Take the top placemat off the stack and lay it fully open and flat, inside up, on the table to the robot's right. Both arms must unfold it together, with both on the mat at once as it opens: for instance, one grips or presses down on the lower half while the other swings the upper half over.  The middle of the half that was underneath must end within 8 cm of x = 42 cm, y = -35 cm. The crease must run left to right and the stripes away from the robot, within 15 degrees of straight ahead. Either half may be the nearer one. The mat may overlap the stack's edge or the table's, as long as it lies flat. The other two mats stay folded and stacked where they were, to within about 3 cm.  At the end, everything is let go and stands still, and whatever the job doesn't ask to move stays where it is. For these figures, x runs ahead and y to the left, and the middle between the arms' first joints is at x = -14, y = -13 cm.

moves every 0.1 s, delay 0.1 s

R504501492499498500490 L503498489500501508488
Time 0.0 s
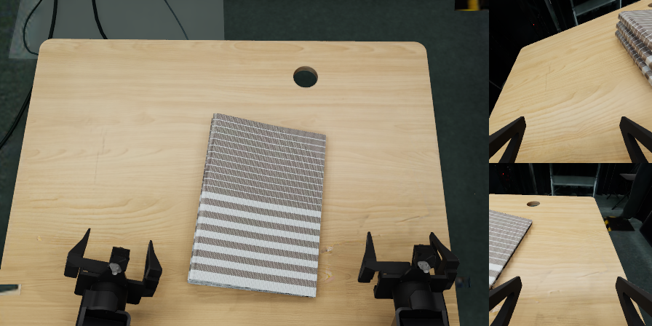C569 R565719302501536593600498500099e575717182 L448721301499538593594531488099e427715182

R510503484496497500490 L504494480500501516488
R516505477495496499484 L512494472500503517479
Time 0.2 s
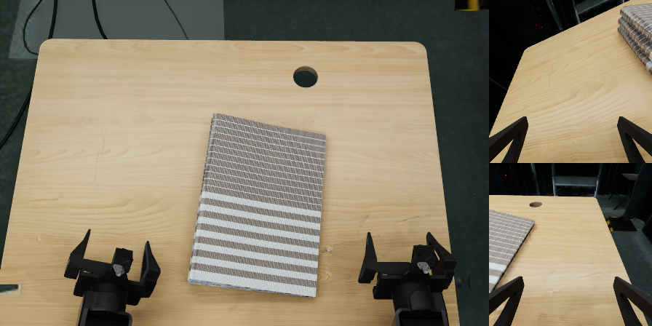C569 R564719301499536593600499502092e576717181 L448721299496538592591539488091e427714181

R520506477496497499490 L515493472500503517487
R518508478496497498484 L518491476500503517480
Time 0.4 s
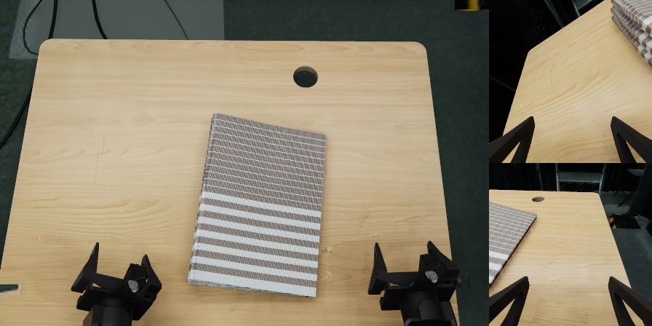C569 R566720297496539592600500505081e579716177 L450721293492539592585551486077e426714177

R516509478496496499490 L520491478501503517488
R516511478495496499487 L522492479501503516480
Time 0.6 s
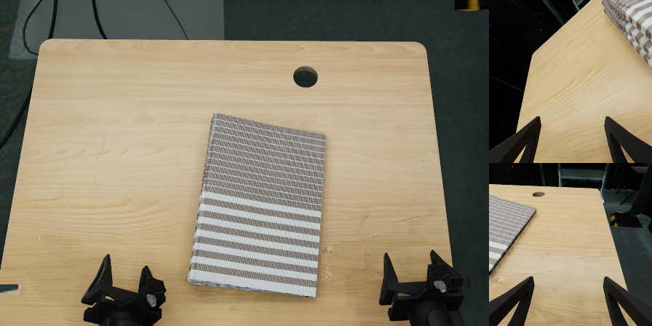C569 R568721293493540591600500508070e583714174 L452720289487537592576563485063e426713175

R518512479495497498493 L524495479499503516487
R516512480496497499500 L526495481500503516480
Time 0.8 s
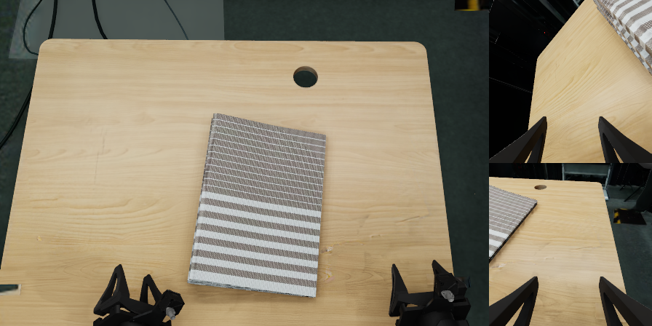C569 R570723290490543590599500511062e586713170 L456719285483536592567573483050e426713173

R515513480495496499500 L528494483500503515488
R515515480495496499500 L530496483499503515480
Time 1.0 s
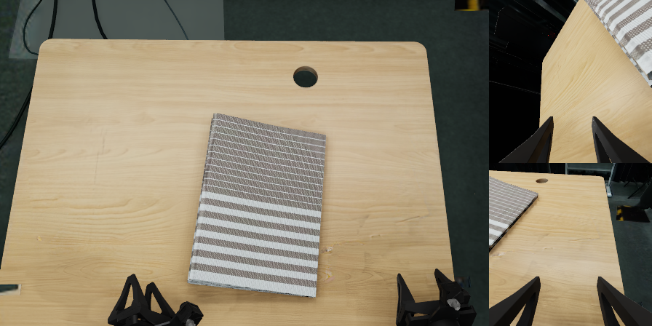C569 R572725286487545588599501514060e589711167 L460719282480534592555582482037e426713173

R517516481495497498500 L531495485500503515487
R513514487495499498500 L531497486500503515490
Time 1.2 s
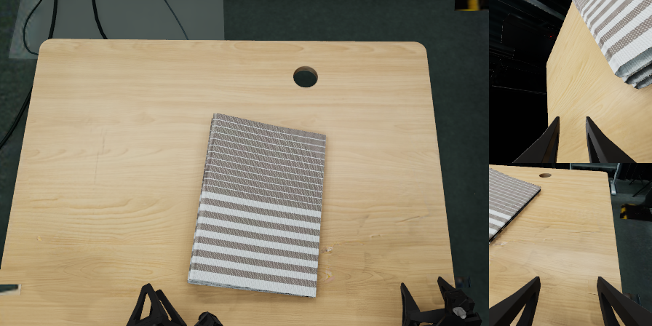C569 R574726283484546587598500517060e592709164 L464718279477532592543588481023e428714173

R509510493496500499500 L532498487499503515500
R506505497 L532500488498503515500
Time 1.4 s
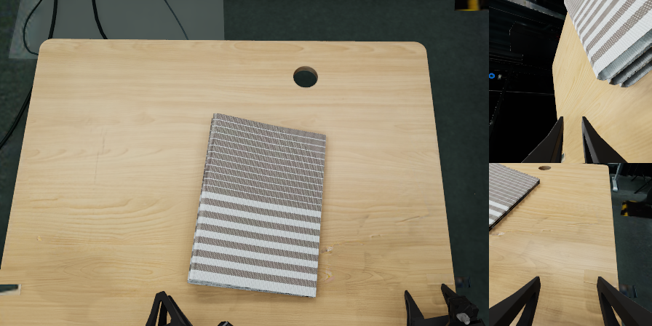C569 R575728281484548586598500518060e594708163 L468718277474529592534592481019e429714173

R506504498 L532498492499503515500
R506504498 L521499497500502508500
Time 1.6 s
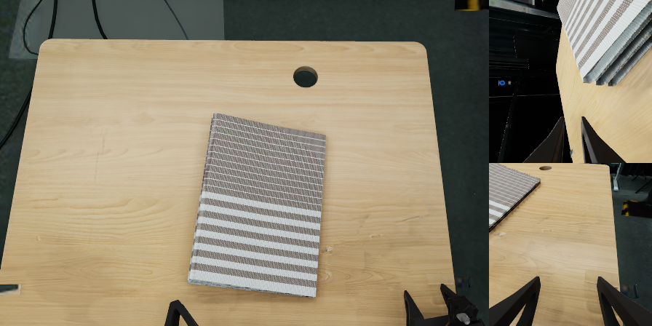C569 R575728281484548586598501518060e594708163 L475718272472527592518596478018e432715174

R506504498 L519500501501502507500
R505504498 L517498503501501511500
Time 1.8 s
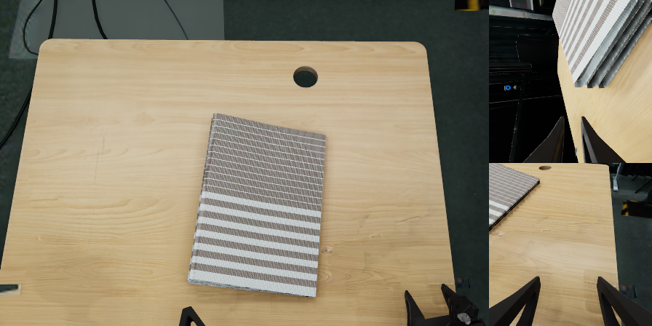C569 R575728281484548586598500518060e594707163 L478718271471525592511597477018e434716175

R503503498 L523499503500502509500
R501503498 L516497504501501504500
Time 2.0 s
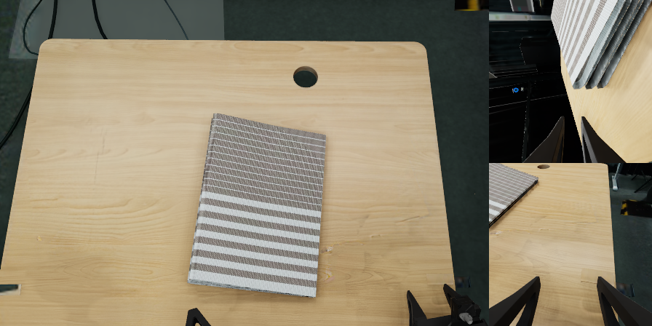C569 R576729281484549586598500518060e595707163 L481719270470524592503597476018e435716176

L512498505501501504500
L510498506501501506500
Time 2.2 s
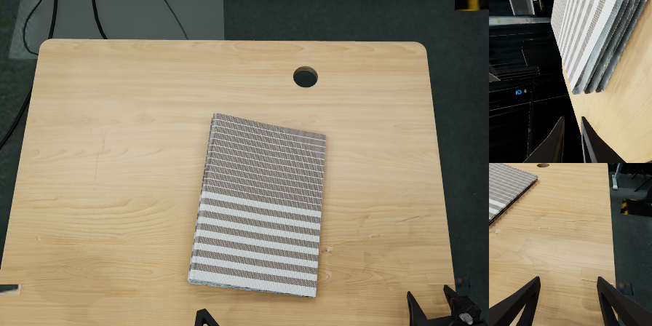C569 R576729281484549586598500518060e595707163 L484719270470523593500597476018e437717178

L513498507501501505500
L511497507502501505500
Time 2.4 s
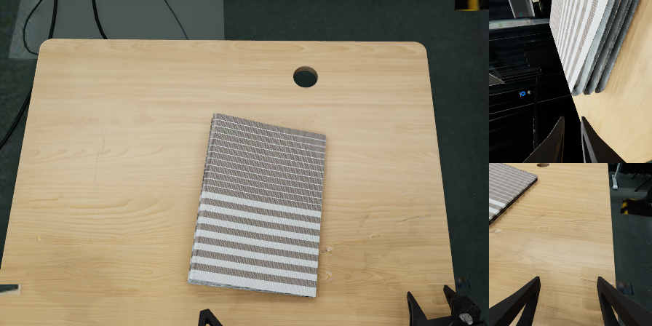C569 R576729281484549586598500518060e595707163 L485719270470522593496597475018e437717178

L511498507501501505500
L511499506501501505500
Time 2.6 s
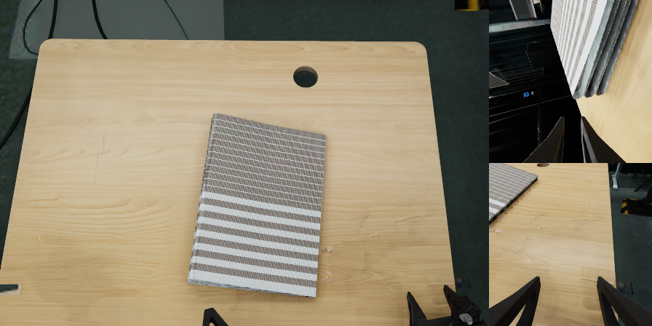C569 R576729281484549585598500518060e595707162 L486720271469521593491597476018e438717180

L511497507502501503500
L508497506
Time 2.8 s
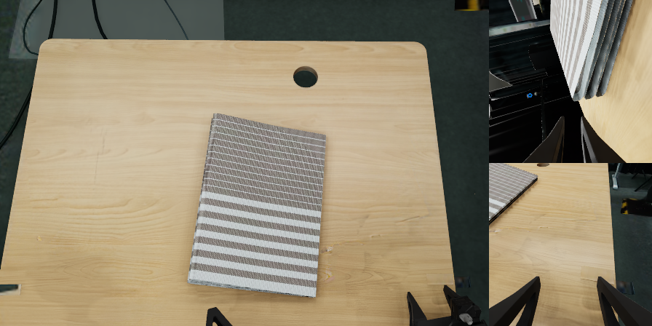C569 R576729281484549585598500518060e595707162 L488720271469520593488596476018e439718181

L504496505
L503496505
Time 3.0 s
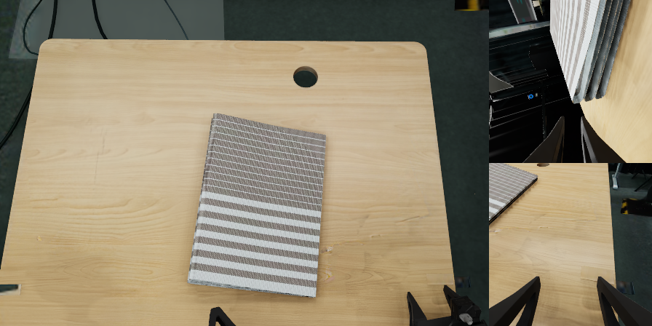C569 R576729281484549585598500518060e595707162 L489720271469519593487596476018e439718182

L503496505
L503496505
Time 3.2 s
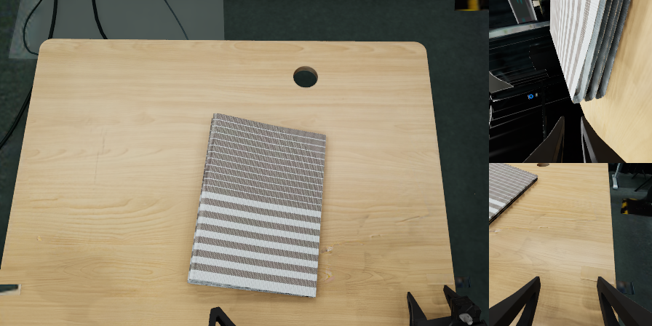C569 R576729281484549585598500518060e595707162 L489720271469519593487596476018e440718182

L503496504
L502498502
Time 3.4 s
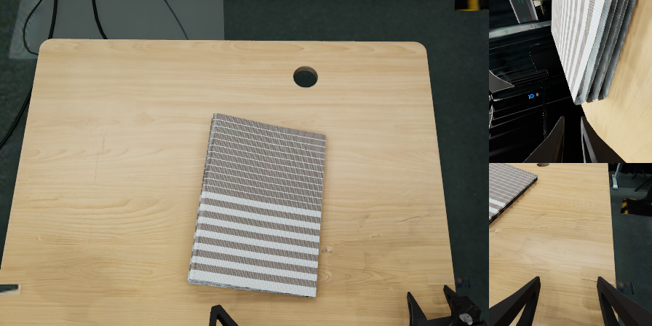C569 R576729281484549585598500518060e595707162 L489720272469519593487596476018e440718182

hold
hold
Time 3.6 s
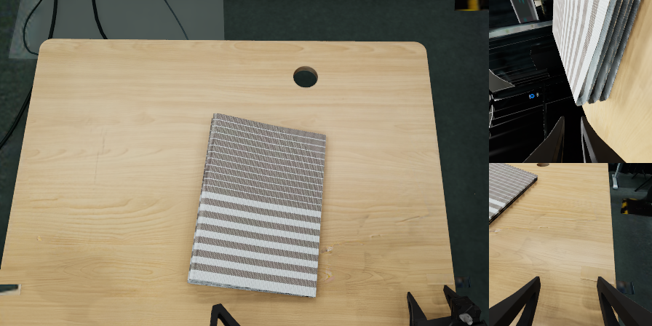C569 R576729281484549585598500518060e595707162 L489719272469518593487596477018e440718183

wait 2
L497505508
L495510516
L491511522
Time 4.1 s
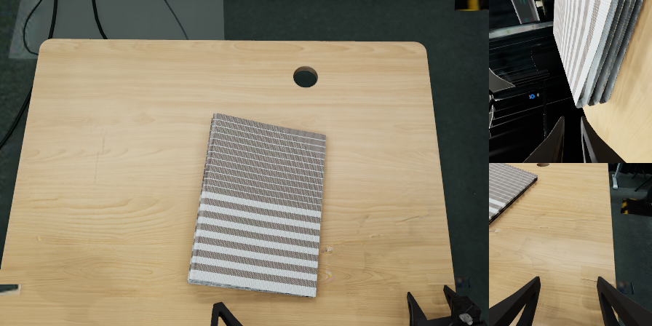C569 R576729281484549585598500518060e595707162 L490720274470518594487597478018e440718184

L487510524
L487506522
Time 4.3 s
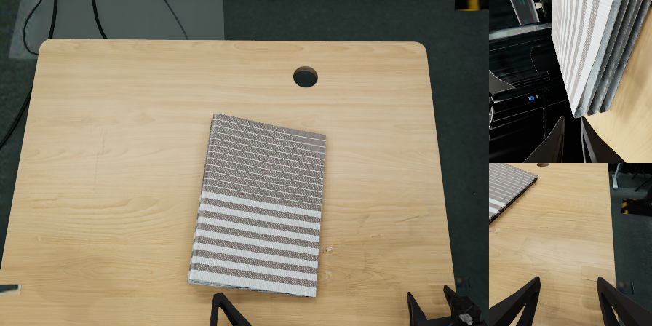C569 R576729281484549585598500518060e595707162 L489722278470518594487597478018e440718187

L488503519
L488503518
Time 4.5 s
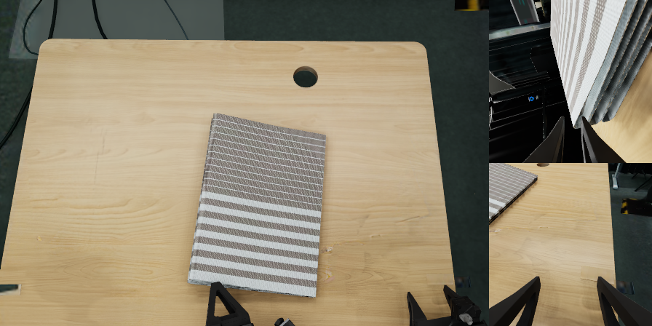C569 R576729281484549585598500518060e595707162 L488722282470518594487597478018e440718190

L488504518
L489505511499498501483
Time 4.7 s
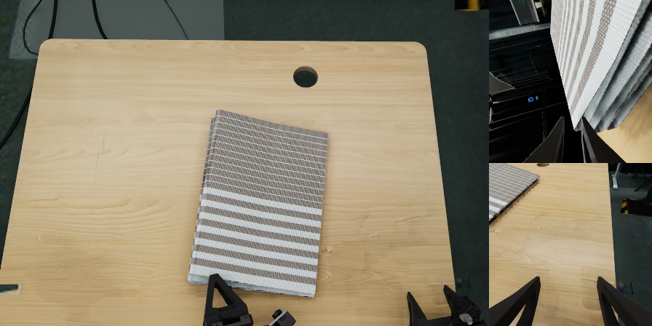C569 R576729281484549585598500518060e595707162 L487723285470518594487597478018e440718192

L492504504499498501483
L494503501500499501495
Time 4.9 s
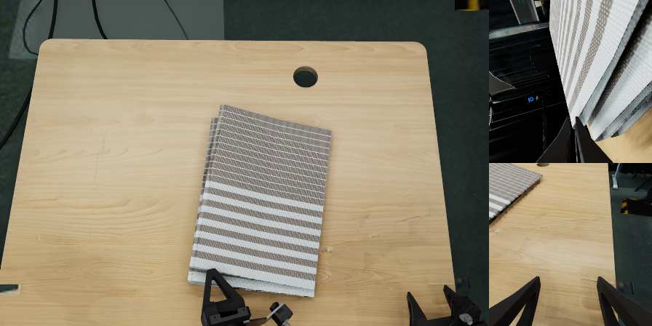C569 R576729281484549585598500518060e595707162 L486723287470518594487597478003e440718193

L494502501502500501500
L495494500504501503500
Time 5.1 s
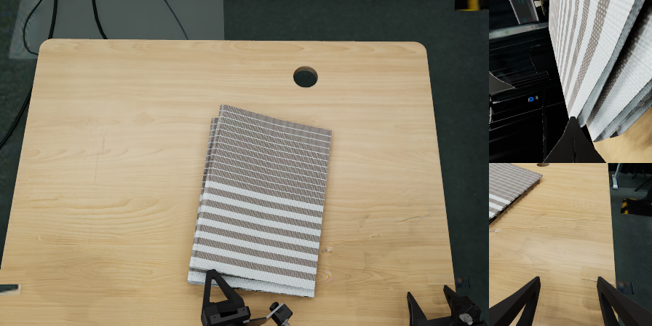C569 R576729281484549585598500518060e595707162 L486723287470517594487597478000e440718193

L494488500506502505500
L495483500508502504500
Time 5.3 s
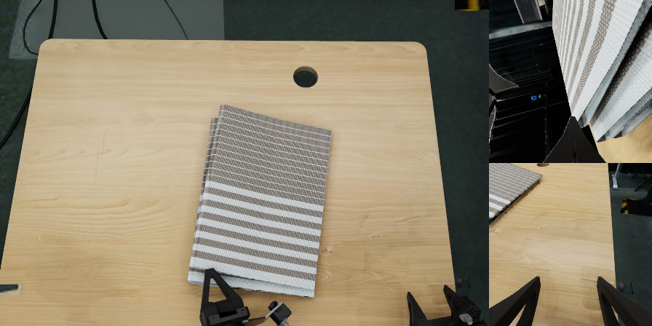C569 R576729281484549585598500518060e595707162 L486722288470513594485597481000e439718194

L496482500509502504500
L497480500509503504500
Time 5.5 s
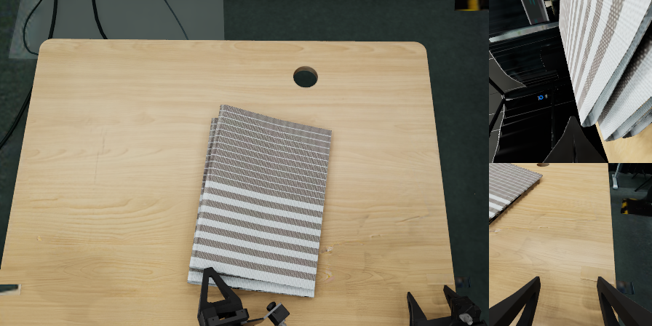C569 R576729281484549585598500518060e595707162 L485719288471507595481597487000e437717194

L497479500509503504500
L496485500506501502500
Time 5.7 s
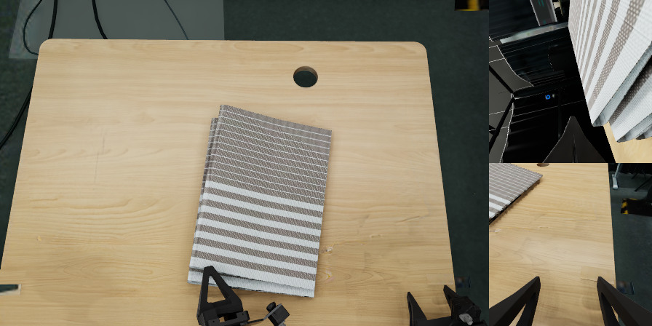C569 R576729281484549585598500518060e595707162 L486716288473501596478597493000e435717195

L497492499
L497496499
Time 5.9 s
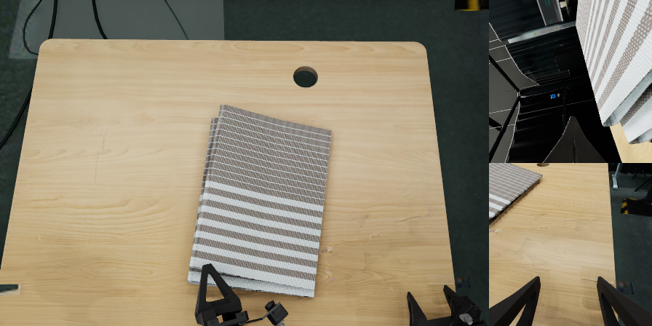C569 R576729281484549585598500518060e595707162 L485715288473498596477597496000e434716196

L498496499
L498496499
L498496499
L497497499
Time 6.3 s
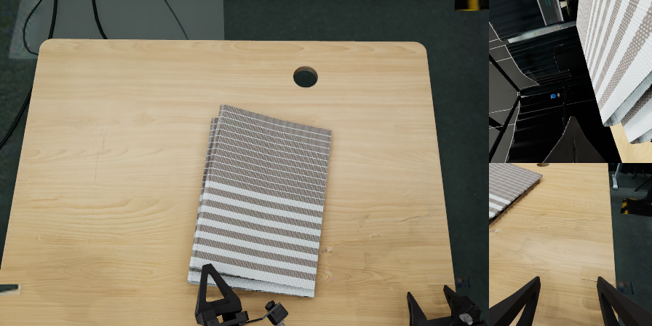C569 R576729281484549585598500518060e595707162 L485714288473498596477597496000e434716196

L498498499
hold
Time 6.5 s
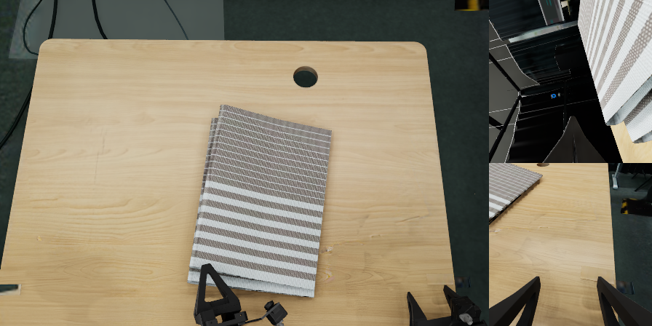C569 R576729281484549585598500518060e595707162 L485714288473497596477597496000e434716196

hold
hold
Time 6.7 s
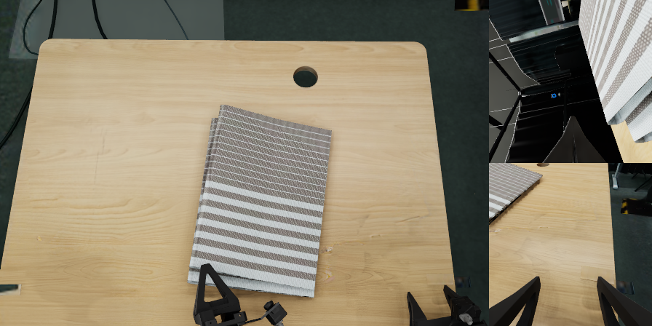C569 R576729281484549585598500518060e595707162 L485713288473497596477597497000e434716196

hold
L501507495496500499514
L503514491492500497510
L503510492494500497508
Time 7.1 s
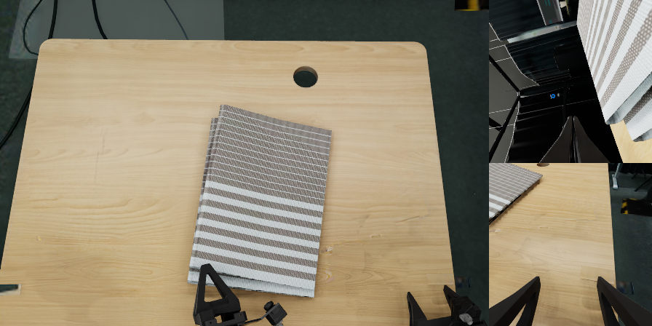C569 R576729281484549585598500518060e595707162 L485714288473499596477597494006e434716196

L503512491494500497507
L504514492493499496507
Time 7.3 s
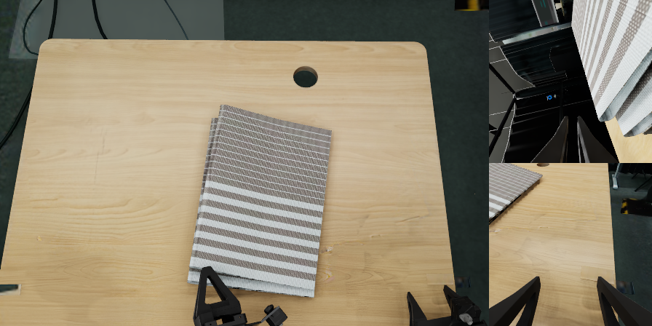C569 R576729281484549585598500518060e595707162 L485716287473503596478597491011e434716195

L504514492494499496505
L502510494496499497500
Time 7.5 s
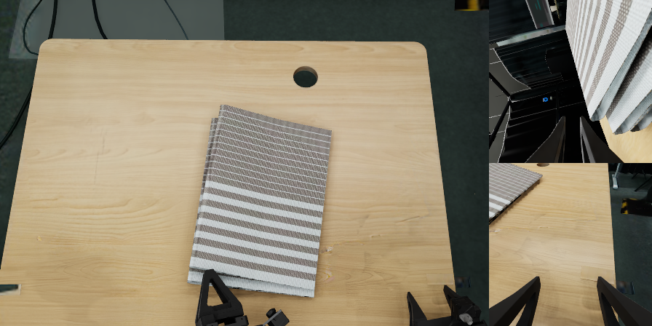C569 R576729281484549585598500518060e595707162 L486718286474507596480597487016e434717194

L499510498495499498500
L499511500494499497500
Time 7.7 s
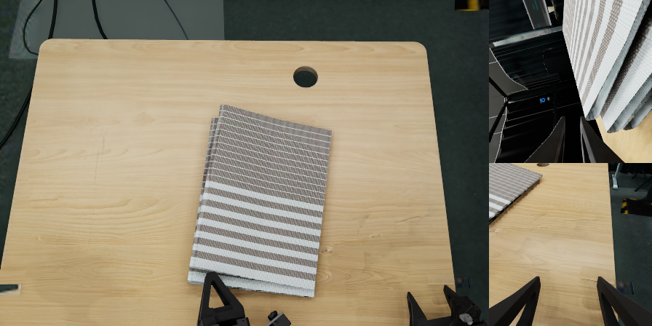C569 R576729281484549585598500518060e595707162 L486719285474509596481597486016e435717193

L499509501495498497500
L499509501496498497500
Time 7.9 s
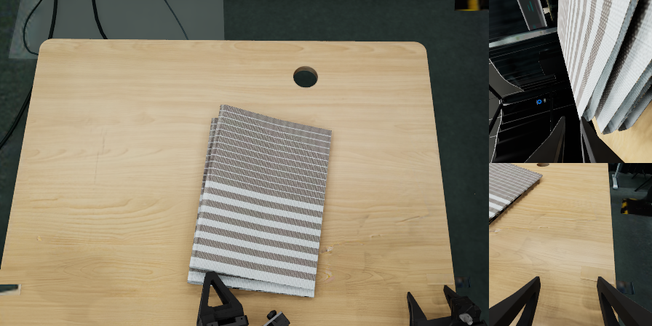C569 R576729281484549585598500518060e595707162 L486721285474513596482597482016e435717193

L499510501496499497500
L499509500496499498500
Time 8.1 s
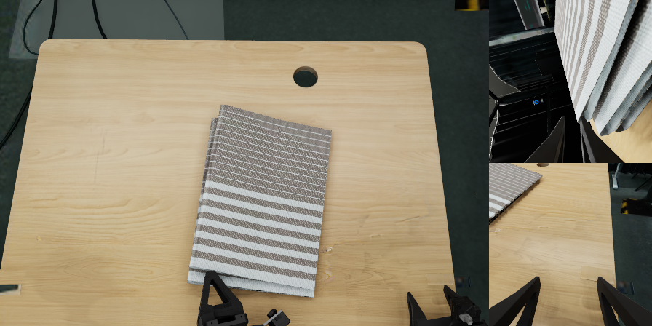C569 R576729281484549585598500518060e595707162 L486721286474515595484597480016e436717193

L499506499
L500505499
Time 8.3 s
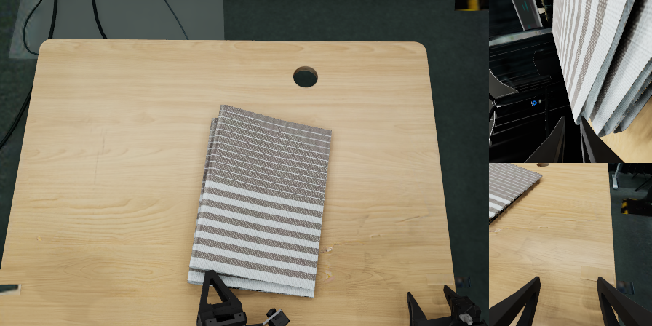C569 R576729281484549585598500518060e595707162 L486722286474516595485597479016e436717193

L500505499
L500505499
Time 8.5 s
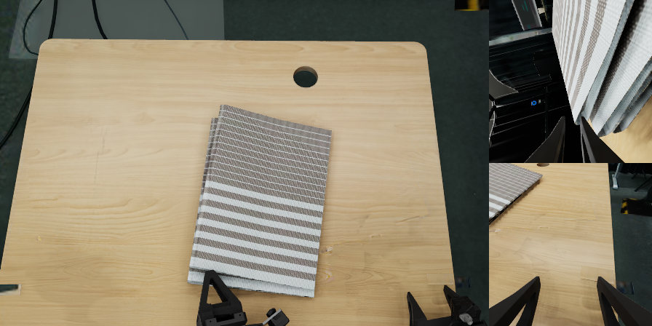C569 R576729281484549585598500518060e595707162 L486722286474516595485597479016e436717193

L500505498
L500504498
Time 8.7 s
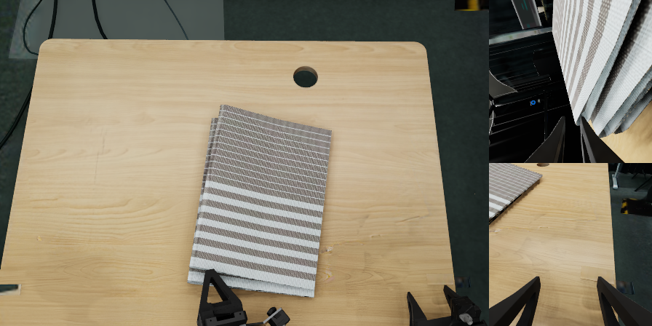C569 R576729281484549585598500518060e595707162 L486722286474517595486597479016e437717193

L500503498
L500502499
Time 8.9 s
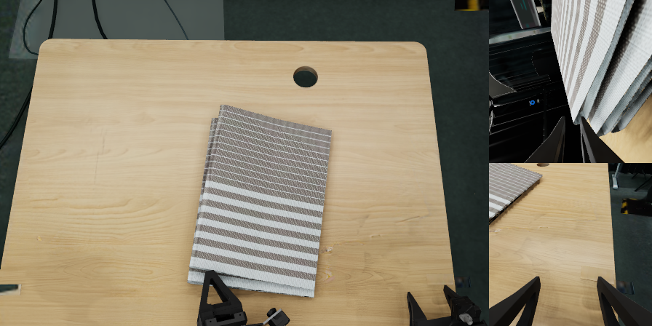C569 R576729281484549585598500518060e595707162 L486722286473517595486597478016e437717192

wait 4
L499503501
L498505501
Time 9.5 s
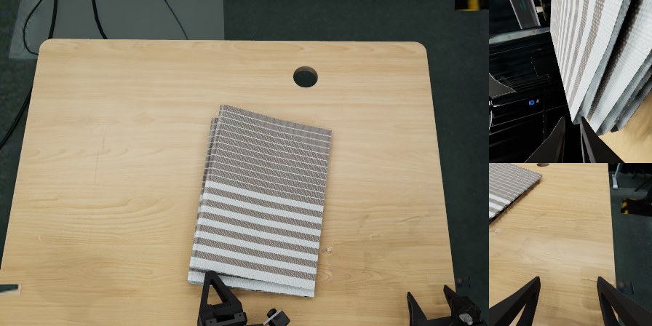C569 R576729281484549585598500518060e595707162 L486723286473518595486597478016e437717192

L497504504
L497502506
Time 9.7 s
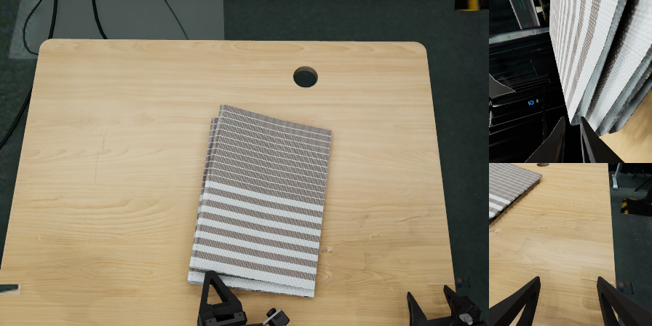C569 R576729281484549585598500518060e595707162 L486723286474518595486597478016e437717192

L496499510
L496497514
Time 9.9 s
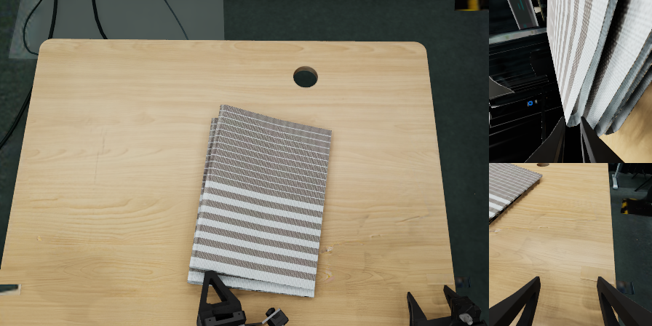C569 R576729281484549585598500518060e595707162 L485725286474519594487596477016e437717192

L495497517
L495495522
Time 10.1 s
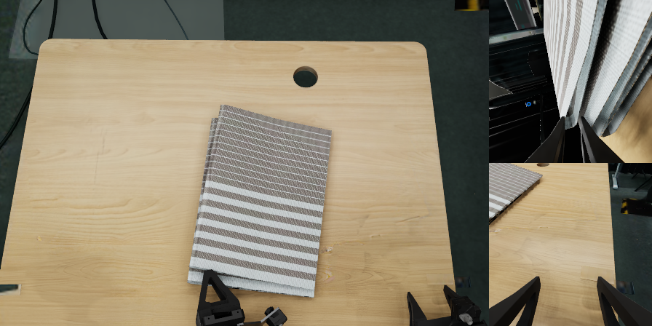C569 R576729281484549585598500518060e595707162 L485726287474520594487596476016e437717192

L496495517502500501484
L497496510502500501484
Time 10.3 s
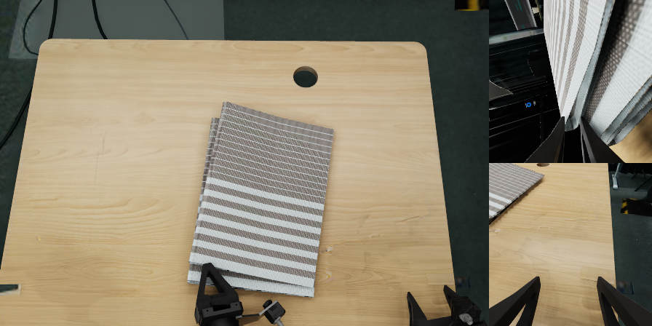C569 R576729281484549585598500518060e595707162 L484726290474520594487596476016e437717194

L499496506503500502495
L498496505503501502500
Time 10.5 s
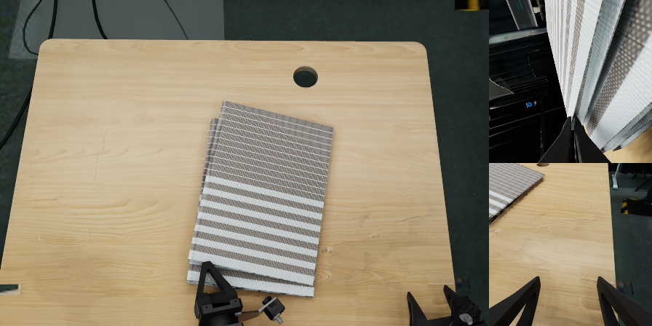C569 R576729281484549585598500518060e595707162 L484725291474519595487596477003e437717195

L499489505506502504500
L499482505509502505500
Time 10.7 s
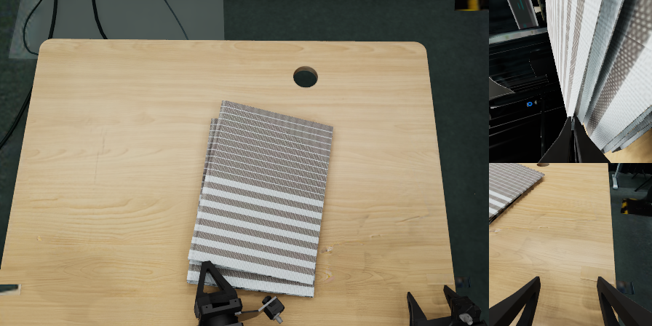C569 R576729281484549585598500518060e595707162 L484725291474517595486597478003e436717195

L499479505510503505498
L500476505511504505498
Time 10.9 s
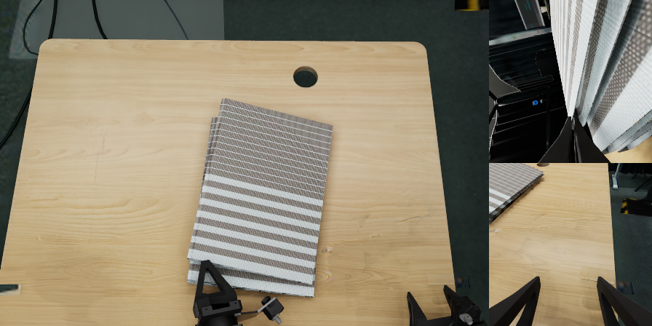C569 R576729281484549585598500518060e595707162 L484723291474512596483597483003e435717195

L500473506511504505498
L500473506511503505498
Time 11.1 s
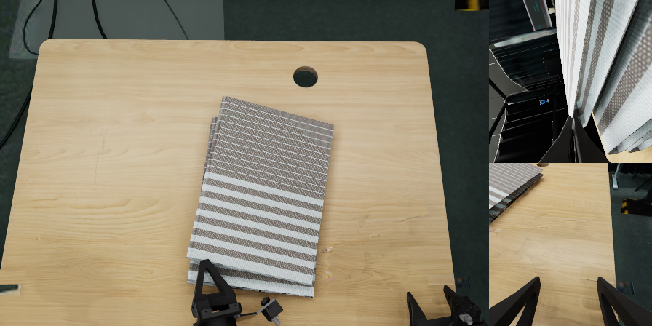C569 R576729281484549585598500518060e595707162 L484721291476507597480597488002e433716196

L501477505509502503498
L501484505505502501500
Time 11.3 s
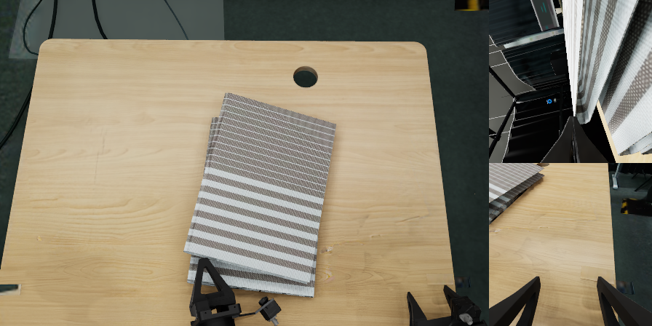C569 R576729281484549585598500518060e595707162 L483718291477501597477597493000e432716197

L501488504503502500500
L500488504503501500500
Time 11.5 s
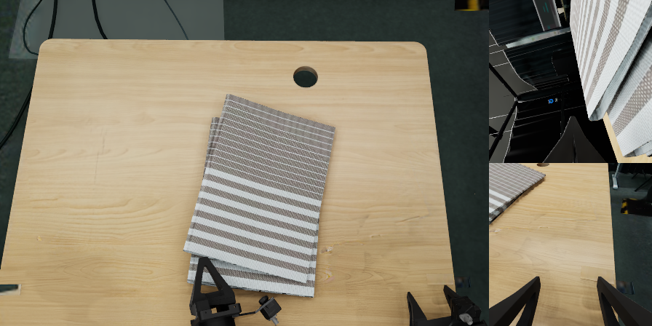C569 R576729281484549585598500518060e595707162 L483718291477500597477597494000e432716197

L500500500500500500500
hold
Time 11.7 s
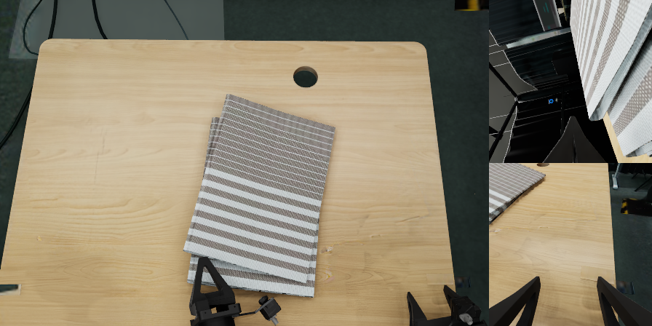C569 R576729281484549585598500518060e595707162 L483717291477500597477597494000e432716197

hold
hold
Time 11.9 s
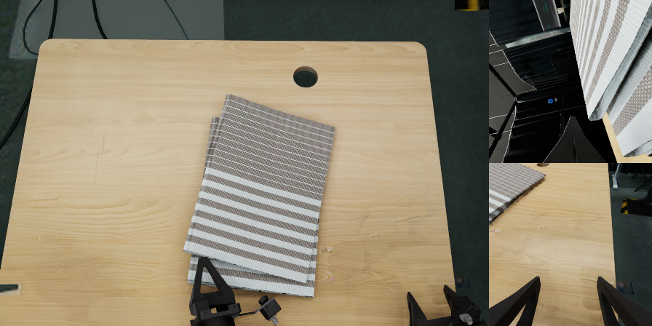C569 R576729281484549585598500518060e595707162 L483718291477501597477597494000e432716197

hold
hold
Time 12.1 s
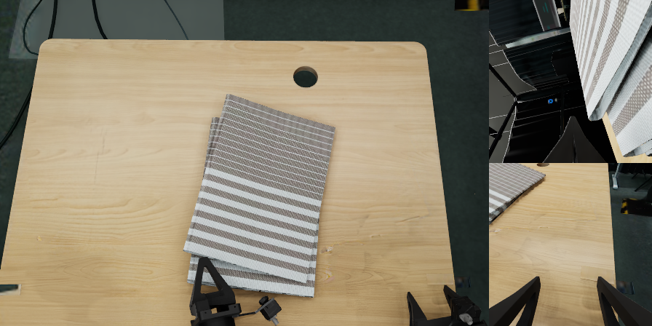C569 R576729281484549585598500518060e595707162 L484718291477501597477597494000e432716197

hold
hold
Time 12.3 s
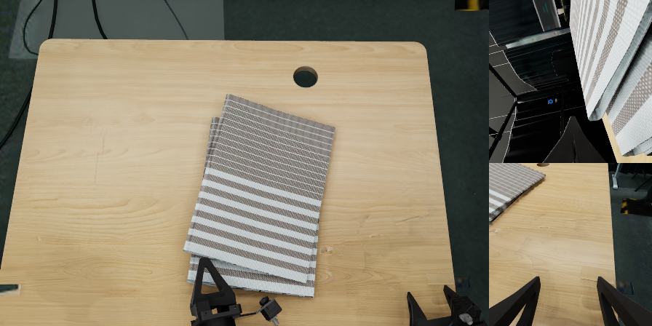C569 R576729281484549585598500518060e595707162 L484718291477501597477597494000e432716197

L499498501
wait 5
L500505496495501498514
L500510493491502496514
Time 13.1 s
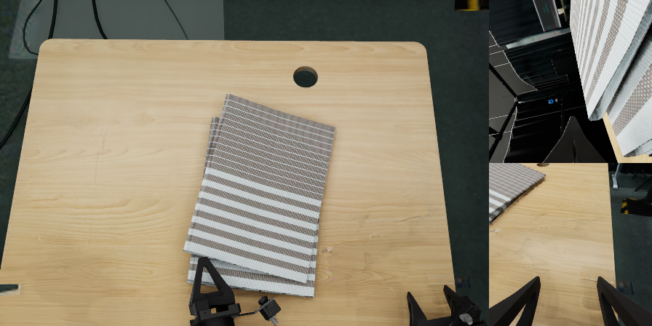C569 R576729281484549585598500518060e595707162 L483718291477500597477597494000e431715198

L498504493495501497512
L495506496495500497505
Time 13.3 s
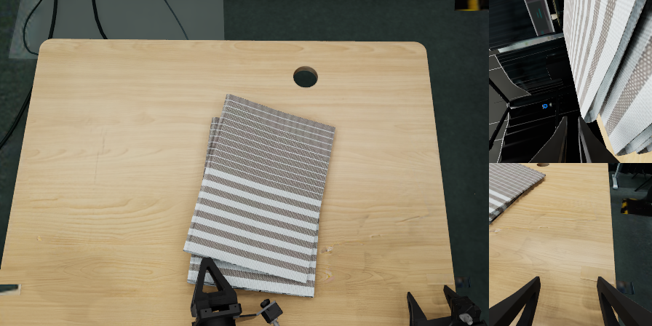C569 R576729281484549585598500518060e595707162 L484719291480507598479597489012e431715198

L494513497492500497500
L493512496493500498500
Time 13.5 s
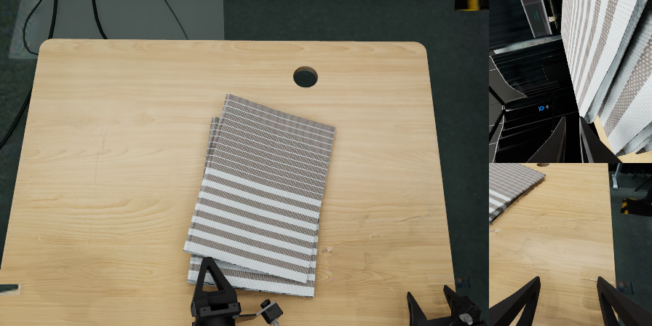C569 R576729281484549585598500518060e595707162 L484720291481512598482597485015e431715198

L494509495495499498500
L494506498497499499500
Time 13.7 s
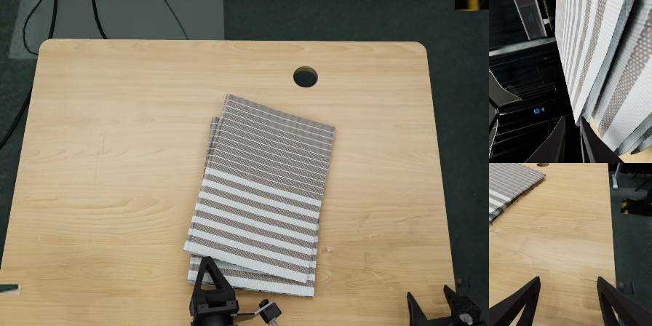C569 R576729281484549585598500518060e595707162 L484721292482515597483597481016e431715197

L496505501
L496504503
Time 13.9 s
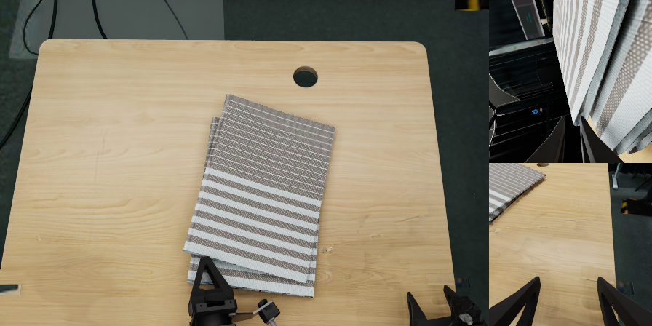C569 R576729281484549585598500518060e595707162 L484722292482517597483597480016e431715197

L495503505
L496503503
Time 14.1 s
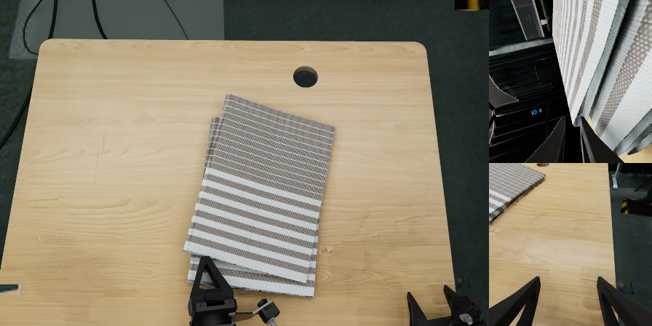C569 R576729281484549585598500518060e595707162 L484722292482517597483597480016e431715197

L496502502
L497502502
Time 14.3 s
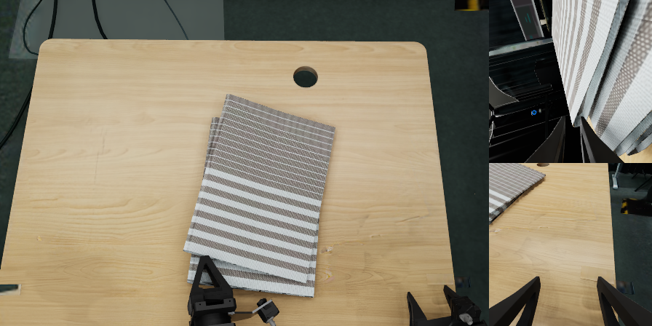C569 R576729281484549585598500518060e595707162 L483722292482517597484597480016e431715197

L496502502
L497502502
L497502502
L498502501
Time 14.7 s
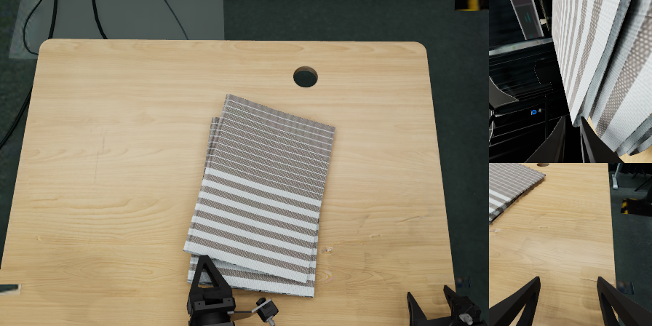C569 R576729281484549585598500518060e595707162 L483722292482517597484597480016e431715197

L499502500
L499501500
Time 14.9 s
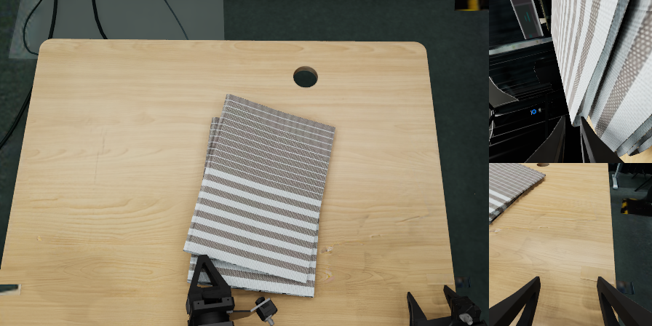C569 R576729281484549585598500518060e595707162 L483722292482517597484596479016e431715197

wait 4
L500501502
L500501505
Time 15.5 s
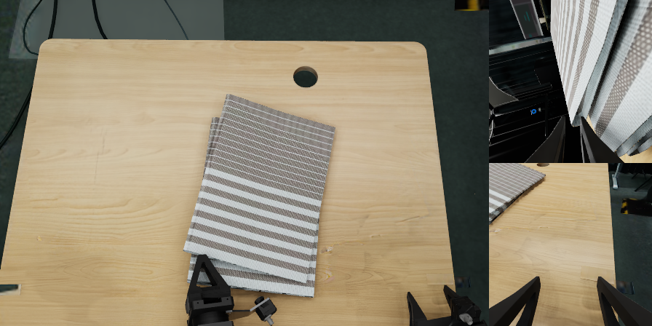C569 R576729281484549585598500518060e595707162 L482723293481518597483596479016e430715197

L499500507
L500498509
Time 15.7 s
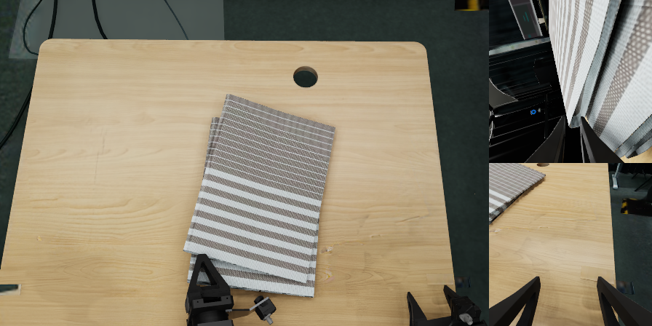C569 R576729281484549585598500518060e595707162 L482723293481518597483596479016e430715198

L500497507
L501498503
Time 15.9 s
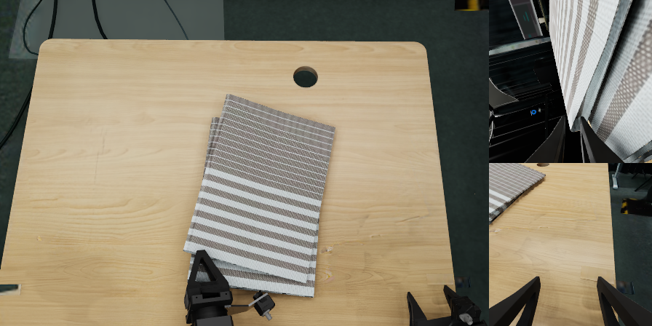C569 R576729281484549585598500518060e595707162 L482723295481518597483596479016e430715199

L502499501
L502499501
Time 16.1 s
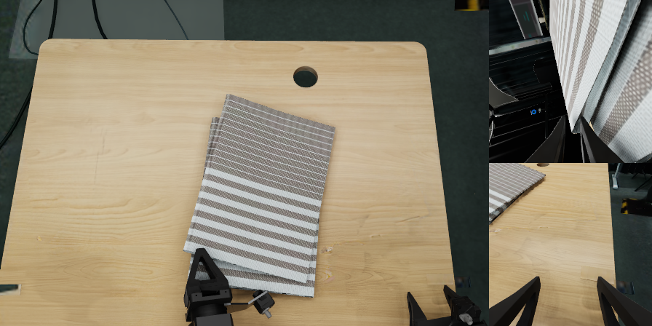C569 R576729281484549585598500518060e595707162 L482723295481518597483596479016e431715199

L502499500
L502499500
L502498501
L501499500
hold
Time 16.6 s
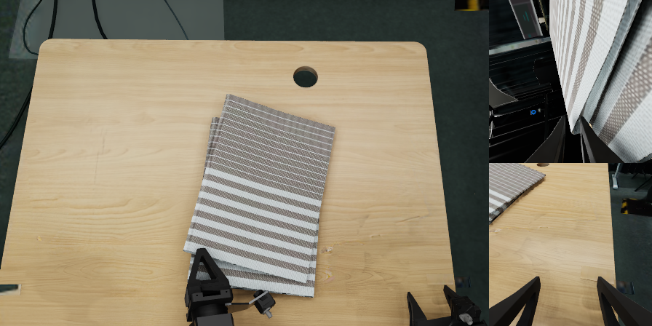C569 R576729281484549585598500518060e595707162 L482723295481518597483596479016e431715199

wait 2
L500499503
L499499506
L498499508
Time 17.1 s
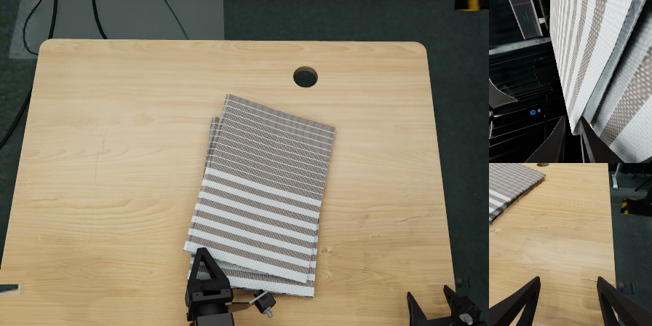C569 R576729281484549585598500518060e595707162 L482723295481518597484596479016e431715199

L498501508
L498502507
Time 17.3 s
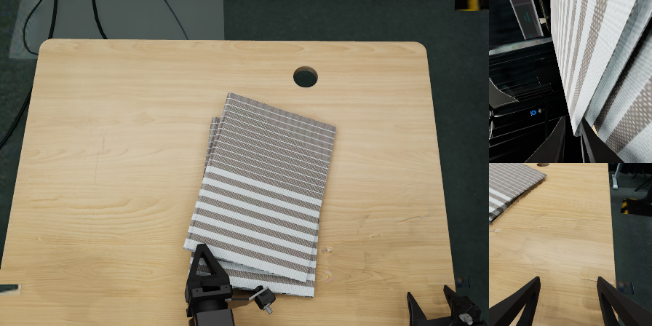C569 R576729281484549585598500518060e595707162 L482722297482518597484596479016e431715201

L498501506
L498501503
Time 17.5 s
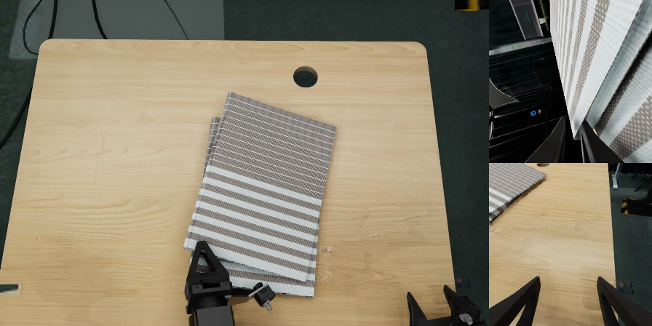C569 R576729281484549585598500518060e595707162 L482722298482518597483596479016e431715201

L499501502
hold
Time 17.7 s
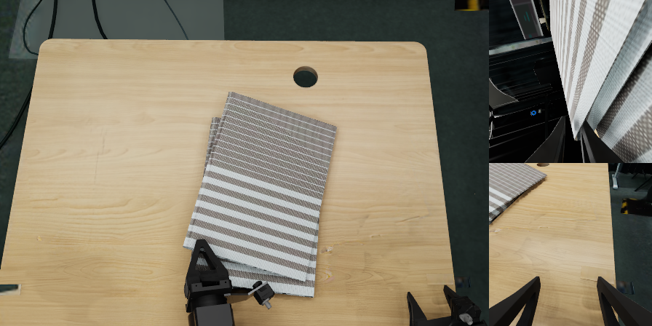C569 R576729281484549585598500518060e595707162 L482722299481518597484596479016e431715202

hold
hold
hold
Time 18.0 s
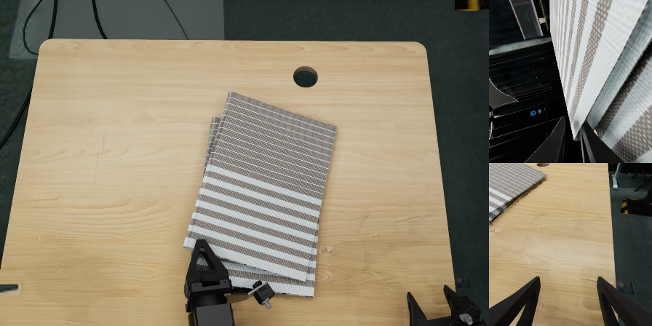C569 R576729281484549585598500518060e595707162 L481722299481518597483596479016e431715202

L499501501
L499502502
L499501504
L499501506
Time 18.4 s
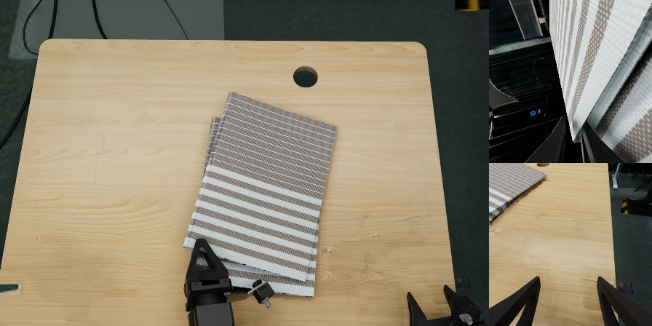C569 R576729281484549585598500518060e595707162 L481723300481518597483596479016e431715202

L499500504500500500484
L499501502500500500484
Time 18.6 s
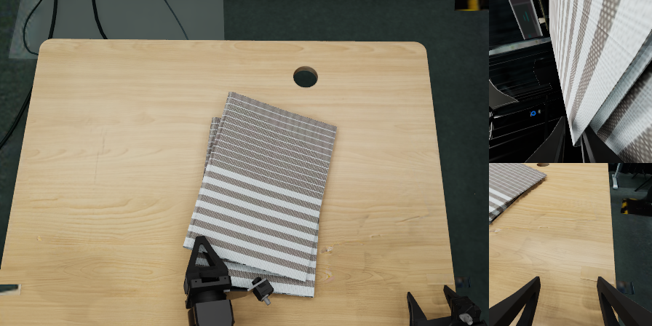C569 R576729281484549585598500518060e595707162 L481723301481518597483596479011e431715203

L499501500500500500494
L499503499499500501495
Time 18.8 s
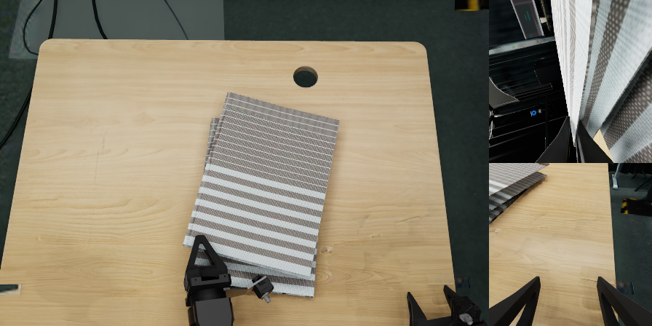C569 R576729281484549585598500518060e595707162 L481722301481517597484597480005e431715203

L499504498499500501495
L499503499499500500495
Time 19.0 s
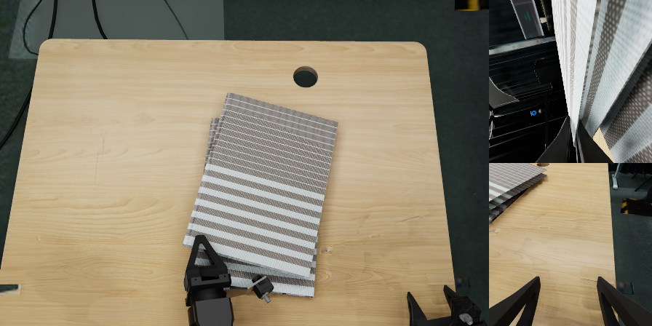C569 R576729281484549585598500518060e595707162 L481722301481517597484597480005e431715203

L499503499
L499503499
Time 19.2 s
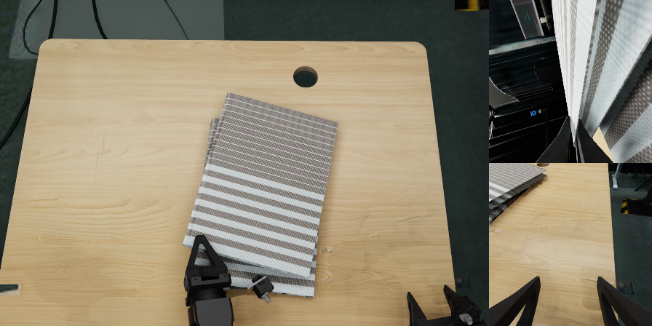C569 R576729281484549585598500518060e595707162 L481722301481517597484597480005e431715203

L499503498
L499503499
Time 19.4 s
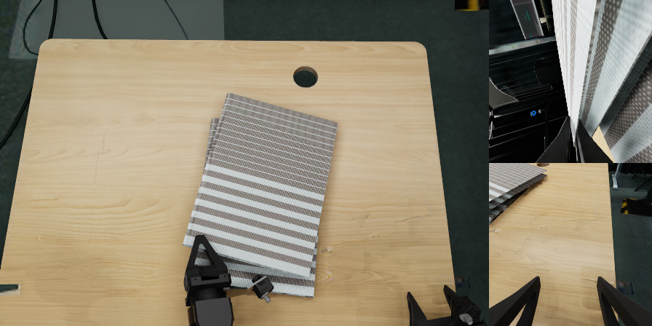C569 R576729281484549585598500518060e595707162 L481722301481517597484597480005e431715203

L499502499
hold
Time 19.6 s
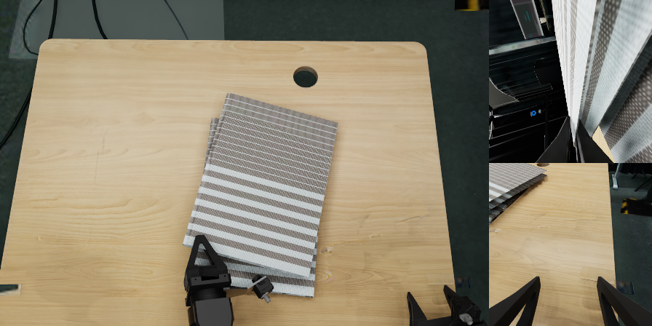C569 R576729281484549585598500518060e595707162 L481722301482517597484597480005e431715203

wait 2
L500494500504501502495
L500488500508501503495
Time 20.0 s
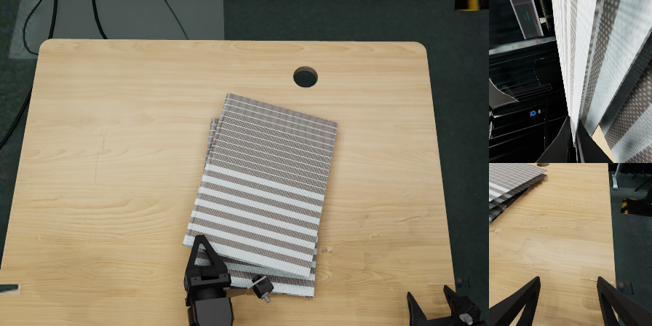C569 R576729281484549585598500518060e595707162 L481722301482517597484597480005e431714203

L499485499510502504496
L500487498509503505500
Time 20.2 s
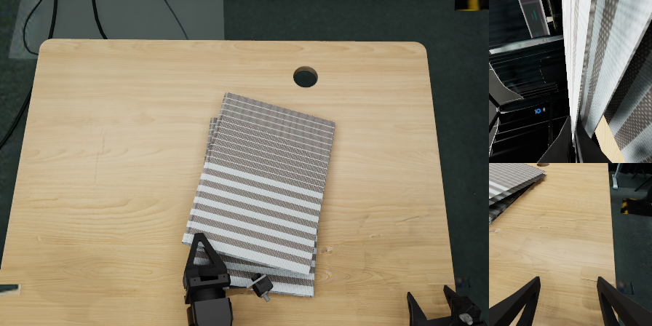C569 R576729281484549585598500518060e595707162 L481720302482512598483597485004e431714203

L501486498509503505500
L502483499510503504500
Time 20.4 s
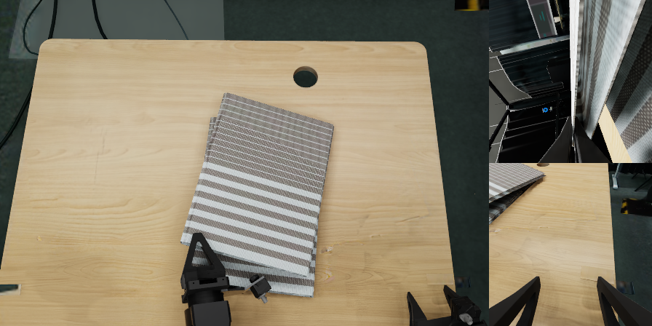C569 R576729281484549585598500518060e595707162 L480717301483504598479598492002e429714204

L503486500507503502498
L502492501503502501498
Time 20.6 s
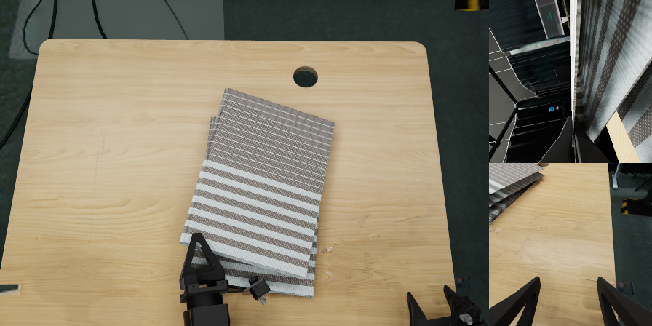C569 R576729281484549585598500518060e595707162 L480716301484499599477597497002e428713204

L502493501
L503492501
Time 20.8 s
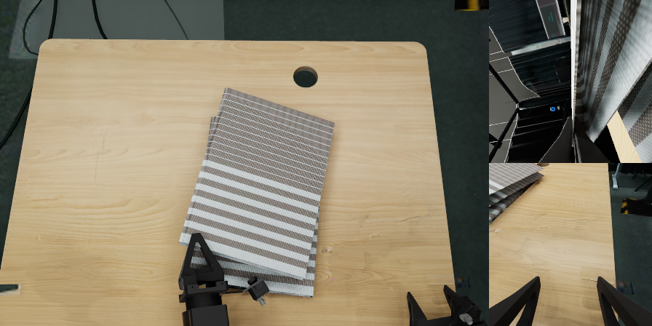C569 R576729281484549585598500518060e595707162 L480716301485499599477597498002e427713204

L503492501
L503492501
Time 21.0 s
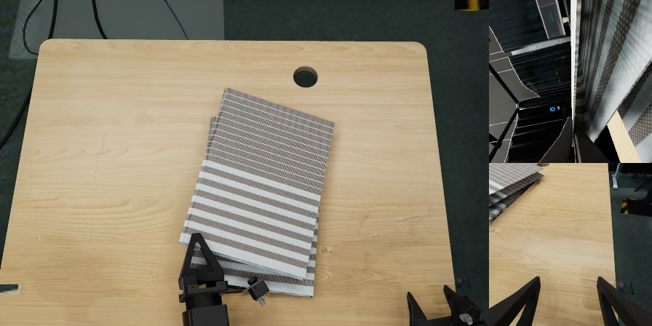C569 R576729281484549585598500518060e595707162 L480716301485499599477597498002e427713204

L502493501
L501495500
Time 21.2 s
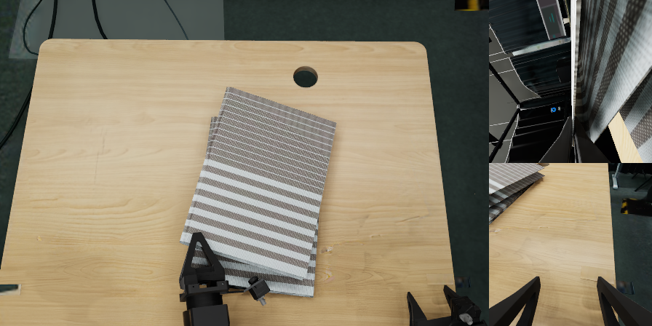C569 R576729281484549585598500518060e595707162 L481715301485498599477597498002e427713204

L501496500
L501498500
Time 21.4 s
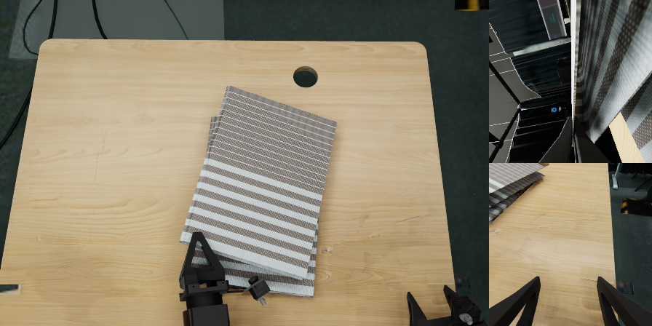C569 R576729281484549585598500518060e595707162 L481715301486498599476597499002e427713204

L500498500
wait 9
L512500507500508500498
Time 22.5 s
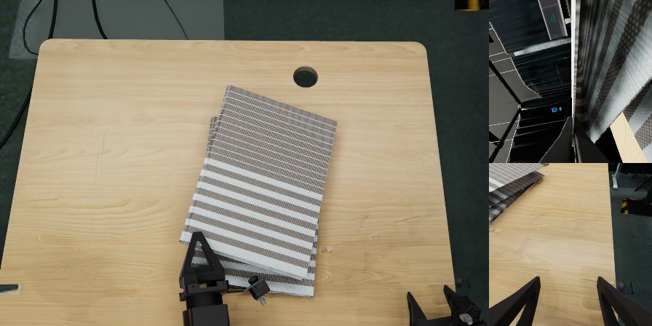C569 R576729281484549585598500518060e595707162 L481714301486497599476597499002e426713205

L525500513501516500498
L527502517500517501498
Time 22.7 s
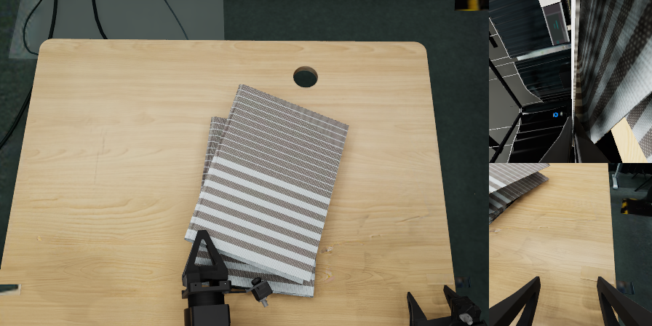C569 R576729281484549585598500518060e595707162 L485713302494496600477597503002e426712206

L525508517498517502498
L524510516498517502498
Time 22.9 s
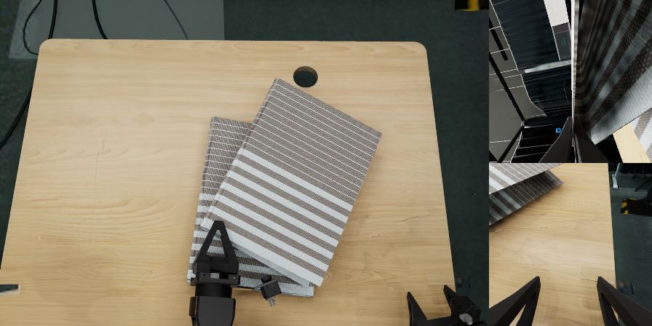C569 R576729281484549585598500518060e595707162 L491711306508494599479597507002e425710211

L523510517499517502498
L523510518499517502498
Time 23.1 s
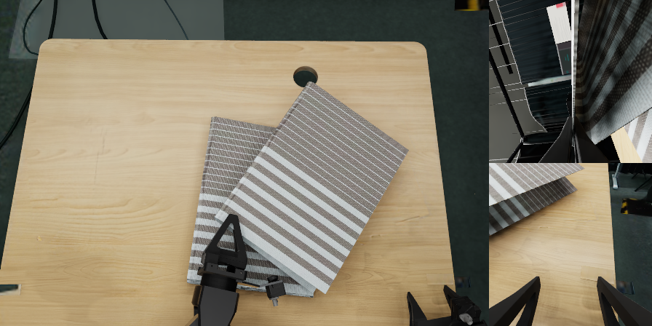C569 R576729281484549585598500518060e595707162 L497711308522494597480597510002e424709216

L521511519498516502498
L520511519497516502498
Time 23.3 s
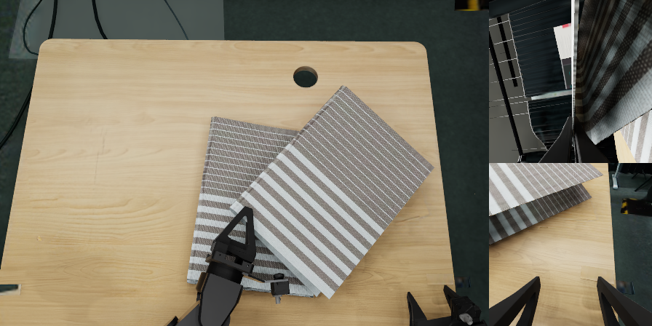C569 R576729281484549585598500518060e595707162 L503711311536494593482597514002e424707221

L521511519497517501498
L519512519495515499498
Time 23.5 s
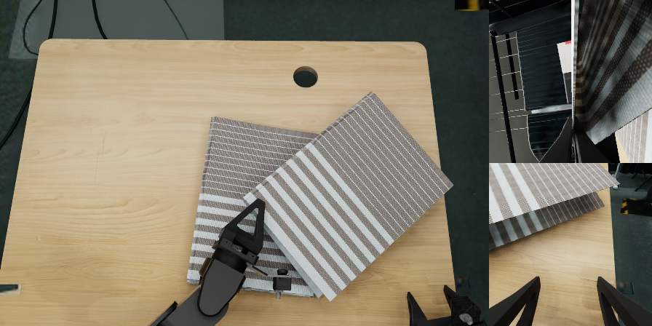C569 R576729281484549585598500518060e595707162 L508711314548494587484597516002e424704226

L517514519491513497498
L519513516488512494498
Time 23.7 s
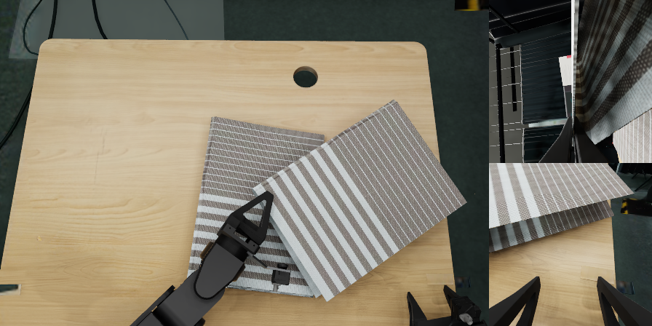C569 R576729281484549585598500518060e595707162 L511712318558497581487598513002e424702230

L519511515487510494498
L516510514486509494498
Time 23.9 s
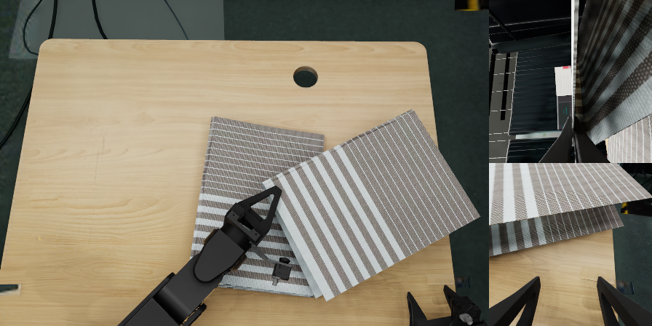C569 R576729281484549585598500518060e595707162 L515714320566500575493600506002e426701234

L513509515485508494498
L511508516484507494498
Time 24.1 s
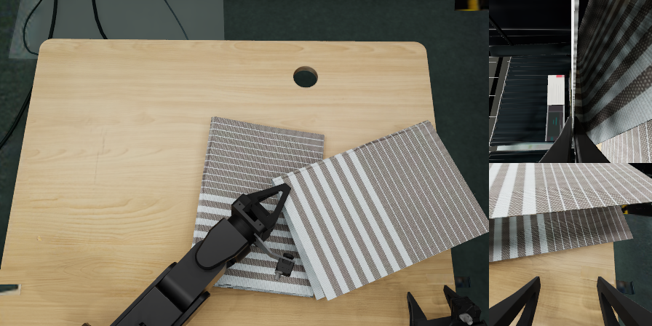C569 R576729281484549585598500518060e595707162 L519715321572505569497600496002e428700237

L510507516484505494498
L506504512491502496498
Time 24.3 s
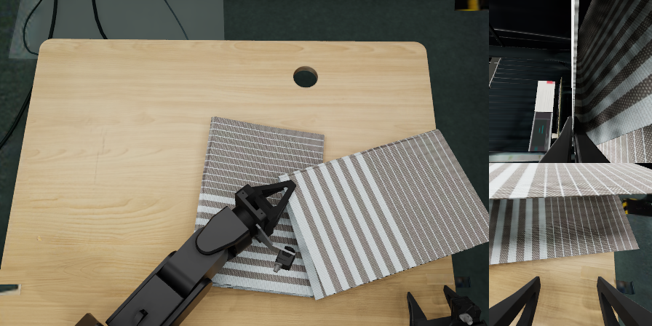C569 R576729281484549585598500518060e595707162 L521716324577510564501599484002e430698240

L505504509492502497498
L505508508488503496498
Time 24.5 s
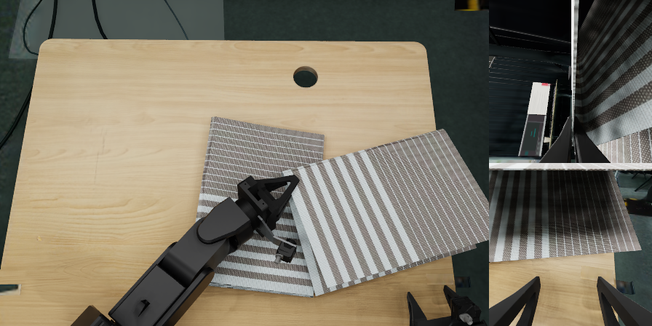C569 R576729281484549585598500518060e595707162 L523717325579511561502598479002e431697242

L505505511489502496498
L505501510493501497498
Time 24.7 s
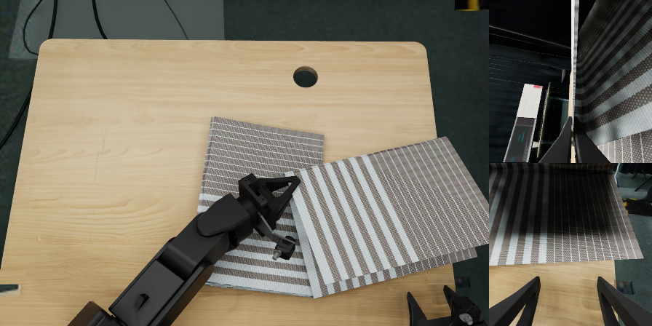C569 R576729281484549585598500518060e595707162 L523718326581515557503596471002e432696243

L505503508493501497498
L505505508489502497498
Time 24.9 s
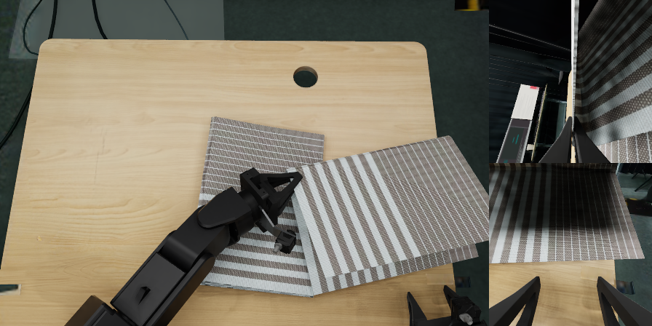C569 R576729281484549585598500518060e595707162 L524718327582516555504594467002e433695245

L505505509488502497498
L504502509492501497498
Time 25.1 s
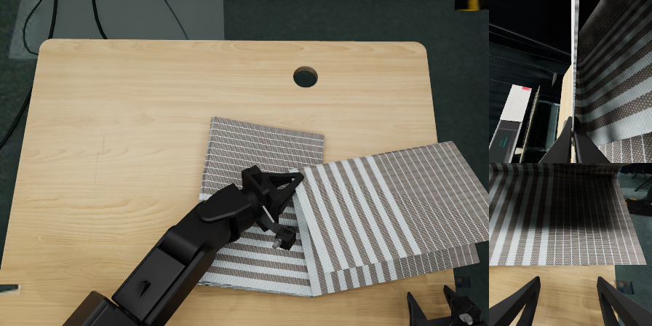C569 R576729281484549585598500518060e595707162 L525719328583519552504591460002e434694246

L503502506496499498498
L502504503498499499498
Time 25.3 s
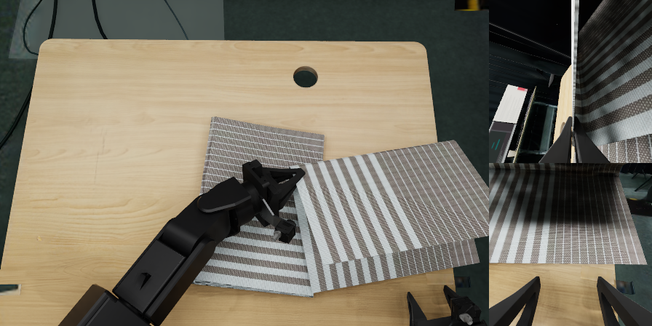C569 R576729281484549585598500518060e595707162 L525719329584519550505590457002e435693248

L502503501
L502503501
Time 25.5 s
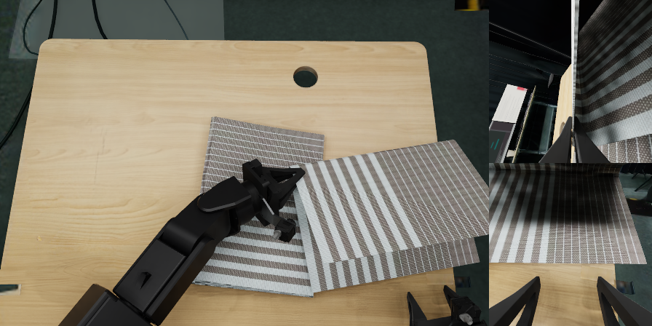C569 R576729281484549585598500518060e595707162 L525719329584520550505590457002e435693248

L502503501
L502503501
L502502501
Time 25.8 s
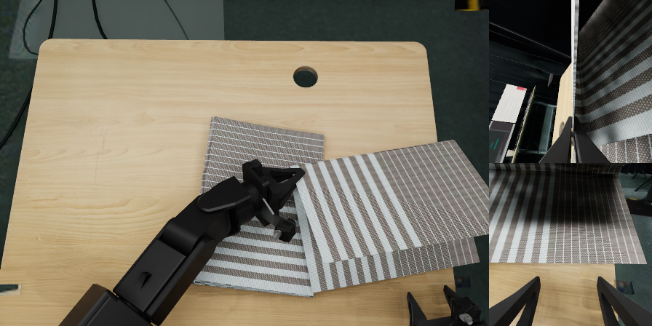C569 R576729281484549585598500518060e595707162 L525719329584520550505590456002e435693248

hold
hold
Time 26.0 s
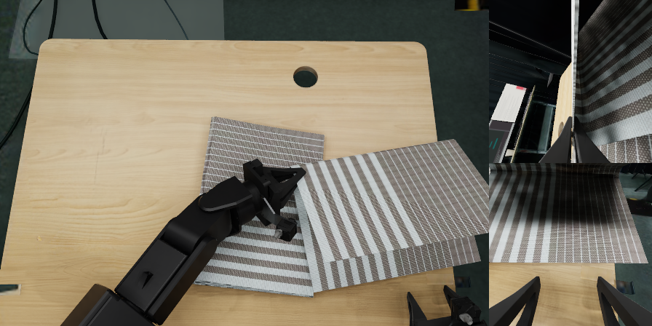C569 R576729281484549585598500518060e595707162 L526719330584520550505590456002e436693248

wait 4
R497503513 L500501500498500499498
R495506526 L500501500496500499498
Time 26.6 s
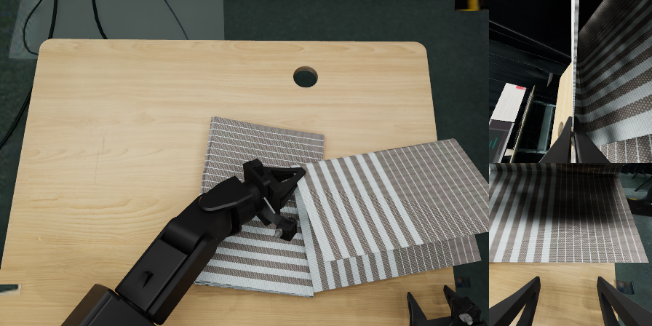C569 R576729281484550585598500518060e595707163 L526719330584520550506589455002e436693248

R493510536 L500500501496499500498
R491511537501499500500 L500498502496499499498
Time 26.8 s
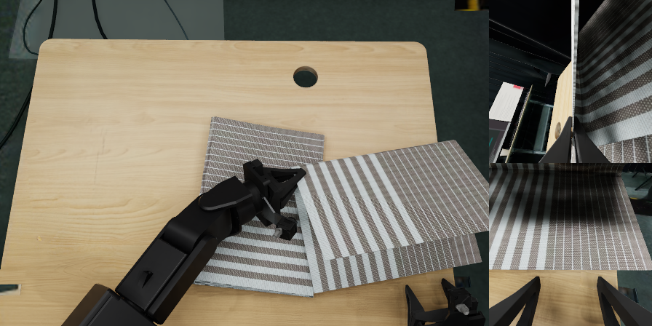C569 R576731286485550585598499518060e595708168 L526720329584521550507588452002e436693248

R492516520 L500498503490500498498
R493516506 L500500505484500498498
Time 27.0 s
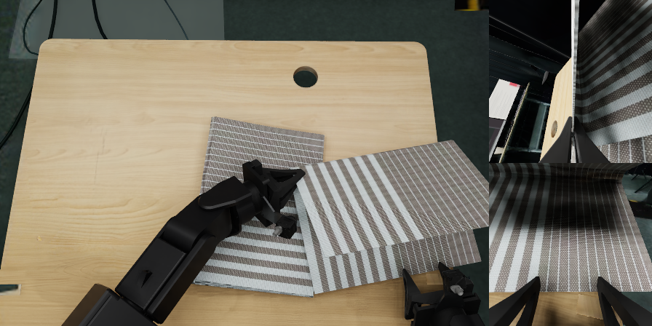C569 R576732291485550585598498519060e595710173 L526721329584522550507586450002e436693248

R494513499 L499500510484499498498
R493511498 L499502511484499498498
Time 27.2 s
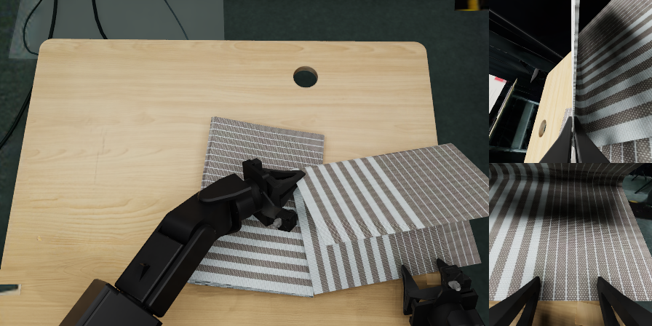C569 R576734293485549586598498519060e595710175 L526722330585528546509577437002e437692250

R493510498 L498506511482499498498
R492509498 L497507511482499499498
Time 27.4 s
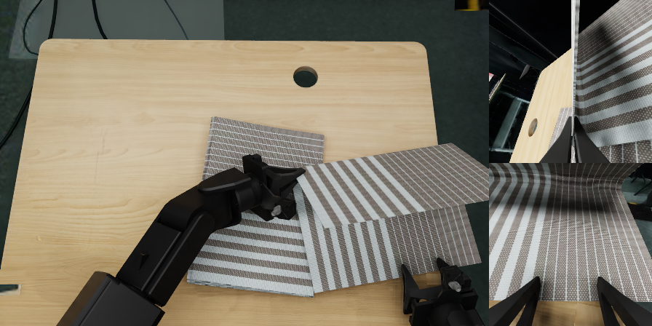C569 R576734293485548586598498519060e595710175 L526723331585532542511568427002e439690252

R492509497 L497505511482498499498
R493509497 L497504511481498498498
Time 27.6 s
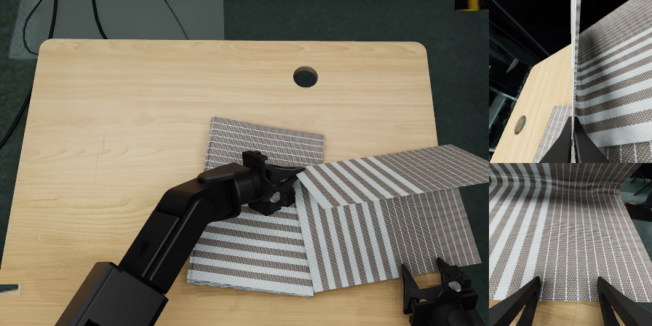C569 R576734293485548586598498519060e595710175 L526724332586535538511560421002e440688254

R493509497 L496502511481498498498
R494509497 L496502511481498498498
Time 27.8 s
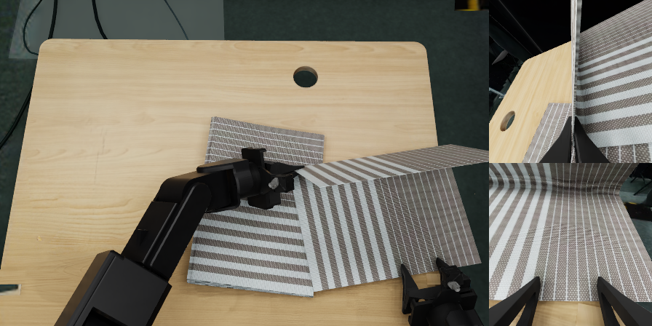C569 R576734293485548587598498518060e594710175 L526725333586538534513548413002e443686257

R494508498 L495500512486493496514
R495508497 L493500513489487495506
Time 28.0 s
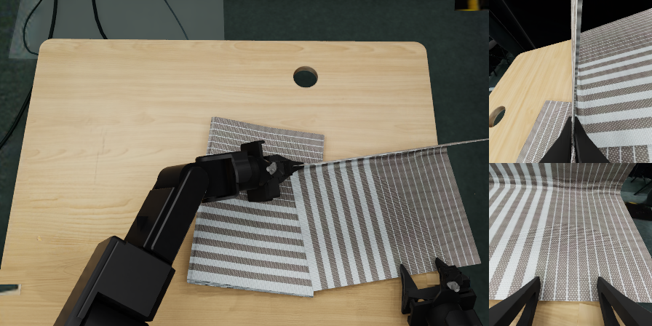C569 R576734293485548587598498518060e594710175 L526725334587541529515535407002e445682260

R495508497 L493499510489486493509
R495508497 L494503507489487493500
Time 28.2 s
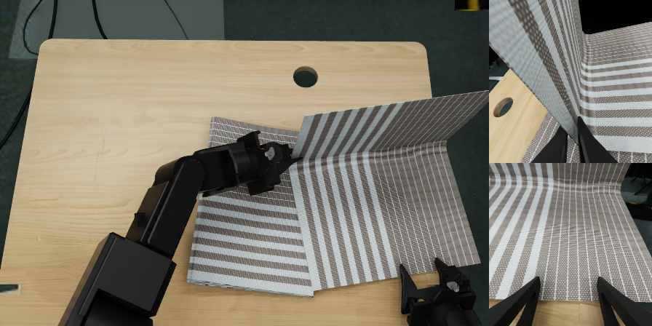C569 R576734293485548587598498518060e594710175 L525723338585541534524527407010e446682261

R496508497 L497504508489487495513
R496507498 L501506507489487496510
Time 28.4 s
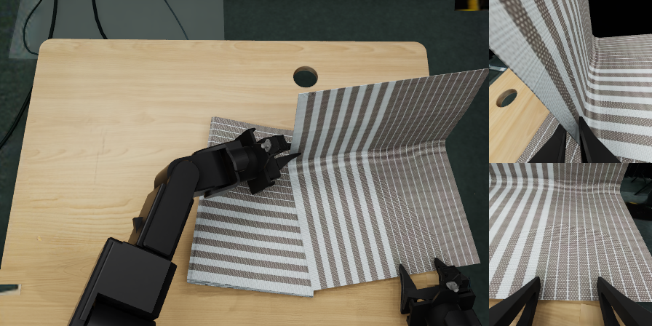C569 R576734293485548587598499518060e594710175 L523722341583540540536517408015e448685259

R497507498 L507507506489487496516
R497507498 L510512503488488496511
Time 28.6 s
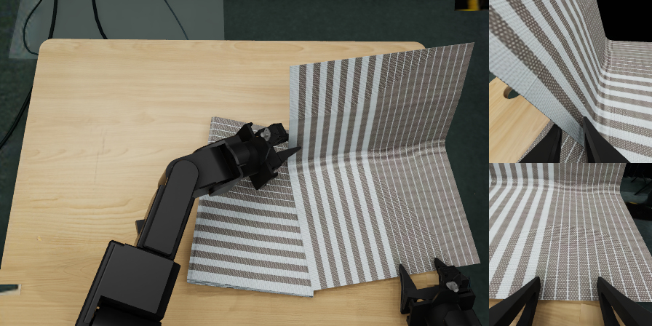C569 R576734293485548587598499518060e593710175 L523722345579541546546510412024e450686258

R496507498 L511513503488489496518
R496507498 L510513504488489497513
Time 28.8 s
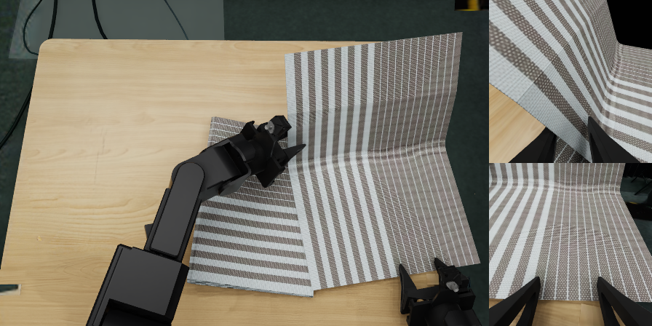C569 R576734293485548587598499518060e593710175 L525723347575542550555502416034e453687257

R497507498 L508513504488489497517
R497507498 L508511505489489497511
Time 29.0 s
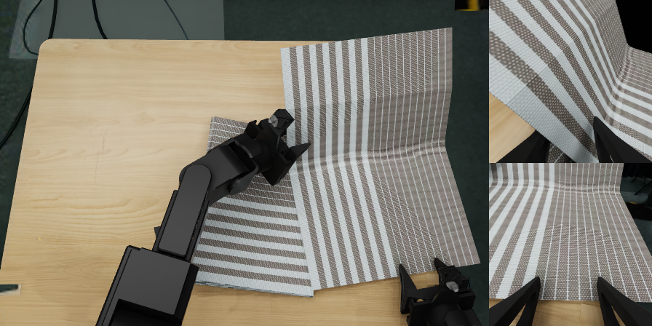C569 R576734293485548587598499518060e593710175 L525724348572545553560496420043e456688256

R496507497 L507510506490491499513
R496507498 L506510505491493500508e507489509
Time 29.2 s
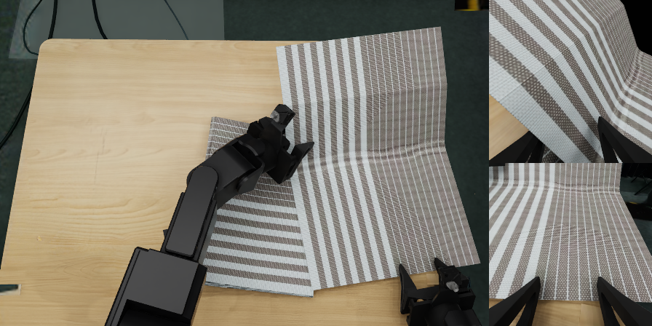C569 R576734293485548587598499518060e593710175 L526727350567549556569488428055e460688256

R496507498 L504505507493493500508e505488509
R497507497 L501503506495496504505
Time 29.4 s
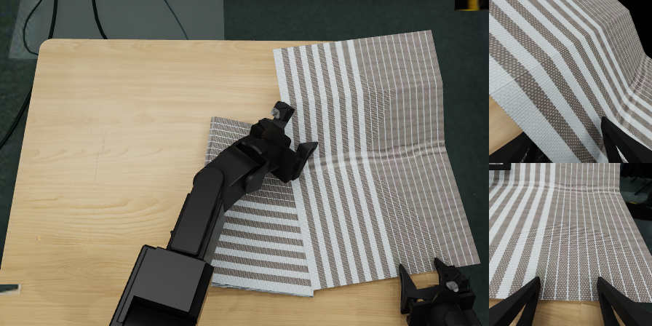C569 R576734293485548587598499518060e593710175 L527730351564551557573481434060e461687257

R497507497 L501500502496496502500
R497507497 L500497499498496501500
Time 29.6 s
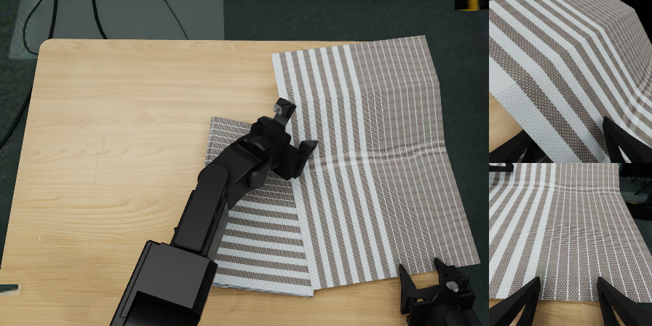C569 R576734293485548587598499518060e593710175 L527731352561555557576481438063e462685258

R497507498 L495496497498496500500
R497507497 L491495495499496499500
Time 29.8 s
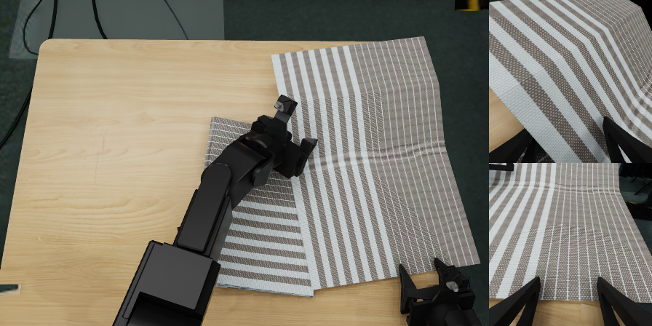C569 R576734293485548586598499518060e593710175 L526730352558558557578480441064e463686258

R497507497 L489498494
R497507497 L489498495
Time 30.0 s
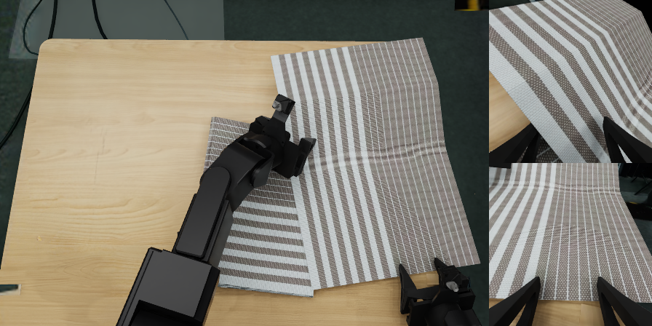C569 R576734293485548586598499518060e593710175 L525729351557558558579479443064e463688256

R497507497 L487499497e485505496
R497507497 L486500498e483504497
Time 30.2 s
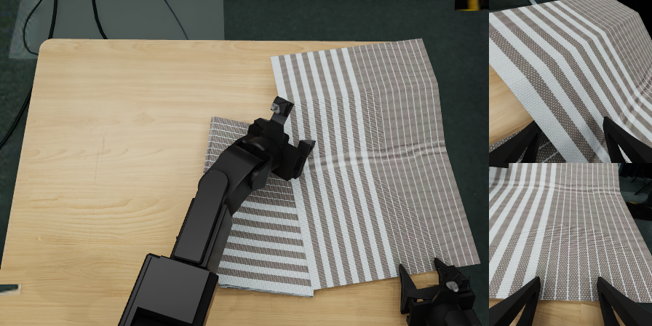C569 R575734293485548586598499518060e593710175 L525728351558557558579477443064e462690254

R497507497 L484503496502501504500
R497507497 L488503495
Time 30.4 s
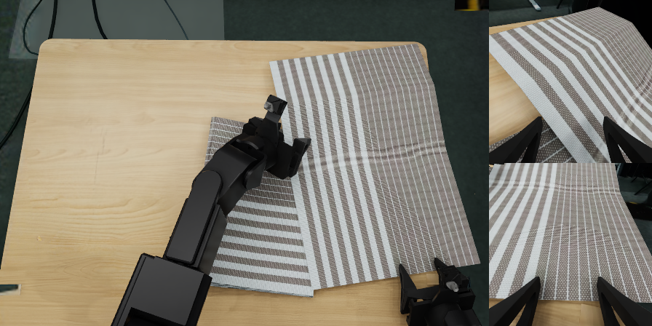C569 R575734293485548586598499518060e593710175 L522727351557557559579478443064e459690254

R497507497 L491504495
R497507498 L492504496
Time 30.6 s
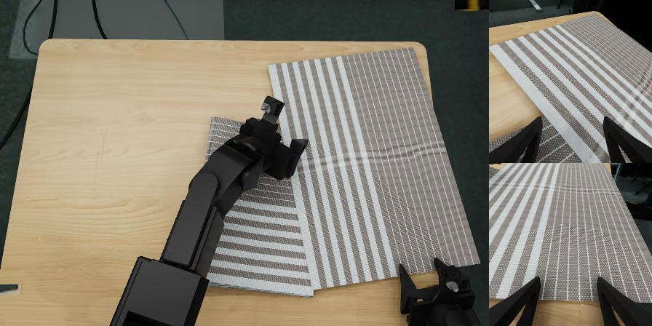C569 R575734293485548586598499518060e593710175 L521727350557557559580478443064e459691253

R497507498 L493503497
R497507497 L495504497
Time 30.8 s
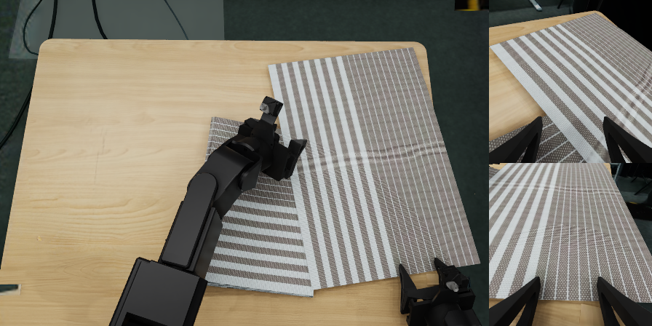C569 R575734293485548586598499518060e593710175 L521727350557557559580479443064e458691253

R497507497 L494505497
R497507498 L494505497
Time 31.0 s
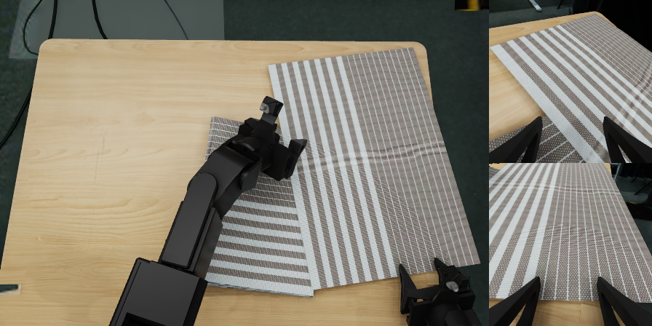C569 R575734293485548586598499518060e593710175 L521727350557557559580479443064e458691253

R497507497 L496505498
R497507497 L499502499
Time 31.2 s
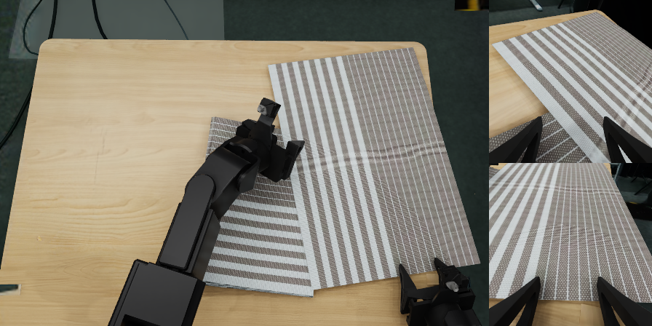C569 R575734293485548586598499518060e593710175 L520728350557557559580479444064e457692252

R497507497
R497507497
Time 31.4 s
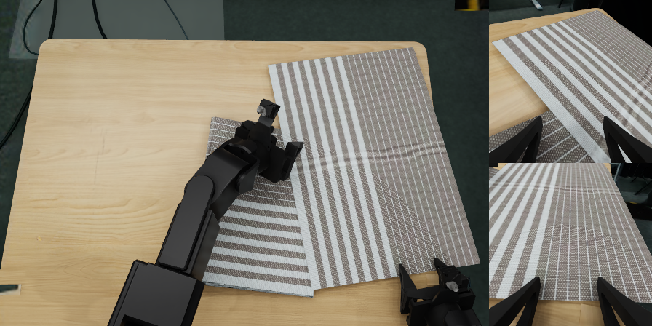C569 R575734293485548586598499518060e593710175 L519728350557557559580479443064e457692252

R497507497
R497507498
R497507497
R497507497
R496497499 L490495493503498500500
R496487500 L480491485506496501500
R497474496 L475488478508495500500
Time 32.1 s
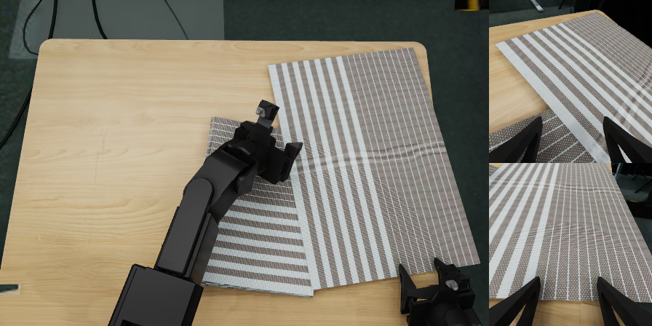C569 R575734293485550585598499518060e593711175 L518727348556556561580481444064e456695249

R499464493503500501500 L478484477507496500500
R502460494506500501500 L485478484507497500500
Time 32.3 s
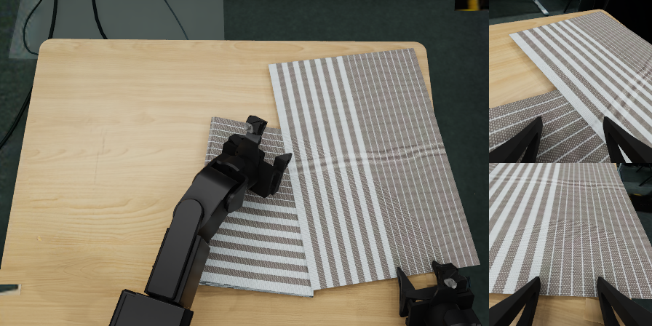C569 R574733291484553583598500519060e593710174 L513727342554555564582483446064e453701242

R507465493506501500500 L488476489507497499500e486510484
R510472492505501499500 L488481490505497499500e485507487
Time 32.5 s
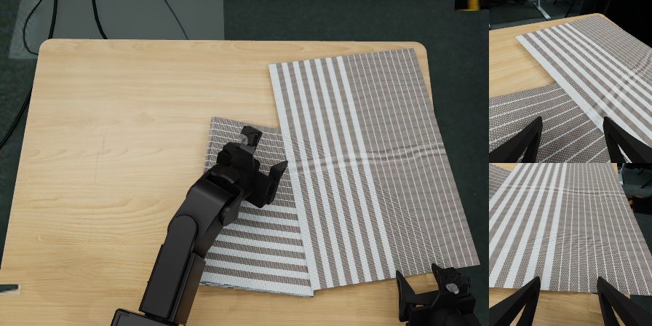C569 R573728289482552583598501520060e593710172 L511723339553552567583484447064e450704237

R509476490504500499500 L489490487504499502500
R509478493504500499500 L495493488
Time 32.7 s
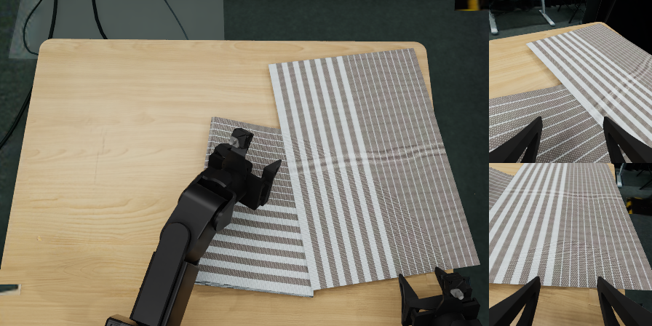C569 R573727288483552584598501520060e593710171 L508720338552550569584486448064e448705236

R510477496504501498500 L497493491502499500500
R511479497504501498500 L495493495
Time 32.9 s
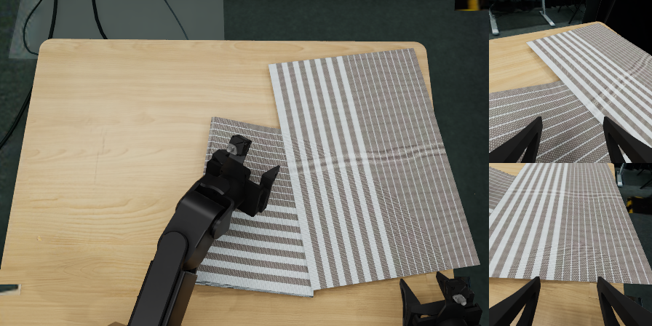C569 R573725285482552584598502520060e594709169 L508719335552549570584486448064e447707232

R509479497504500498500 L494495495
R510481497504500498500 L494497495502498501500
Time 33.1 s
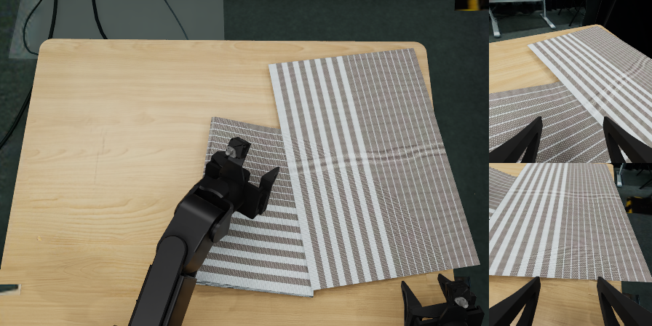C569 R573724285482552584598502519060e594709168 L507718334552548571584487448064e447707231

R510479498505500498500 L494496495
R510481497504501498500 L495497495e491501496
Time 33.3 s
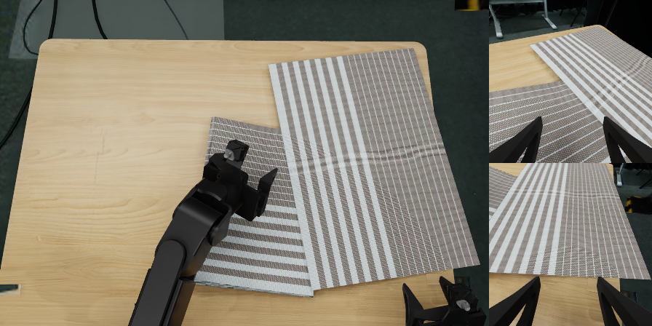C569 R573724283482552583598502520060e594709167 L507717332551548572585488448064e446708230

R509482499504501498500 L495498498e491499500
R508483501504500499500 L496499500
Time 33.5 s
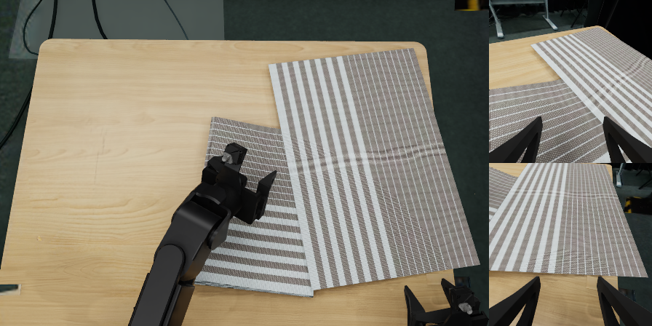C569 R574723282483552584598502519060e594708166 L506717331550547572585487449064e445709229

R508484503504500499500 L499498501
R509484503504501498500 L501498501
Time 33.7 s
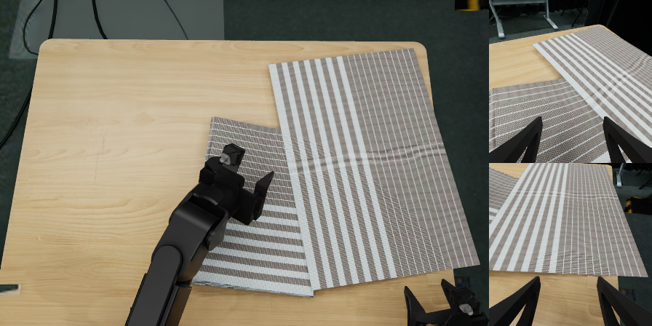C569 R574723282482552584598502520060e594708165 L505717331550548572585488449064e444708229

R509485503503501498500
R508485503504500498500
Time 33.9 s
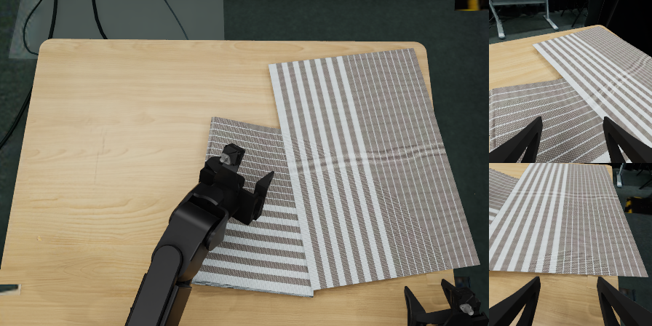C569 R574723282482552584598503519060e594708165 L505717331550548572585488449064e444708229

R506488502503500498500
R503493501
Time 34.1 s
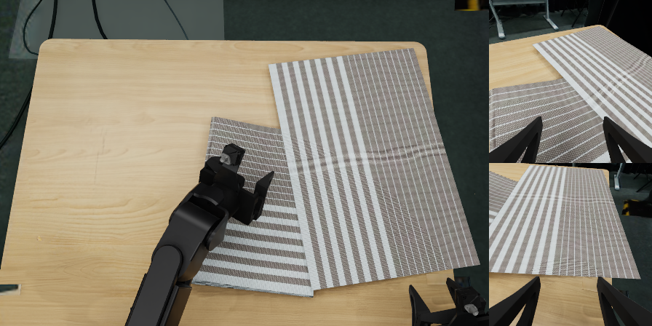C569 R575720282483550585598500519060e595708165 L505717331550548572585488449064e444708229

R500496501
R501498501
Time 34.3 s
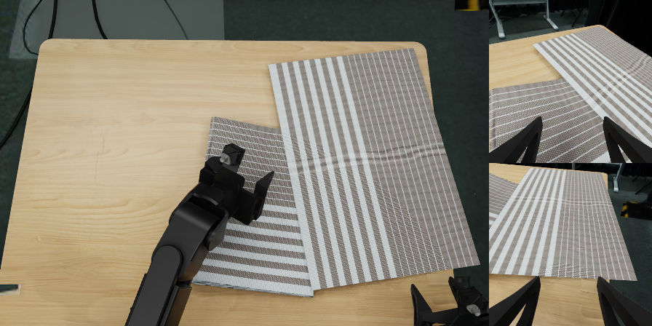C569 R575719283483550585598500519060e596707165 L505717331550548572585488449064e444708229

hold
hold
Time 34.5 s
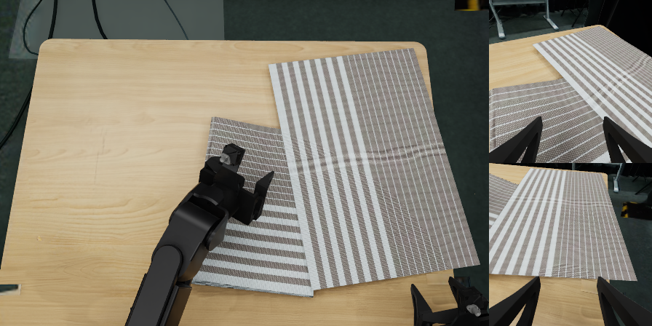C569 R575719283483550585598500519060e596707165 L505717331550548572585488449064e444708229

hold
hold
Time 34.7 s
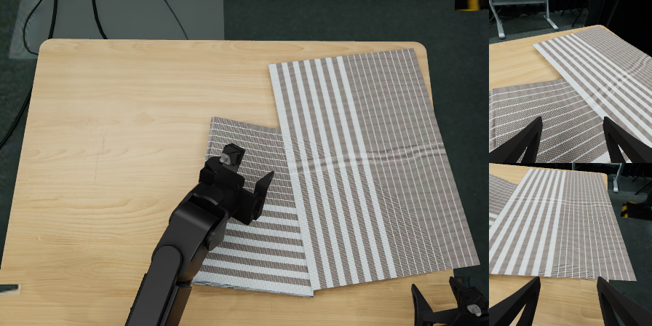C569 R576719283483550585598500519060e596707165 L505717331550548572585488449064e444708229

hold
hold
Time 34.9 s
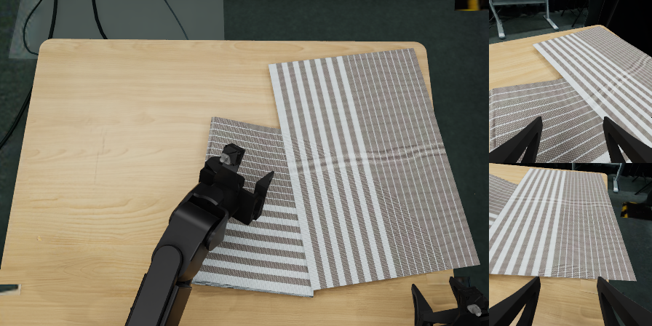C569 R576719283483550585598500519060e596707165 L505717331550548572585488449064e444708229

hold
hold
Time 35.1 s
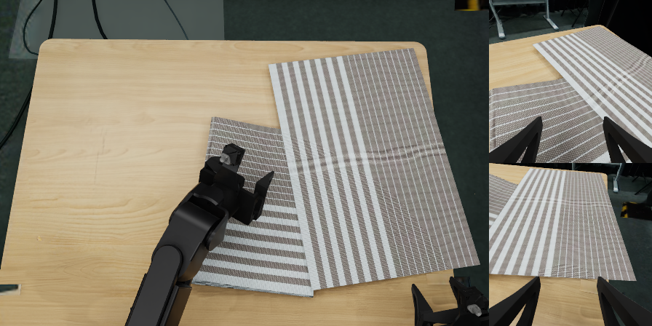C569 R576719283483550585598500519060e596707165 L505717331550548572585488449064e444708229

hold
hold
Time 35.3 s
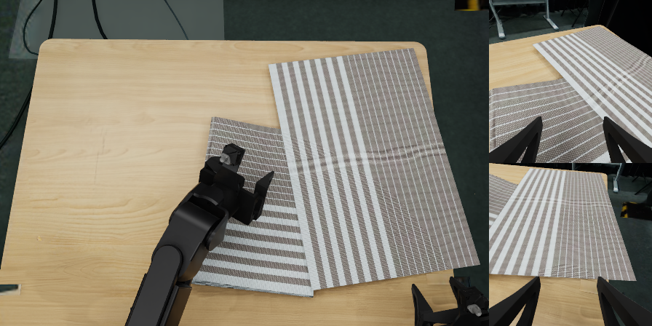C569 R576719283483550585598500519060e596707165 L505717331550548572585488449064e444708229

hold
hold
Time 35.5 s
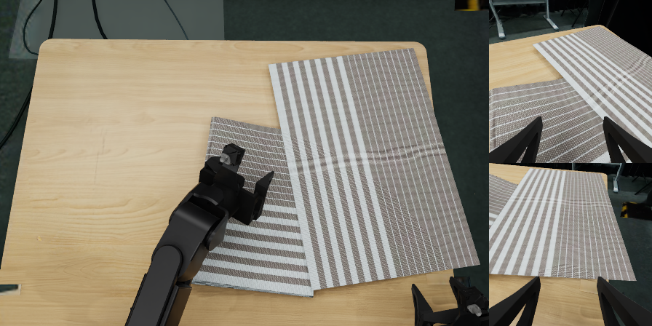C569 R576719283483550585598500519060e596707165 L505717331550548572585488449064e444708229

done
